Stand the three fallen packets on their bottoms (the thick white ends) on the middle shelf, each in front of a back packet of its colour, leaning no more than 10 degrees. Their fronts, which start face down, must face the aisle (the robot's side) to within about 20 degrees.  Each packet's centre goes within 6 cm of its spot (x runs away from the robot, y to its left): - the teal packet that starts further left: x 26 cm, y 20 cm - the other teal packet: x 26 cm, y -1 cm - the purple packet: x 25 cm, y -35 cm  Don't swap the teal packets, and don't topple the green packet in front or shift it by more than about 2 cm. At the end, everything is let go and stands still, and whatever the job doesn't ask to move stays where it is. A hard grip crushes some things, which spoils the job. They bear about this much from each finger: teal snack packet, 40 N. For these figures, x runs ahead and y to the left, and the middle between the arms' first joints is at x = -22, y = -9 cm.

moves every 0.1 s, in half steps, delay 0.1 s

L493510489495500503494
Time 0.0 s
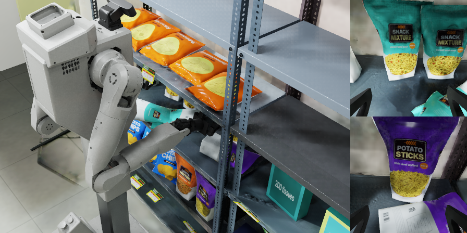C538 R548836663574534559563498422089e421828567 L469834758573533560564497423089e349827651

L487520478489498507494
L478532461483496511494
L471542447478496513500e475482471
L475536453480498512500e471482481
L473538454481498513500
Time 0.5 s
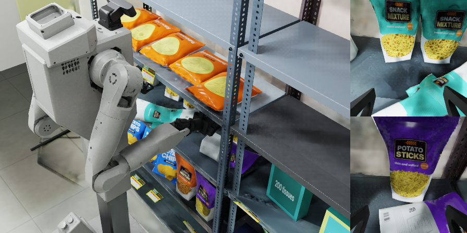C538 R548836663574534559563498422090e421828567 L465841749569547556566492425081e348825646

L466540456480496515500
L470536454478496513500
L474540447478498513500e479484482
L471542447477496515500e473484488
L472538453480498515500
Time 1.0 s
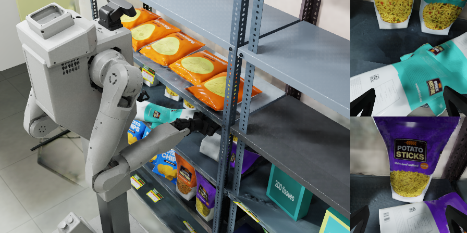C538 R548836663574534559563498422090e421828567 L459850737561564547569487429081e345821639

L468538457480496515500
L470540449478496513500
L472538450478496513500e482486490
L473546454480496512500e476490503
L474552460481500513500
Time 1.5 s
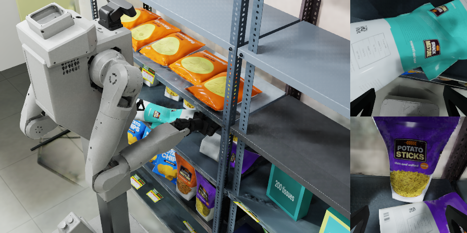C538 R548836663574534559563498422090e421828567 L452860724551579534573482434081e343818635

L475542477488498511500
L491552489492496506500e488504521
L499566502495496503500e482512543
L495554509
L498544527503496503500
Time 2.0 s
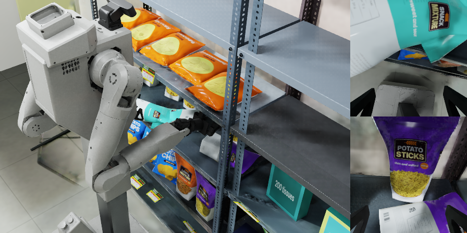C538 R548836663574534559563498422090e421828567 L450873719545585527575480436081e339818638

L508546531e498518546
L512540539500492500500e503522552
L506522549500492500500
L496504564504488501500
L497500560503486500500
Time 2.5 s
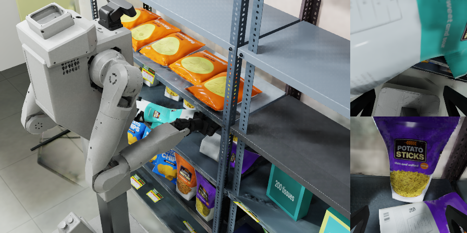C538 R548836663574534559563498422090e421828567 L450882727543585530578482440081e340822648

L499502551505496504500e495514553
L498504546508504506500e475510576
L496502539509508505500e466506578
L490502543510508506500
L493502533509510508500
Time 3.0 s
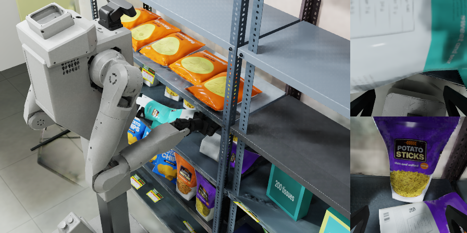C538 R548836663574534559563498422090e421828567 L450882737540585534579486440081e339825658

L498504524508510506500
L499502523508510506500e472496568
L498502522506508505500e468492572
L497500526507508504500
L496500530507504504500
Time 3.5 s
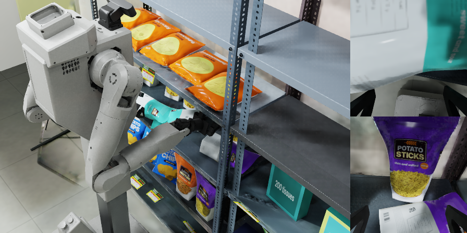C538 R548836663574534559563498422090e421828567 L450883741539585535574494433081e334824671

L496502523505504504500
L500500513e487494541
L499500507e486494532
L498500509
L495500512
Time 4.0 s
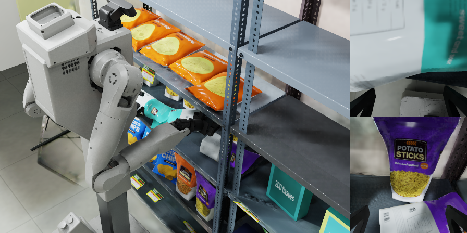C538 R548836663574534559563498422090e421828567 L450883743538585535572496431081e331823679

L499500504
L499500504
L499500504
R506510500497496503481 L499482502501498498494
R511520499492492506481 L496466499501498498494
R521534497488486511491 L497440497501500498489e480488520
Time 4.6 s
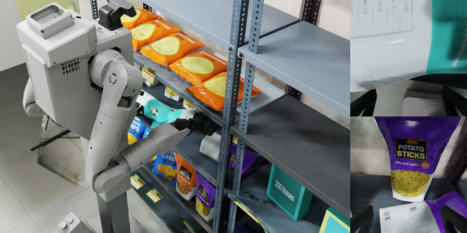C538 R548837663572536559564498423074e423828566 L449882745538585537573497432076e331823679

R530540499484480513500 L501426496501502498489e477486530
R530534499487482510500 L500436497503506500493
R534540497485480511500 L514448514514508499500
R535554498480476517500 L533456517521512497500
R539562497476474519500 L550466524528516495500e496490583
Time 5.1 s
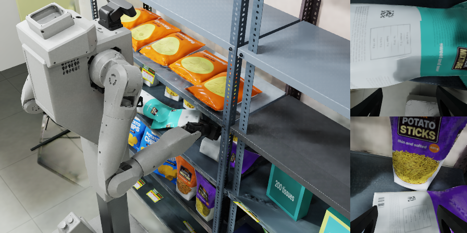C538 R553848663556552565576498435069e438829560 L451868745539582541571501430064e328822684

R546554495477474515500 L556470542535518493500e501488598
R538554495483480511500 L550480550534518494500
R528558498488486508500 L541496542527514496500
R514558499495494503500 L525520523517508499500
R502560501 L513542506506504500500
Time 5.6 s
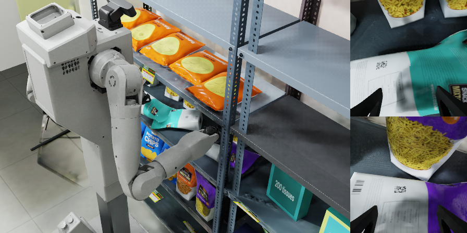C538 R562862662539566564586499449069e460828555 L463863754550568554562516423064e330820701

R489554501e496500499 L499554504
R479546503499502502500e486502501 L495556503
R455542504496506505500 L483542514
R435538503495508506500 L469542521496502505500
R414538506495508509500 L451538530495502506500
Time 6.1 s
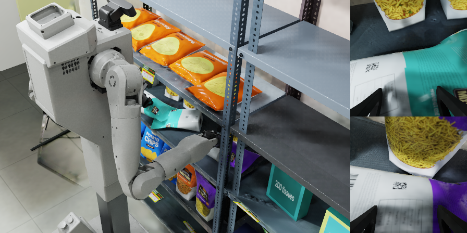C538 R562867664543564564585496447069e457828556 L465869757553563556562516423064e331820703

R399540509497504513500 L437536538495500509500
R400540507495506512500 L428538542495498512500
R405538504495506512500 L430536540495498512500
R405538504495506512500 L437526531494500510500
R405538504495506512500 L441514526497500510500
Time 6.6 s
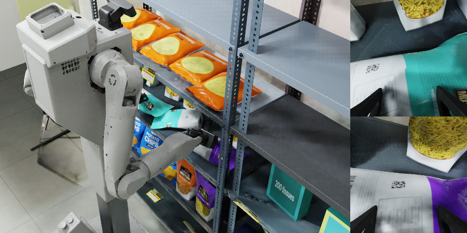C538 R546867667548563562581496441069e442829558 L457869767554563555562515423064e324815708

R412528502494506510500 L455490510499500510500
R419516503495504512500 L472466492499502510500e476482498
R443492496497504513500 L488464474509508508500
R466468490499504510500 L500470466519514505500
R484466479512510507500e466488490 L501492452523520506500
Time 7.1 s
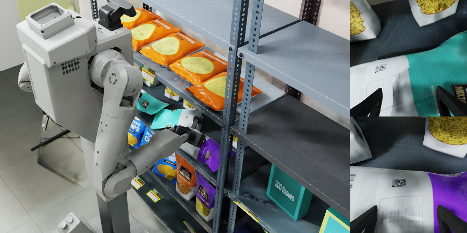C538 R531866668548566558578500437069e428827560 L449864769551564558559524422064e318809710

R493472468522516505500e450482492 L497498453528522510500
R492492454525520508500 L496498458531522510500
R485506453528522513500 L499496457529522509500
R483508455531524513500 L499498457529522509500
R486506454531524510500 L499498455531522510500
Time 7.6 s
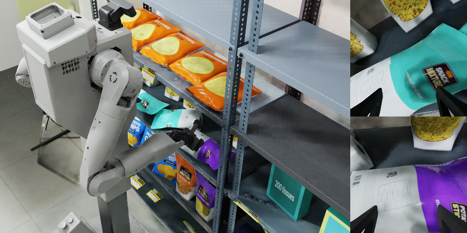C538 R530861659553557563567519428069e415823559 L449864757558553563541548422064e314804714

R486506454532522511500 L500498456531520510500
R487508453531522513500e451472496 L501496459529520509500
R490508450529524512500e459474489 L504496461530520507500
R490508450528522510500 L500498463531522510500e496494505
R493508447528524510500 L498502462531520510500e497496500
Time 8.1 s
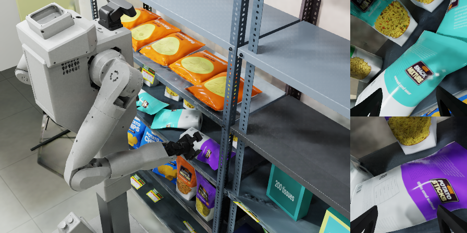C538 R529861648561543566549545425069e402817560 L450862745567539563522571433064e313801718

R487506453531524510500e465474494 L498500459531520510500
R486506457532524511500e473474482 L499510455529520512500
R491510448528520510500 L500508469531520510500
R495508444526522509500 L505514491532520509500
R491504451531524510500e476478491 L504524501531520510500e509502511
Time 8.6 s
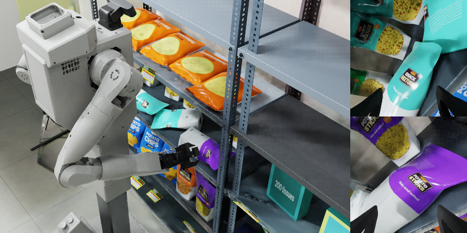C538 R528862635571531563529568433069e394811560 L450864734576528559505588452064e314800720

R486506457532524511500e481478482 L504536511532520511500e512506507
R489508454528520510500 L505538509531520510500
R498514459526522509500 L503544505528520510500
R497518476531524510500e494496500 L507536511529518509500
R497528495532524511500e505502497 L505526512523512506500
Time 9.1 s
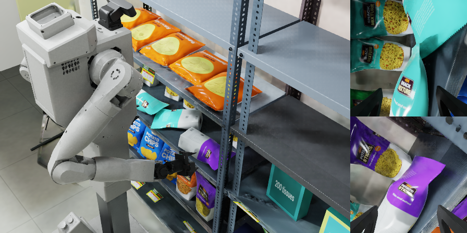C538 R526863625582521554509587451069e389808561 L452872734584519551491597479064e317801723

R503530500529520509500 L505516512517508504500
R511530496528522508500 L503508505509504502500
R506526508528522508500e514514509
R504516511519514505500e524508478
R505514504513506503500 L497502500
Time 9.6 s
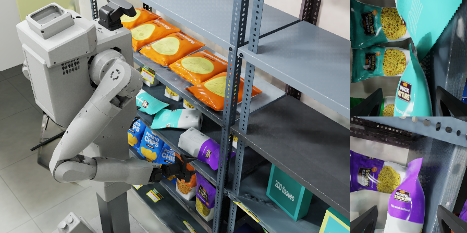C538 R526870626589516542494597475069e389810565 L453875736587515548488599490064e319802725

R512512489512512502500
R503518500515512504500e517508486
R498514512516510506500e525506474
R506510505512506502500
R512508489510510501500
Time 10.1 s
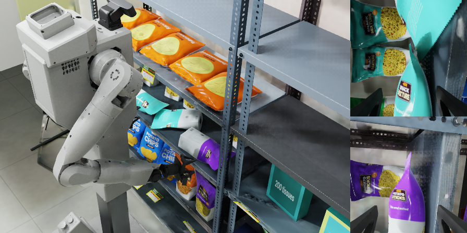C538 R526873626592515537489599488069e393811561 L453875736586515548488599490064e319802725

R504508501507506501500e512506492
R499504507e512502486 Le495502491
R502500501 Le495502491
R506496492
L501502496
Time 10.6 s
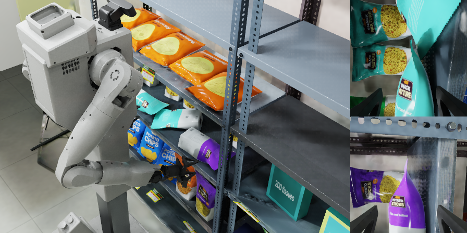C538 R527875625593514534488599492069e395812560 L452875737586515548488599491064e319802725

hold
hold
hold
hold
hold
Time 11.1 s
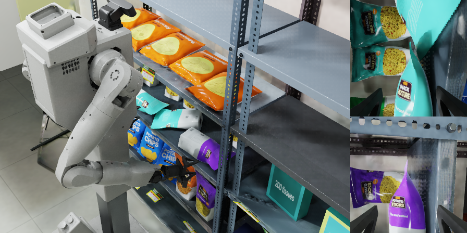C538 R527875625593514534488599492069e396812559 L453875736586515548488599490064e319803725

hold
R510500506499500502500 L511502509499500502500
R521500512 L521506518497502503500
R543500526497496503500e548524483 L540508531495502503500
R560498535496494502500e565532482 L556504545496500502500
R568496534496494502500 L561502543
R569494527 L557500535
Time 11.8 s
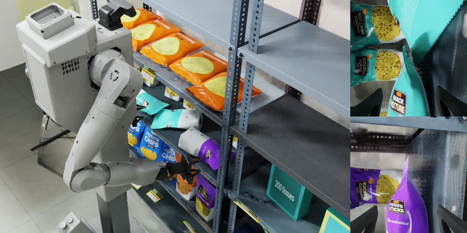C538 R535875630592517536486598489069e403816558 L460878741586520546484598487064e323805726

R558498528 L552502528
R549504526 L551504527
R531506513e534514500 L533500517
R528504510e532512496 L522498511
R531504510 L515500507
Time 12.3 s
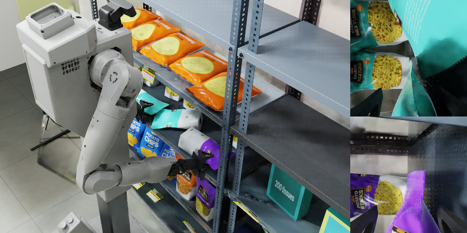C538 R547874636592517536486598489069e414823561 L471878748586519547485598487064e331810727

R529506509 L513502506
R526504509 L515500507499500502494
R524500509 L518496510500500500494
R515502504 L512496507501500498489
R507504501499500502480 L513498506501500498489
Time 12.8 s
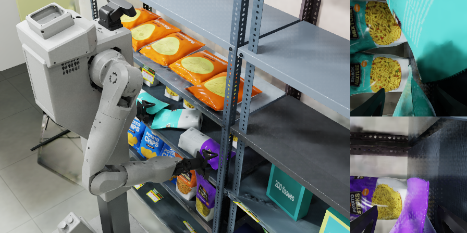C538 R553876638592517536486598489070e419825562 L473879749586521547484598486056e333811727

R503504500499500502480 L513498506500502500489
R503500500500500500477 L519492508501502498489
R502498501500500500489 L519490511501500498489
R502496501500500500483 L514490509503500497489
R502496501500500500487 L509488505503500497489
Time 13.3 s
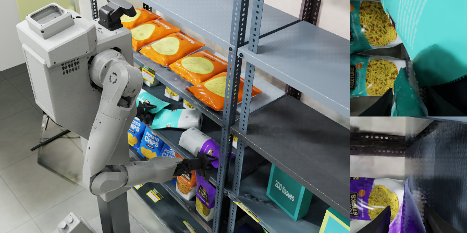C538 R553877638592519536485598488038e419825562 L475881750586523546482597485039e335812728

R502498501500500500478 L506488505503500497489
R500498500500500500480 L505486504503500497489
R500498500500500500467 L506486505504500495489
R500498500500500500468 L507486504504500495494
R500498500500500500468 L506486502503500497494
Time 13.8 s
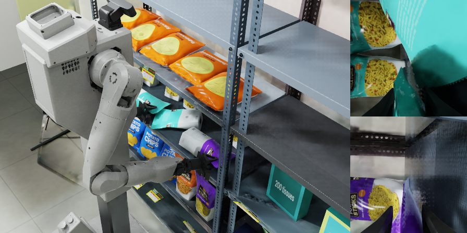C538 R553877638591519536484598488034e419825562 L475881750586523546482597485035e335812728

L505490504503500497494
L503492503501500498505
L503494503
hold
hold
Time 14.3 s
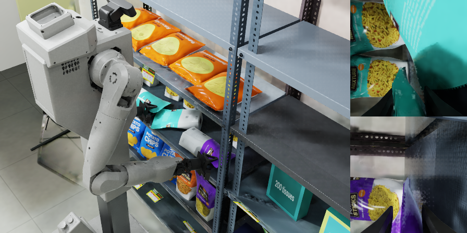C538 R553877638591519536484598488034e419825562 L476880750586522546483598486036e335812728

hold
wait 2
R502458504493496486490 L502466504494498485500
R501416508486494473490 L504432511488494471500
R500386513484494466490 L500408513483494465500
R496378515487496466490 L494406508481496466500
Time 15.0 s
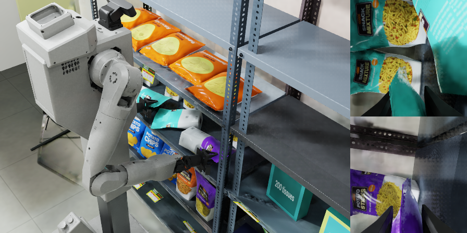C538 R553867639592512537496598480033e419824559 L477870753587512548498598480036e334812727

R489382522487494466490e492490485 L482416509481496466500
R484392526486492467490e492492488 L477426515483494467500
R478414526484494466490 L473432517482494469500
R475426526484496466490 L470432517480496468500
R481434523486494464490 L465430520481496466500e466496466
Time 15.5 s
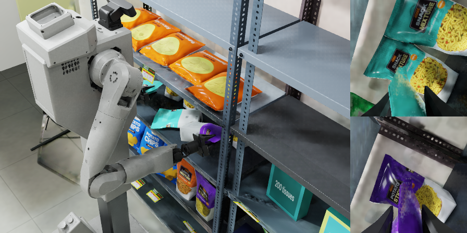C538 R550843644590490542526590466033e418822554 L474848758585493553529590466036e328809724

R490434515486494464490 L459434523483496467500e466500456
R500438503484498463490 L452440523481494466500
R504442495484500463490 L453450513479498466500
R503450487486508467490 L452454517480498468500e473504446
R503456481486514470490 L453452525483496467500e475514430
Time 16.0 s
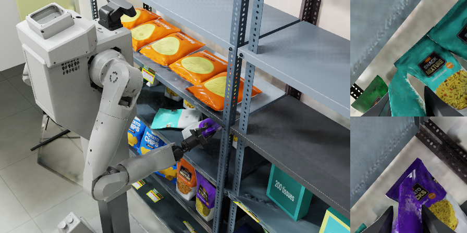C538 R547830646583471548552572454033e421821551 L464830766577476559555571457036e321808718

R500470487493512481490 L466474513487496478500
R497474487491514482490e473506532 L476488491484500479500
R497474485485520477490e463508547 L474478494480500470500e502526423
R500474482485528474490 L471466504481494463500e513540401
R499478489487528476490 L473470498479492459500e525546390
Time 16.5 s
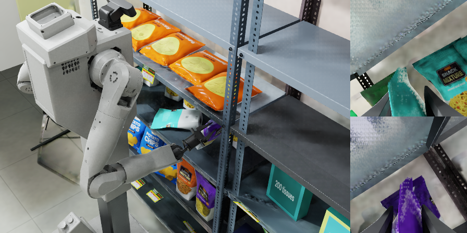C538 R547824642582461543558553438033e417822556 L455821771568466565571552453036e318810706

R501482498485526477490 L478490476475504461500e516532406
R505484504484528479490e473514576 L479500472477514465500
R504488514483528480490e476516582 L477500478482522472500
R503490521483528480490 L480500486487530478500e469476506
R503492531481526482490 L484498491488536480500e465468526
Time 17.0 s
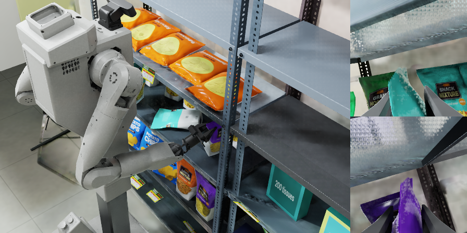C538 R547822644582453534550528418033e411825571 L450818768562460568578520441036e319814692

R504496535481528482490e500512568 L483504496487534481500
R501498545480526483490e508512559 L490510497488536487500
R498500558476520482490 L493506502486538488500
R501496533489514491490e510508532 L497500500494524492500e483470548
R498494537494518495490e507506532 L504498495498528496500e489470551
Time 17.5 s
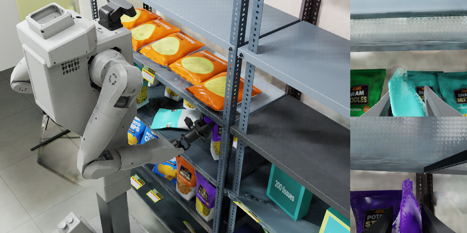C538 R547824654582449528534502406033e410827587 L447819768573458554561503421036e311805704

R495488527491508492490e517506499 L504498493497518495500e494482532
R505490504501506496490e521508484 L502500491501510498500e496488520
R497490526495510493490 L504494498500518494500
R498504524491510492490 L512496489498534496500
R500516516501506498490e528510485 L519494484501544498500
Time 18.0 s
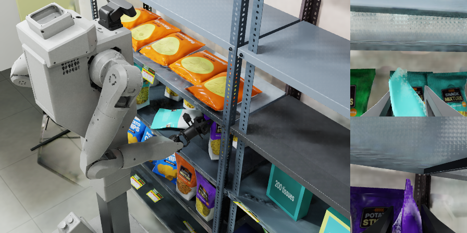C538 R547825659582449526525493404032e413829587 L449820767579458544548499412036e310801712

R498518509e544512451 L514486499504544495500
R503518497e550512440 L513484503504542495500e510490532
R509512489 L507488504501540496500
R504508495 L505498497498540496500
R501506498e530504465 L502498501501540498500e518490538
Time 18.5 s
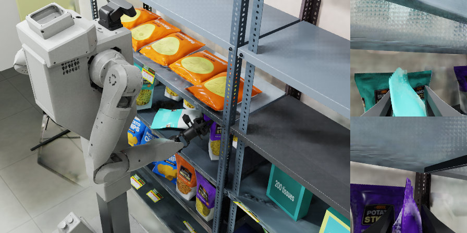C538 R546828661581447525525493403032e419830582 L453820764590458511512499401036e312794727

R501506498e535504459 L500488518501536496500e522500529
R503504500 L500486521500534494500
R505504494 L500492513501536496500
R500504497 L501492514503538497500e533530507
R497504503e516502484 L502490523501536496500e541544495
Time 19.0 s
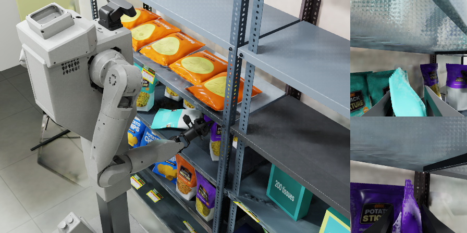C538 R547828660582447524524493403032e423831578 L453821763588459477475499403036e317793735

R497502503e517502483 L503500521496516492500
L502518504497504495500
L497522497e513536466
L493518499e509538461
L496510505497496495500
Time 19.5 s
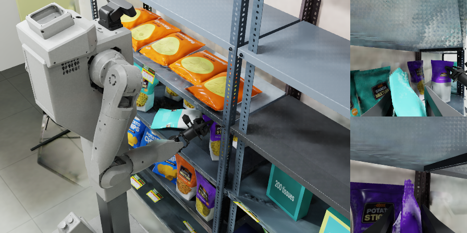C538 R546828661582448524524493403032e424831577 L454823766584459466462500407036e324801733

L495516496
L493518496
L494520498e512528471
L496520499e513530466
L496516499
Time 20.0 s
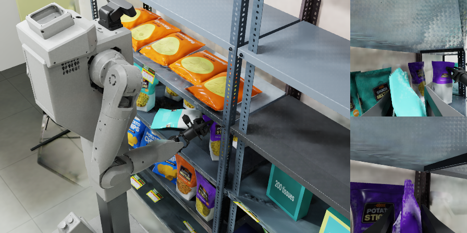C538 R546828661582448524524493403032e424831576 L454824767584457466463501407036e326806728

L495516491
L492512494
L492512494
L494512495
L494510495
L494510495
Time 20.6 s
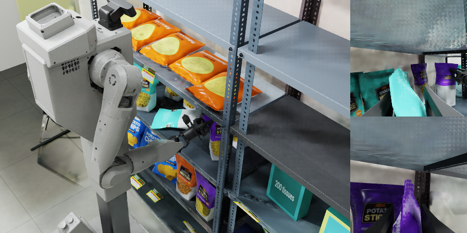C538 R546828661582447524524493403032e424831576 L455824767584455468465501406036e327809725

L497508495
L497508495
L497508495
L498506496
L498506496
L500504497
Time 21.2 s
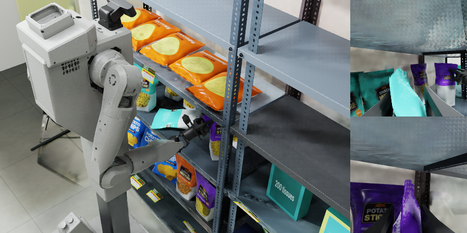C538 R546828661582448524524493403031e424831576 L454824767583455468464500407036e327808725

L500504497
hold
hold
R500502500500500500540 L501504498500500500540
R500502500500500500540 L501504498500500500540
R500502500500500500540 L500496503500498497532
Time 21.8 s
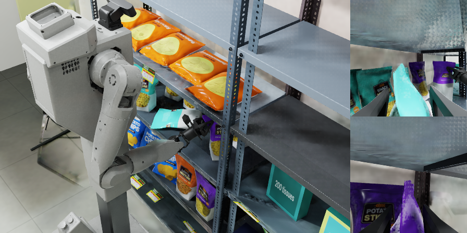C538 R546828661582447524524494403046e424831576 L454827766584457467463499407059e327808725

R500504500500500500520 L502484510501496496512e506514484
R500504500500500500506 L501486511e508516481
L502494504
R491504498 L494504495500496500500
R483506496500496500500 L483500504500490500500
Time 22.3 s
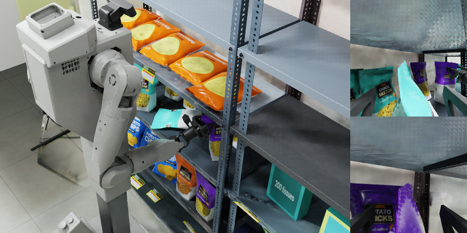C538 R546828661582447523524494403076e424831576 L454826766584456468465500406080e327810722

R465510492500494500500 L462506508500480500500e474508447
R451518487499492502500 L448516506500474500500e468512426
R439528483499488502500 L434528497497470500500
R434532479497484500500 L428538486497474503500
R455524485497486500500 L447524492499482502500e484516416
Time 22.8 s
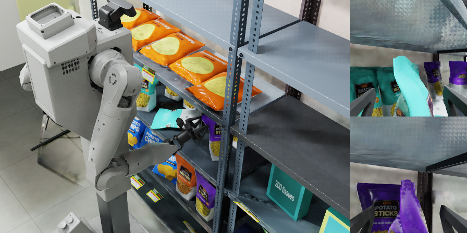C538 R537831659580447528530496405076e420828570 L443829768588455485483500401080e321811711

R468522476495484503500 L451520487499484502500e496524405
R469522469495480506500 L448518478500482497500
R471518466496480505500 L445526466498484499500
R484524450492480509500 L449538452496490505500e496512400
R496526442491476514500e562454377 L454528449499492504500e507518389
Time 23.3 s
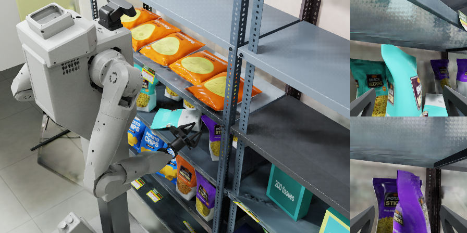C538 R529836652577450541544495411076e421822554 L431834762590456496496500400080e316812692

R501518443491478511500e572450377 L462518452500490500500e516518391
R505520431491474514500e587436369 L492520435497496503496
R505524426489470517500e596420361 L515518432498502509500
R504520430490472515500e589422379 L521506450500504506500e525514440
R504526427489472517500e592412381 L530494465503504505500e538522443
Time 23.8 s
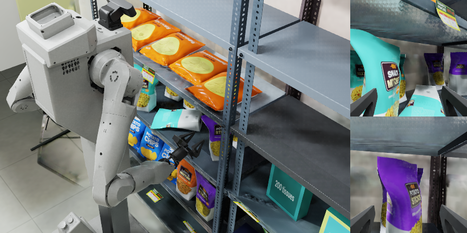C538 R530840640574460554558496418076e434813532 L429839747591459497496499400076e317814674

R503526424487470518500e597404388 L544494466500502506500
R506526421487470518500e602398395 L558498444499508507500
R505518441490478512500e576422425 L529498472
R513522441488480511500e575426435 L525496479502502504500e523512470
R520526441487482512500 L537498471502504507500e528514466
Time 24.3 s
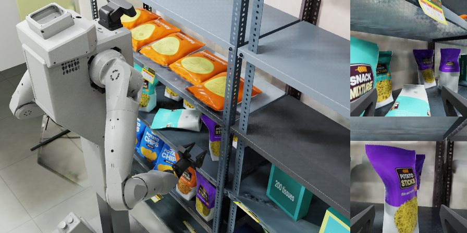C538 R531844627568472568571499429076e450798514 L439839737593464492491499400076e323817666

R525528442487484512500 L551498454502504507500
R515520463491488505500 L533498467
R517520467491490505500e520474485 L524498481500502506500
R518524466492494506500e506482490 L525500482500502506500
R515526463491494508500 L528500476502504507500
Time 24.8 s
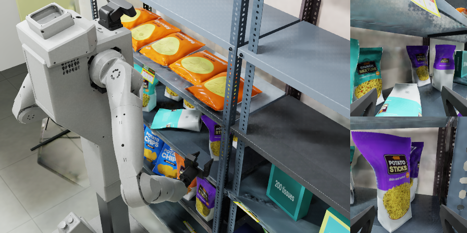C538 R537849617562482576578500437076e463786506 L449839728594468488487499401076e327819661

R516524469491494505500 L524498481500504506500
R514516478493494502500e495494496 L517498489
R510510485496496502500e473508501 L511500496
R506514484 L511500496502500504500
R496518486496498505500 L508502496
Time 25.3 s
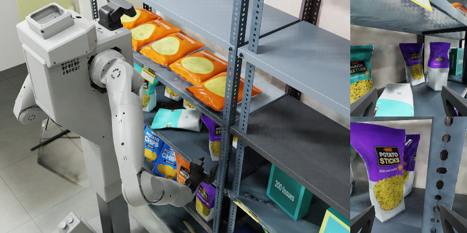C538 R542852611559487579580499440076e464783505 L454839723594470484483499401076e328820661

R503514484496498505500e467510501 L508500499
R506508487e456516505 L508500496
R507510482497502503500 L509500495500500503500
R495518491496498505500 L507500498
R498510493e469512506 L503502505
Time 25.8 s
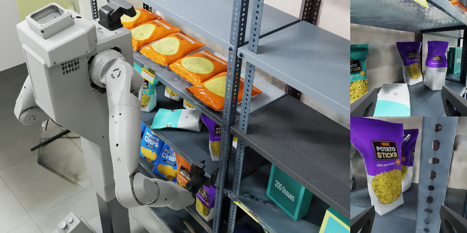C538 R543854609559490580581500441076e458785506 L457839720594471483482499402076e329820660

R504504495e468516507 L499502510
R500504494 L498502509
R490510499 L496502507
L496502507
L496502507
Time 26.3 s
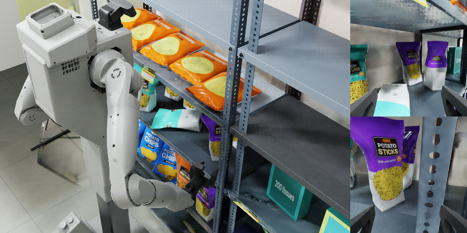C538 R543855608558491581581500442076e455787506 L457838720594471483482499402076e329820660

L498502506
hold
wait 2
L503500500e500500503
L513500497e503504505
L525500495e509508511
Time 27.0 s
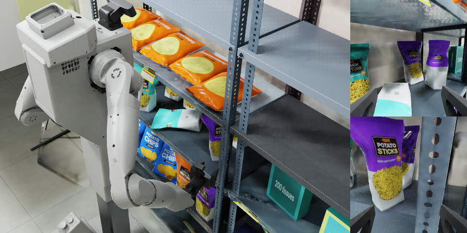C538 R543856608558491581581500442076e455787506 L457839721595472484483499401076e330821660

L540500489497500497500e517512514
L554498488497498495500e521516518
L563498485497498495500e526518522
L571498481498498496500e531520526
L578496479497496495500e532522530
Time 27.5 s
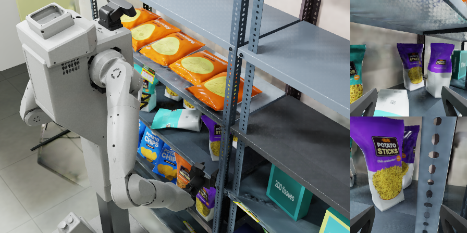C538 R543856608558491581581500442076e455787506 L470838717594469487485496401076e335824662

L583494473497498495500e537522534
L585494467497498495500e541522535
L586490466500498494500e543522539
L587490458500498494500e545522540
L585488454500500494500e548520543
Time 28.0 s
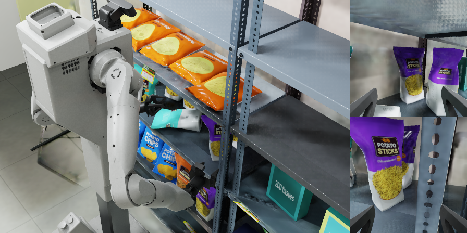C538 R543856608558491581581500442076e455787506 L491837707593465491488493401076e344829670

L582488452500500494500e546518544
L578488448e548516546
L572488445503500497500e547514547
L565488445501500496500e547512547
L559492445504500495500e547510547
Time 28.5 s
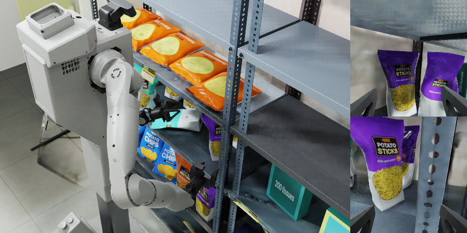C538 R543856608558491581581500442076e455787506 L511834692592462492489492401076e355833679

L552494447505500497500e545508546
L544494448e542506546
L536496451505500497500e539504543
L529500454505500497500e538502542
L523504460505500497500e536500541
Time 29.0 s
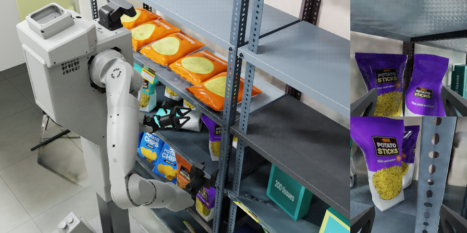C538 R543856608558491581581500442076e455787506 L522832677591459492489494401076e365835689

L518504463505500497500e533500538
L514506470e529498534
L511506475504500498500e524498531
L508504481e521498525
L504506485506500500500e516498521
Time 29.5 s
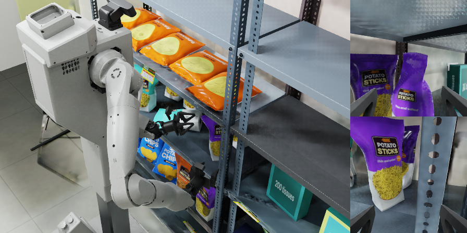C538 R543856608558491581581500442076e455787506 L525833667590458491489497401076e372835697

L502506491e511498517
L501506496e508498512
L502506501e503500505
L500504503
L499504502
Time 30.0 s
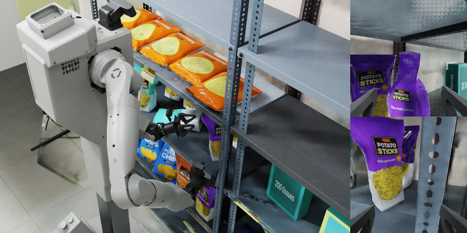C538 R543856608558491581581500442076e455787506 L526834665590458491489499401076e374835699

L499504502
L499504502
L499504502
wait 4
L511496496501500498495
L524492494501498498495
L543484489
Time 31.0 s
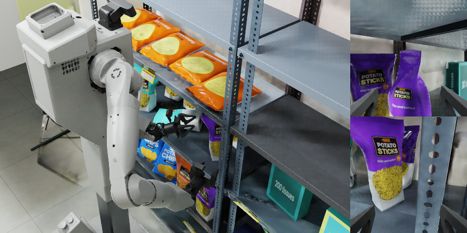C538 R543856608558491581581500442076e455787506 L527835665590458490489500401073e376835699

L557474482497496497500
L560472485
L553478490
L534488497
L527490499
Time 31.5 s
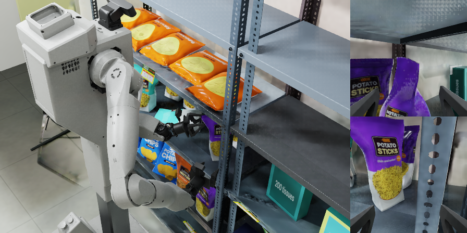C538 R543856608558491581581500442076e455787506 L538830662590456492491499400071e386836695

L524494502
L525494498
L522490495
L517490496
L515492497
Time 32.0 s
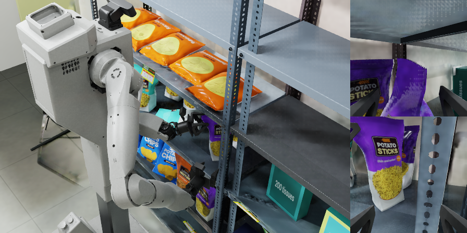C538 R543856608558491581581500442076e455787506 L543829662590457492492500400071e390835695

L515496497
L517494499
L511494499500500500478
L507496501500500500478
L503498500500500500476
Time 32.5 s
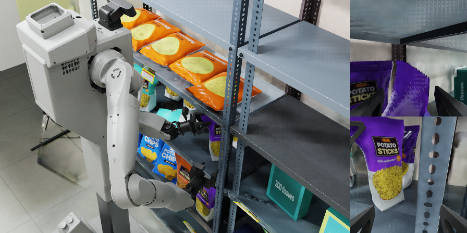C538 R543856608558491581581500442076e455787506 L546828662590457492491500400054e392835694

L503500500500500500488
L502500501499500502483
L502500501499500502487
L501498498500500500479
L500500500500500500481
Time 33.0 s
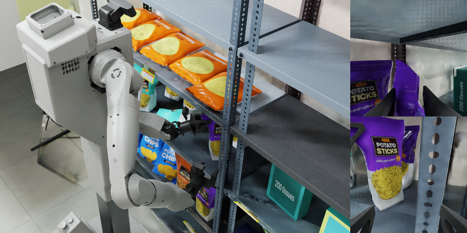C538 R543856608558491581581500442076e455787506 L546829662590457492491500400032e393835694

L500498500500500500468
L500498500500500500468
L500500500500500500468
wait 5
L500482500
L500464500
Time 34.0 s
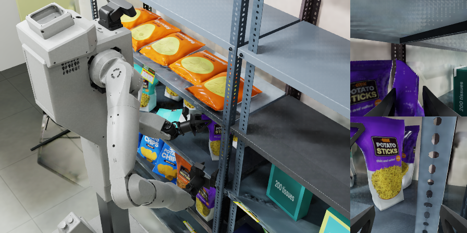C538 R543856608558491581581500442076e455787506 L546829662590458492491500400032e393835695

L496464507501512498490
L491466514500526494490
L493470520501532493490
L497474531501530493490
L500478528501528493490
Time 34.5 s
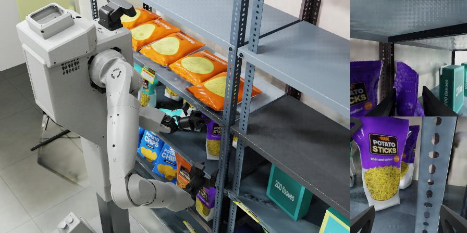C538 R543856608558491581581500442076e455787506 L545826663589461476473499404031e393833704

L499480520501530493490
L500480518500530494490
L502480520500530494490
L505480522500530494490
L505482522500530494490
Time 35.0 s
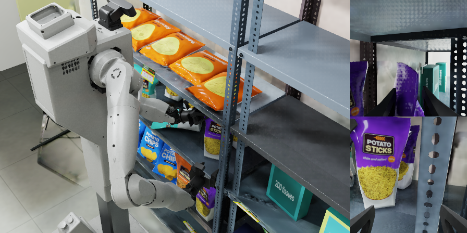C538 R543856608558491581581500442076e455787506 L544826667578460452448499415031e397829717

L507482519500528494490e535482524
L510482519500528494490e538484517
L510484516498528496490
L511484512498530496490
L514482512498530496490
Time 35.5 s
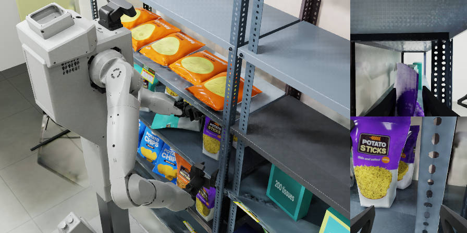C538 R543856608558491581581500442076e455787506 L544826671562459433426499433031e406824724

L515484510500528497490
L516484509500528497490
L515484507498530496490
L515492504498516496490
L514500499
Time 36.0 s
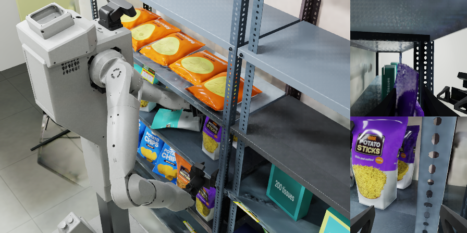C538 R543856608558491581581500442076e455787506 L546826673542459419411499455031e418820725

L505504497
L500504497
L500508497
L500512497
L500516497
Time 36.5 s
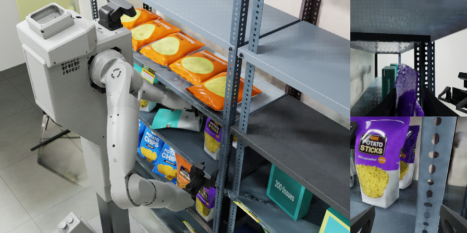C538 R543856608558491581581500442076e455787506 L547826673541458419411500455031e421819724

L498514496
L498510496
L497510495
L497508495
L497508495
L497508495
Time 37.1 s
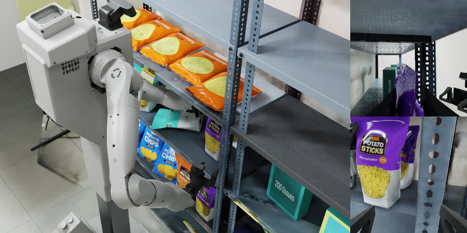C538 R543856608558491581581500442076e455787506 L548826674541457420411501455031e422819723

L498508496
L497506497
L497504497
L498504499
L497504497
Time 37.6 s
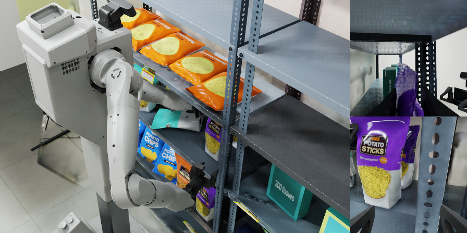C538 R543856608558491581581500442076e455787506 L548827673541457420411501454031e422819723

hold
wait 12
L502496501
hold
hold
L502498501500500500540
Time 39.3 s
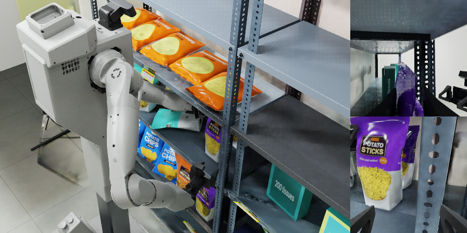C538 R543856608558491581581500442076e455787506 L547828673541457419411501455030e421819723

L503498503500500500540
Re453524515 L503496503500500500540
Re437532523 L505496507498498499524
Re434534526 L503498505498498499509
R490506502 L503500503
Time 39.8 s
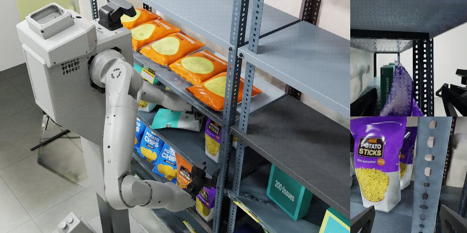C538 R543855607558491581581500441076e449790508 L547828672540458419410500456078e421819723

L497498510500494500500
R510492498e443532531 L490500515500490500500
R503496500e430542540 L474506525500482500500
R497502500e427542543 L459518539500472500500
R487510503 L444526545499466502500
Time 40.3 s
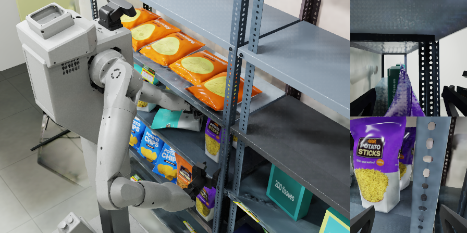C538 R544855608558491581581499441076e441795512 L546827675548457424416501446079e415821725

L435528540499466502500
R509494495e452530535 L424524522500466500500
R504498498e441538545 L419522510500464500500
R496504499 L442514501499480502500e414520475
R482504519 L441516490499482502500e419520463
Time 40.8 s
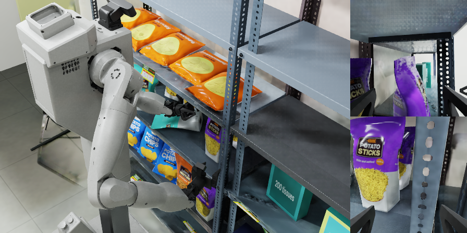C538 R543855607559491580581500441076e433799518 L531832683569457442436501423079e390825727

R486492522498494499500e461526537 L439514488499472502500
R493488518501494498500e454530545 L434504476498480499500
R477490533503494500500 L433518477497482503500
R462492554502488501500 L437520494499478502500e416510451
R462484557503486500500e464524540 L434512497500478500500e416508445
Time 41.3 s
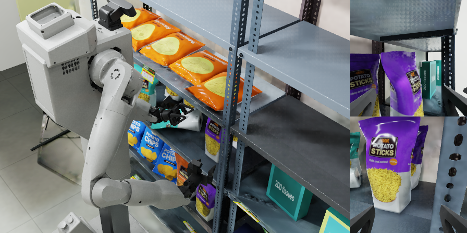C538 R538855614554491584584500446076e427804524 L519834681580458457453500412079e371828719

R465484554501486498500e460528545 L432510503497480503500e417500456
R466482555504490498500 L425514502496486505500
R459484562503488500500 L426514516499488504500
R478490536501492498500 L455510520502492504500
R483488533501492498500e475520536 L457506526502494504500
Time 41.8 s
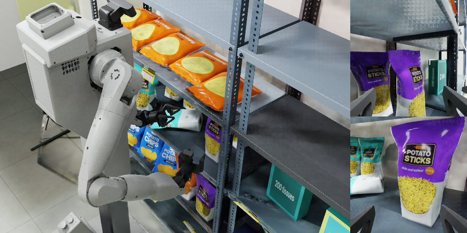C538 R527852629544489589590501456076e422807529 L503837684586459470467499406079e353827712

R474488546501488498500e474522541 L446500533502494504500e443480496
R464486558503488500500 L434502538502492504500e430474493
R477488540503492500500 L449514517500496506500
R480488536501492498500 L450518513500496506500
R475488545501488498500 L444508529500494506500
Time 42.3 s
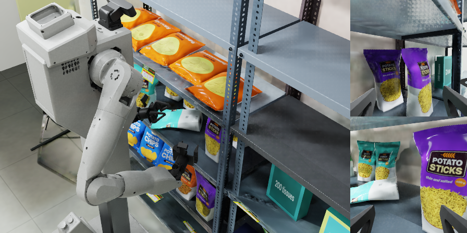C538 R519849640536487593593501464076e420809533 L492837692589463474472499404079e340822713

R464486558501486498500 L435500540502492504500
R479486540501490498500e482518534 L451506527502496504500e454478493
R485486537501492498500e483518536 L452510523500496506500e455478485
R477488549501490498500 L447508523496492505500
R464488561501486498500 L433508524498492506500
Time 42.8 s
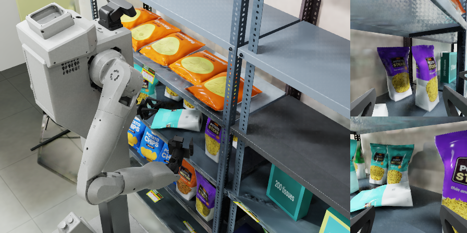C538 R511847651527486595596501473076e419812536 L481837700591465479478500402079e329816713

R482486540501492498500 L451510521500496506500
R486486538501492498500 L454506530502496504500
R480488549501488498500 L448502534502494504500e457468492
R470486564501482498500 L435502540502492504500e446462486
R488486542501488498500 L447512516498494506500
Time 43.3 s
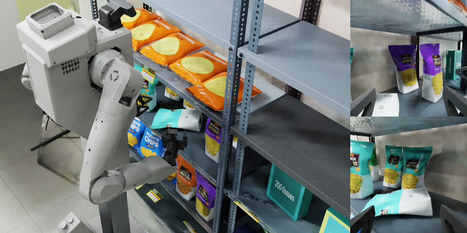C538 R502845664516484597599501484076e421815540 L468837709593468485484501401079e319808714

R498486543501488498500 L450514510498496506500
R498490556503482500500 L445508525499494504500
R491486570504476498500 L437502541502492504500e455458494
R507486548503486497500 L454506527502496504500e466474485
R512486544503486497500 L454510521498496506500
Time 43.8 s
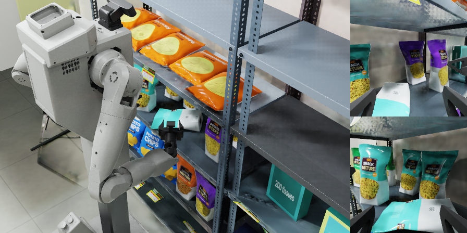C538 R497842678502481598600501498076e428820546 L455839717596472490490501401079e310800714

R504490558503480500500 L448512522498496506500
R498492574504474501500 L438508542499492507500e464460493
R513484553504486498500 L459506531500494506500e474478481
R516480550504486498500 L460512526499494504500
R506486558503480500500 L452516523496494505500
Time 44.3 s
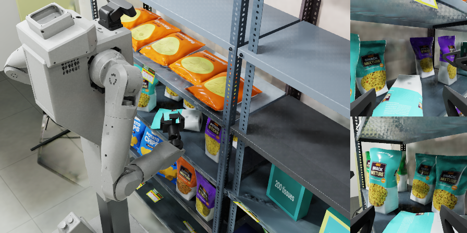C538 R496840690487478597599501513076e439827554 L444840725597476495495501400079e303792713

R495490574503472500500 L443512546499492507500
R513480553504484498500 L460510535500496506500e482480487
R519474552507486498500 L461510530500496506500e481488476
R507482563507480501500 L454514537496490505500
R493490577504472501500 L441518539496492507500
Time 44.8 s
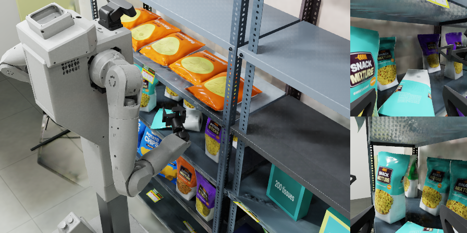C538 R494840702471476593595501530076e450831564 L434842735598478500500500400079e298787711

R509476557506484500500 L460514529500496506500e484488479
R513468556506486500500 L462508536502496504500e486496464
R503476562506480502500 L454510542497490503500
R492486572504474501500 L444518536496492507500
R493472580507474504500 L453518531498496509500e486492467
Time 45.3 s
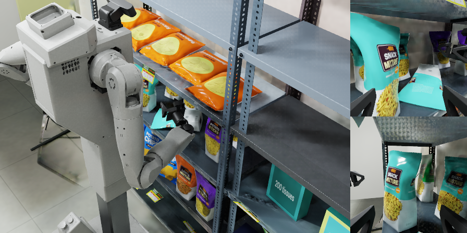C538 R491841716455475586588502547076e460835577 L423844744598482507507499400079e295783707

R495462584509474502500 L467506530502496504500e491510451
R496466570507480501500 L478504523499492502500
R492470569506478502500 L487508500
R488472571506476505500 L492508494e504526446
R486478567505478504500 Le508538434
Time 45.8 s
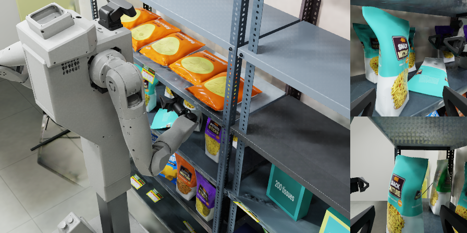C538 R487838731440472575578501563076e469835596 L417846749599486508508499400079e293783701

R490466562507482504500 L498498506e511542428
R492464553507482504500 L498504496
R494472547506484502500 L500504497
R492474540506486502500 Le517534446
R493472533506490502500 L498496506e523544426
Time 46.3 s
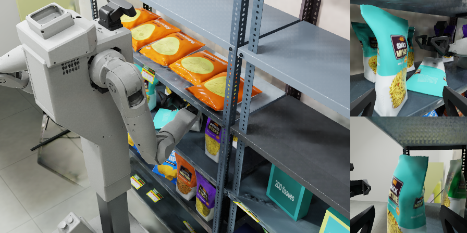C538 R484837742431470565568501573076e474833611 L417846749599486508508499400079e294788692

R494474526505492504500 Le526548420
R495474522505492504500 L502508486
R495476522504490501500 L500502497
R494474523504490501500 L498494509e529538441
R495472525506492502500 L499496504e536546426
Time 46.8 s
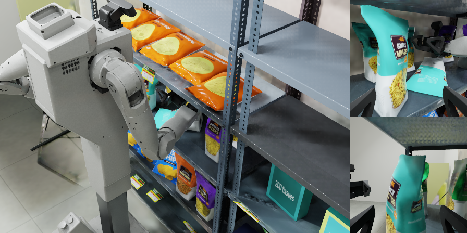C538 R483837746428469562565502576076e476832616 L417846749599486508508499400079e297793682

R494472523506492502500e513490532 Le540548424
R493474518505492504500e512492523 L503508487
R498474512504494501500
R510476506 L497494510
R506480505
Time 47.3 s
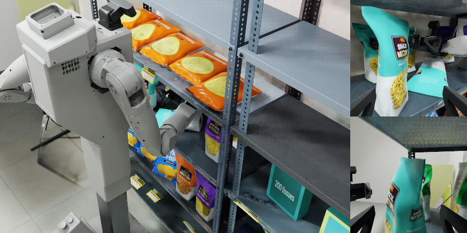C538 R481836749426468559562501579076e478831620 L417846750598486510510499400079e301799674

R499480507
R499478507
R498480509
R498488506
R497494503
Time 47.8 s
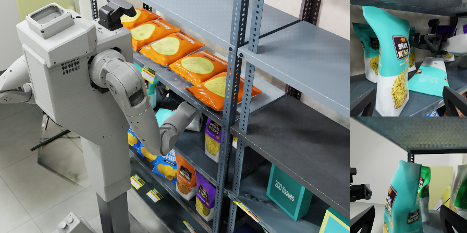C538 R482834749426467558562500579076e478831621 L417846750599486509509499400079e302799673

R500498500
R501500498
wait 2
R492498506
R484496516
R470490530
R459486539500498500500
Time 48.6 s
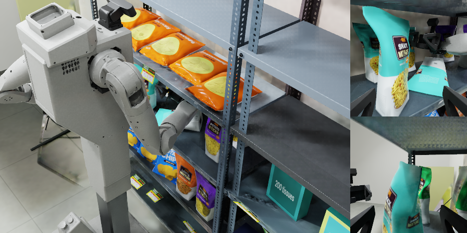C538 R481833751425467558561500579076e477830622 L417846750599486509509499400079e302799673

R455484538
R465484533
R478490520e506496508
R481494516e512496505
R488496514
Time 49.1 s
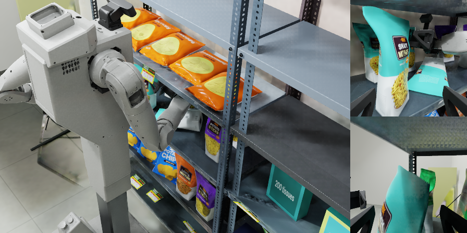C538 R471830758424466556560501580076e475830627 L417846750599486509509499400079e302799673

R495496512
R491496511
R489496509
R487496510
R488496511e512496502
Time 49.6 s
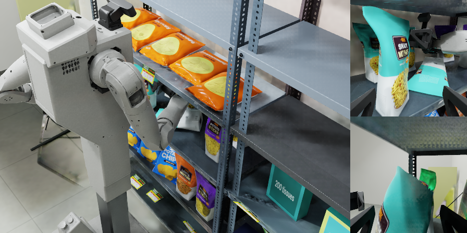C538 R469830760425467557560501580076e476829628 L417846750599486509509499400079e302799673

R489496509e516496503
R498496506500500500495
R510498503500502500495
R507500501500502500491
R504500501500502500491
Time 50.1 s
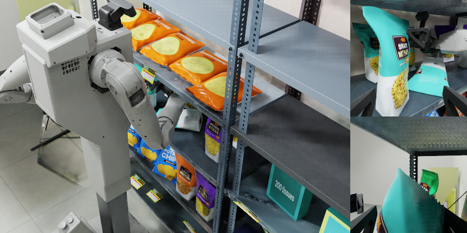C538 R466829762424467556559501580070e477829629 L417846750599486509509499400079e302799673

R503502500500502500491
R503502500500502500491e517498496
R503502500500500500491e519496495
R504502498501500498491
R504496501503500500491
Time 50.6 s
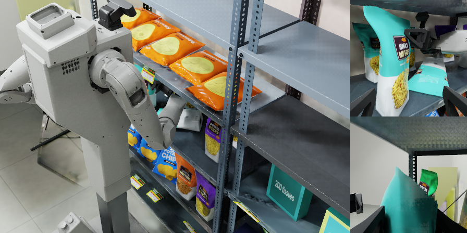C538 R467829762425466557560501580051e478829628 L417846750599486509509499400079e302799673

R497500500500500500491
R496502499499498502491
R496502499500500500491
R500500500500500500491
R500502500500500500491e511498496
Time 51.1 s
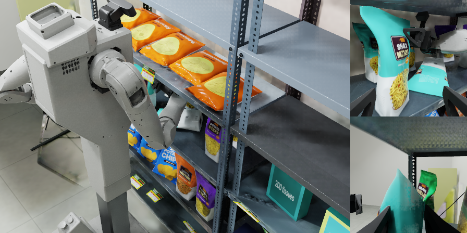C538 R467829762425466557560501580038e479828628 L417846750599486509509499400079e302799673

R500502500500500500491
R504502501500500500491
R503502500500500500491
R502502501500500500495
R500500500500500500495
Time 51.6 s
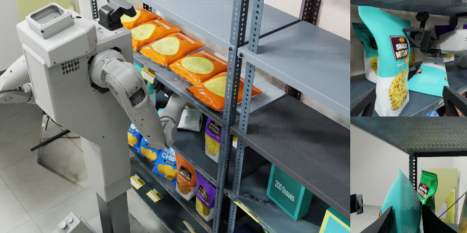C538 R467829762425466556560500580034e480828628 L417846750599486509509499400079e302799673

R500500500500500500495
R502482501500502500505
R502464501
R497464503500512500500
R498468509502524501500
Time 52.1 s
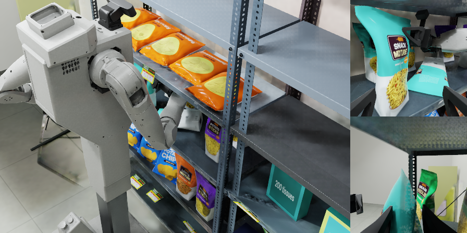C538 R467828762425468559561501579034e480829626 L417846750599486509509499400079e302799673

R494476508503530503500
R483488504503528503505
R481492505505528504500
R484492507503528503500
R484492510503528503505
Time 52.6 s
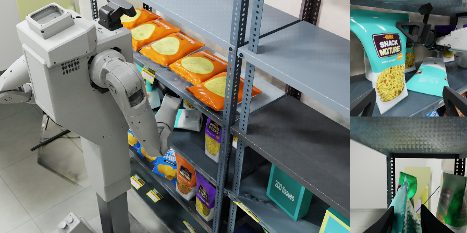C538 R467825766444468576580500560031e474832619 L417846750599486509509499400079e302799673

R481492510502528501500
R486500507502518501500
R489506501
R493512499
R496510502e513498500
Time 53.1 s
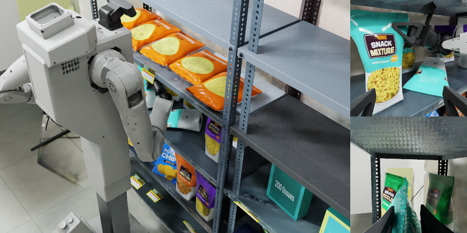C538 R465825767457466584589500546030e466834615 L417846750599486509509499400079e302799673

R497516500e514498499
R496518499
R498522499
R498516499
R496514499
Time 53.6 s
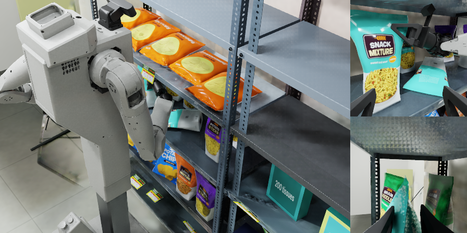C538 R465826767457465583589499546030e468834616 L417846750599486509509499400079e302799673

R496512499
R496512499
R496512499
R496512499
R496510499
R496510499
R496510499
R496510499497498500540
R496510499498498499540
R498498499502500501534
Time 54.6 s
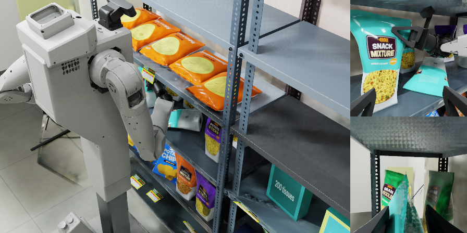C538 R465829768456467584589500546052e467834616 L417846750599486509509499400079e302799673

R500488500504500501515
R502486501504500501505
R502492501
R506498492
R509500484500504500500e510502479
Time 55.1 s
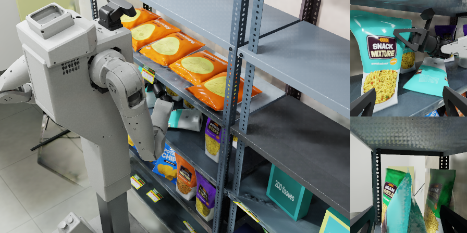C538 R465829767456467584588500547076e467834615 L417846750599486509509499400079e302799673

R520506464500508500500
R530518449500510500500
R533532439499512502500
R536538436497514500500
R524532450497510500500
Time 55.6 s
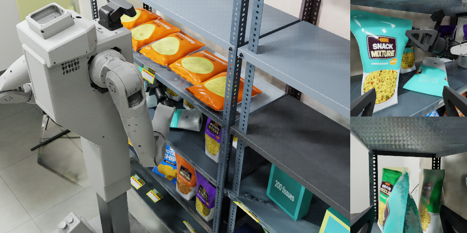C538 R470831758462466586592500540076e468835606 L417846750599486509509499400079e302799673

R526532459491508495494
R533536460485510493494
R539536472476506488489
R545542483467504483489
R540540492464502480489
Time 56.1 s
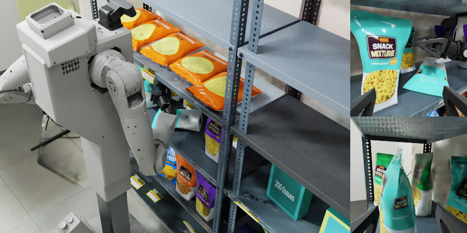C538 R477841748467481592594500534063e470835594 L417846750599486509509499400079e302799673

R544530495466502482489e536492486
R542528496466502482489e535492493
R539532497466502482489
R539532497466502482489
R545532496466502482489
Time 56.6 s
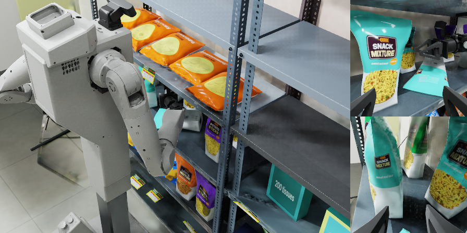C538 R486851747467517593594496534041e479833590 L417846750599486509509499400079e302799673

R545532496467502480489
R542532496467502480489
R541530498466502482489
R543530499466502482494
R545528499466502482500
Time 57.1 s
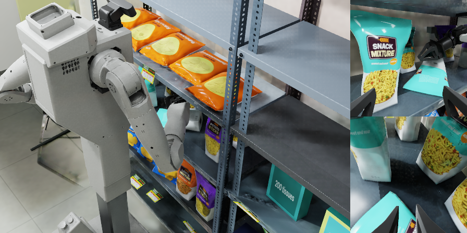C538 R495860745474549583594492534019e490830593 L417846750599486509509499400079e302799673

R545528499466502482500
R545532496466502482500
R544532498467502483500
R537536500475502487500
R530540502483502489500
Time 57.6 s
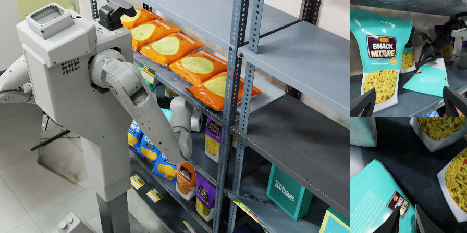C538 R504869743484575564593488536018e499826600 L417846750599486509509499400079e302799673

R517550501491500495500
R500556503
R494560498
R493564489
R486560464494500500500
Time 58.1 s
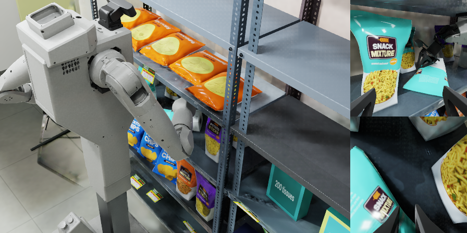C538 R509877746487577563592485537018e500825604 L417846750599486509509499400079e302799673

R481558439492502501500
R474556416489502501500e476514435
R471556400486500504500
R470556396486500504500
R471554395485500503500
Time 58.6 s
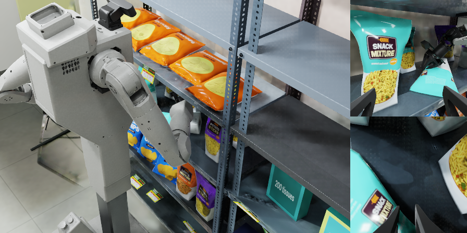C538 R506877739488574566592482536018e497827596 L417846750599486509509499400079e302799673

R475544403483500504500
R478532411483500504500
R484502432486500504500
R490472453489500504500
R491456467496498499538
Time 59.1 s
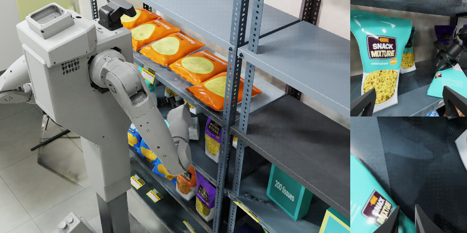C538 R501877724487578562592485538018e497826582 L417846750599486509509499400079e302799673

R493446481505496491538
R486464470513492482525
R478488455518488476506
R465508439519484474500e481486414
R463516432518484473500e480482412
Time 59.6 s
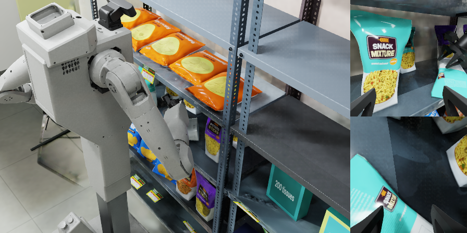C538 R498867717493573568586469541055e499822571 L417846750599486509509499400079e302799673

R465512436520484473500
R465508439520484473500
R469508440520484473500
R471506441520484473500
R472506440520484473500
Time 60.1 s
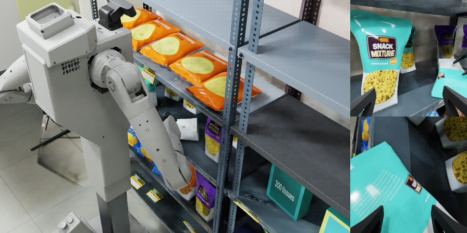C538 R489868703499559581568441544055e496817553 L417846750599486509509499400079e302799673

R468510439518484473500
R466510440518484473500
R468506442520484473500
R468506442520484473500
R469508440520484473500
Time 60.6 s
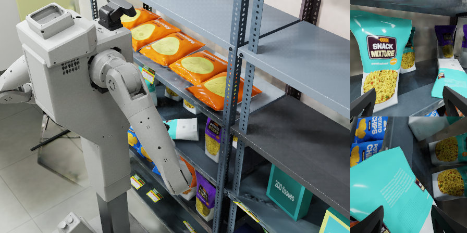C538 R481868690500542591544418537055e496809540 L417846750599486509509499400079e302799673

R474514447520484473500
R479522454518484473500
R490536471518484473500
R499544489520484473500
R507552498520486473500e484526523
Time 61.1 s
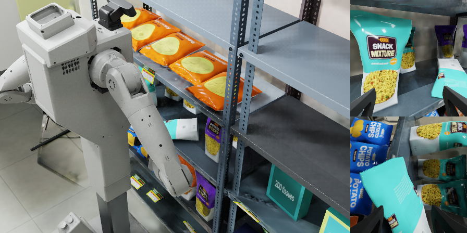C538 R475874679493523597514404524055e496805535 L417846750599486509509499400079e302799673

R506544508518488476500e484530528
R505532509513492485500
R501526508512492486500
R502522507512492486500
R505522507509494489500
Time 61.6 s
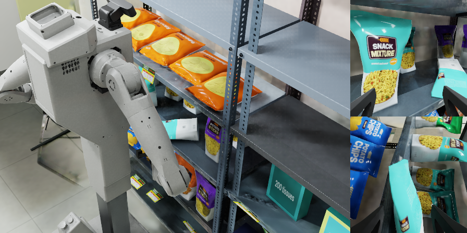C538 R475881679488512598498401512055e494810539 L417846750599486509509499400079e302799673

R505518507508494491500
R502514507508494491500
R500508506504498495500
R500508506504498495500
R500512503505496494500
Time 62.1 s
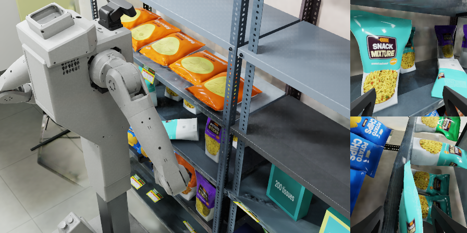C538 R476885680484508598490401507055e493812542 L417846750599486509509499400079e302799673

R502514504506496492500
R503508505504498495500
R502502504
hold
hold
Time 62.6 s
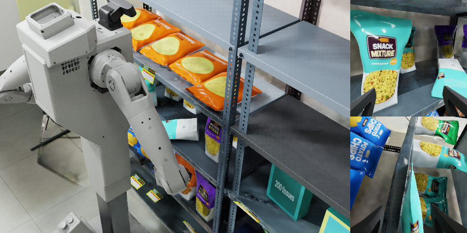C538 R476887680483506598487401504055e493813544 L417846750599486509509499400079e302799673

R500498503
hold
R499498504
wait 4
R502500507500494500500
R504500517500486500500
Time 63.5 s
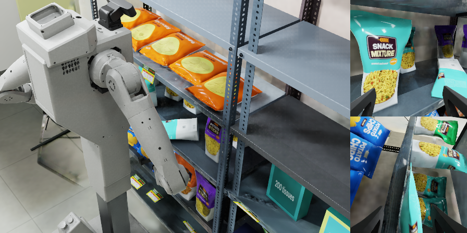C538 R476887680482506598487401503056e494814545 L417846750599486509509499400079e302799673

R509500536500480500500
R513498550501478498500
R506496558503484500500
R498496556503494500500
R489498535
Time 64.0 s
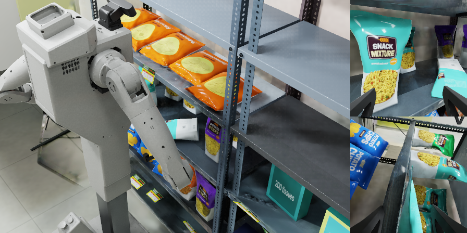C538 R478887690468505595486401500056e498816553 L417846750599486509509499400079e302799673

R481504523
R486508520
R493506520
R492504519
R494502516
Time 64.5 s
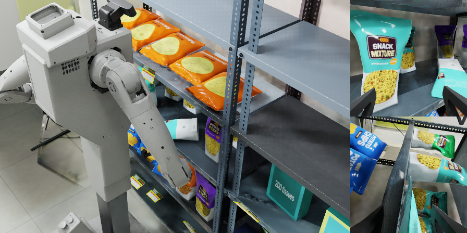C538 R474887696468504595486401500056e496819558 L417846750599486509509499400079e302799673

R497502513
R497502513
R496504515
R497502510
R498502506498498499495
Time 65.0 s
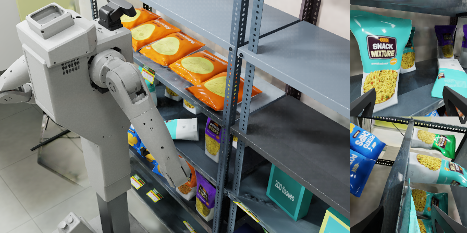C538 R473887699468504595486401500056e496820560 L417846750599486509509499400079e302799673

R497504500498498499495
R500504500499500502491
R501502498499500502491
R501504498497500500491
R500502500498500499491
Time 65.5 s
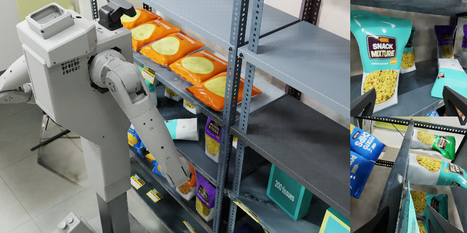C538 R473887700467505594486401500042e496821561 L417846750599486509509499400079e302799673

R501502498500500500491
R501500498500500500491
R500500500500500500491
R498500499500500500491
R498500499500500500491
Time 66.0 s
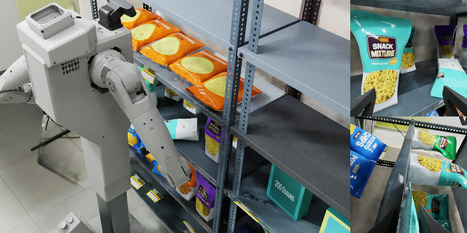C538 R473887700467505594486401500024e496821561 L417846750599486509509499400079e302799673

R501498498500500500491
R500498500502500501491
R500498500502500501493
R500496500502500501495
R500496500
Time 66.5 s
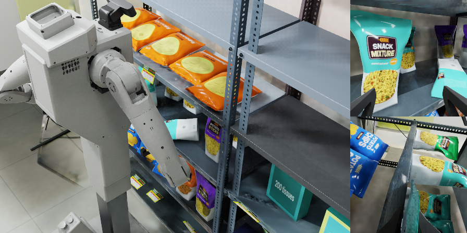C538 R473889699467506594486401502013e496821561 L417846750599486509509499400079e302799673

R499494502
R499496502
R499496502500500500506
hold
hold
hold
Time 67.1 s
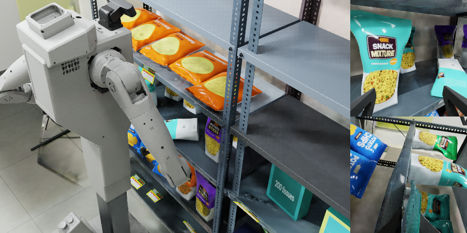C538 R473888700467506594486401501013e496820560 L417846750599486509509499400079e302799673

hold
R498468499503500515500
R496434499504500532504
R498402493503496537500
R499392486503494534500
R506388477503490534500
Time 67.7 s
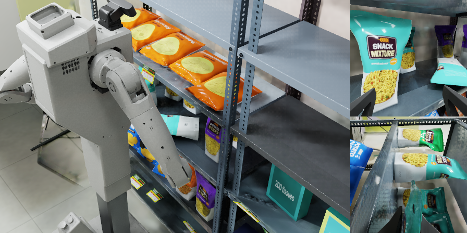C538 R473873700466497594507400499012e498818557 L417846750599486509509499400079e302799673

R513392472501488533500
R520404467501486533500
R532408472504486532500
R536420476503486531500
R536426478500484531500
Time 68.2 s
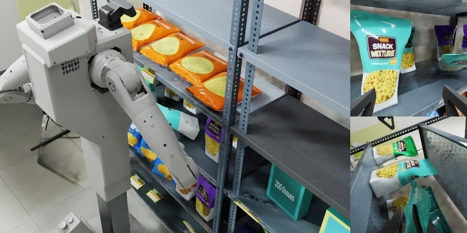C538 R476850693459484590539408502012e504809547 L417846750599486509509499400079e302799673

R530430486500482531500
R526432493500482531500e530478499
R522436505497482531500
R514438512497482531500
R512444520497480531500
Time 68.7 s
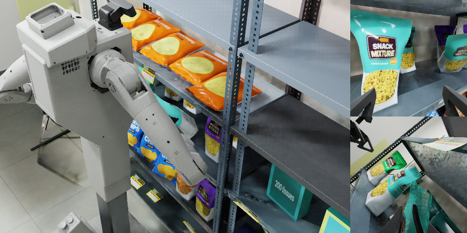C538 R482836690453475585565425513012e512803546 L417846750599486509509499400079e302799673

R512448526497480531500
R513454537496480530500
R514456546496482530500
R513460553496480530500
R513460556496480530500
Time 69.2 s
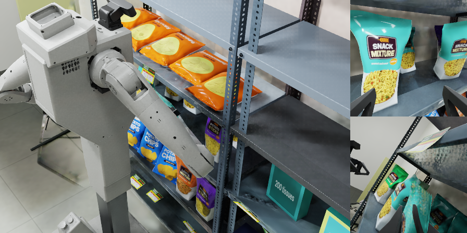C538 R484829697450467580581449530012e520801555 L417846750599486509509499400079e302799673

R515468563494482529500
R519470568494482529500
R522478571493482530500
R523484572493484530500e505520572
R527494570491484529500e493528565
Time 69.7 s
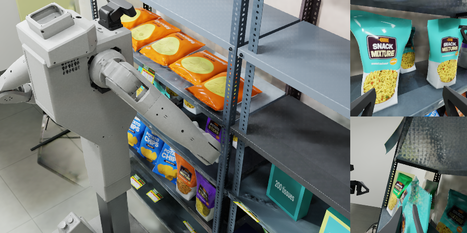C538 R487827711448462577586479547012e527801571 L417846750599486509509499400079e302799673

R531502565487488531500
R513506540493492518500
R518496531497494513500e476528522
R528496532494494516500e470532517
R531498531492496519500
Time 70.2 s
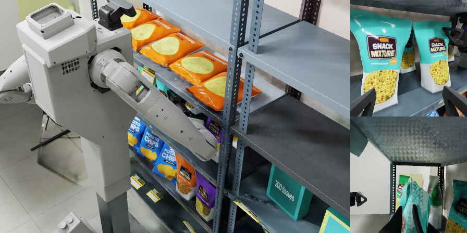C538 R495827723450459577584501555012e525807582 L417846750599486509509499400079e302799673

R507510519491492514500
R503506513498494506500e477522512
R502512507e471526507
R499516502
R488518495
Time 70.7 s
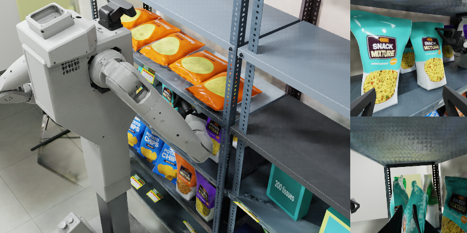C538 R500829728452459578583509556012e520811585 L417846750599486509509499400079e302799673

R488516498
R491518498e475520502
R491520498e469524500
R490524497
R490520497
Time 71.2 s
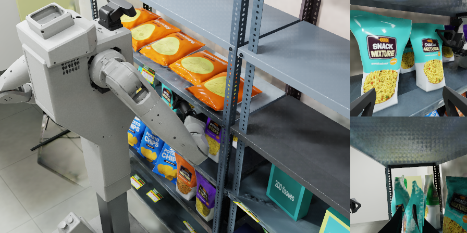C538 R499830728452457576582508556012e517814585 L417846750599486509509499400079e302799673

R493518496
R491518495
R493518496
R493516496
R493516496
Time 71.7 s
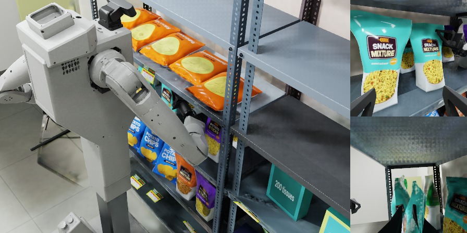C538 R499830728452456576582508556012e516815585 L417846750599486509509499400079e302799673

R493516496
R493516496
R493516496497498500540
R493516496497498500540
R493514496497498500540
R498500499500500500529e483512499
R502494501503500500517e480514499
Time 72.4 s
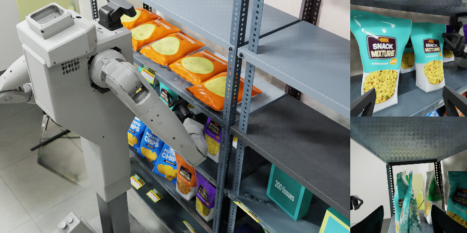C538 R498833727451458577582510557061e515815585 L417846750599486509509499400079e302799673

R502498501502502501506
R495504491500504500500
R510500482500510500500
R525500464501522498500
R534506447500530497500e459512424
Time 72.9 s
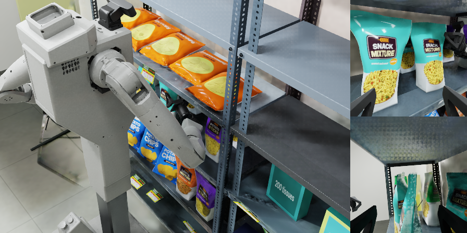C538 R498833726456457579584510553072e512817581 L417846750599486509509499400079e302799673

R529514431498536499500e442514407
R519522422499540502500e430516400
R491528411499540502500e420512396
R479528407499540502500e410510396
R479520420499534502500e410510411
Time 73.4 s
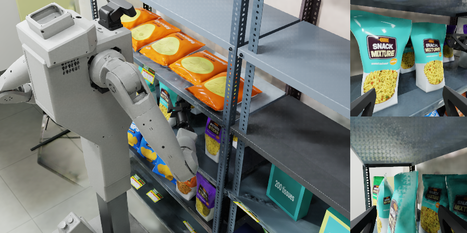C538 R502835713478457588595509528072e502819565 L417846750599486509509499400079e302799673

R469518419499534502500e400510414
R460518417499534502500e388508416
R451522412499534502500e373506414
R460520427499528502500e386506433
R457516430499528502500e377504438
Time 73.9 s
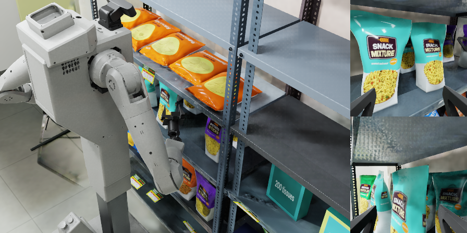C538 R497837700496458590599509509072e485820551 L417846750599486509509499400079e302799673

R459516431499528502500e374502444
R462516437499526502500e379498451
R467516443499522502500e389496461
R473514454499518502500e404496471
R483510470499512502500
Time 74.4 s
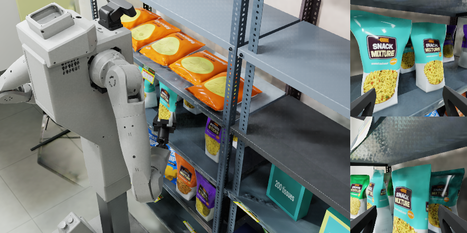C538 R489840689511457590599509493072e465821542 L417846750599486509509499400079e302799673

R491508479498508499500
R503500484500508497500
R509500484500510497500e446500496
R500504484498508499500e439500498
R489508483499508502500
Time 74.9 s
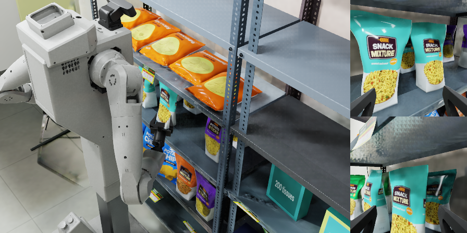C538 R487840685517457588599509485072e454820539 L417846750599486509509499400079e302799673

R484510481
R502506486
R509502492e470500501
R512500495e473500504
R511500496
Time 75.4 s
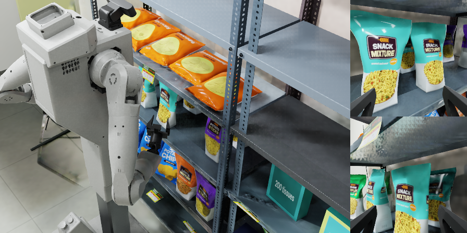C538 R484841682518456588598509484072e447820539 L417846750599486509509499400079e302799673

R501506496
R505506494
R507504495
R504502498
hold
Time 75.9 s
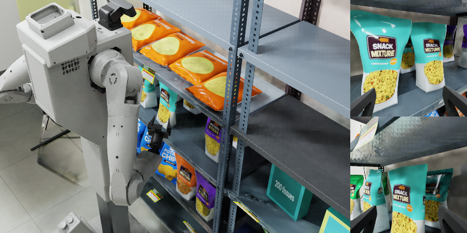C538 R485841682519457588598509483072e445820539 L417846750599486509509499400079e302799673

hold
hold
hold
hold
hold
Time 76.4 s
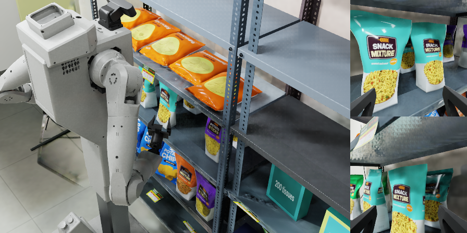C538 R485841682519457588598509483072e445820539 L417846750599486509509499400079e302799673

hold
hold
hold
hold
hold
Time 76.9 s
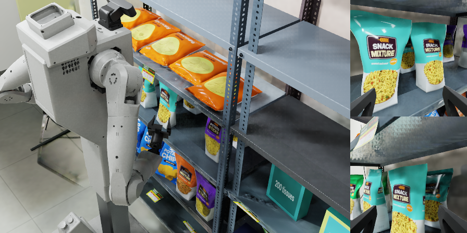C538 R485841682519457588598509483072e445820539 L417846750599486509509499400079e302799673

hold
hold
hold
hold
hold
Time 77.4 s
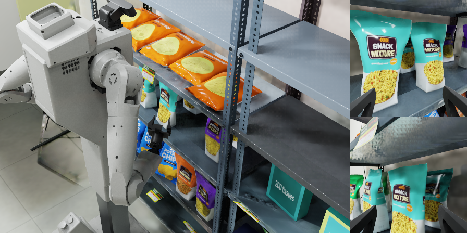C538 R485841682519457588598509483072e445820539 L417846750599486509509499400079e302799673

done
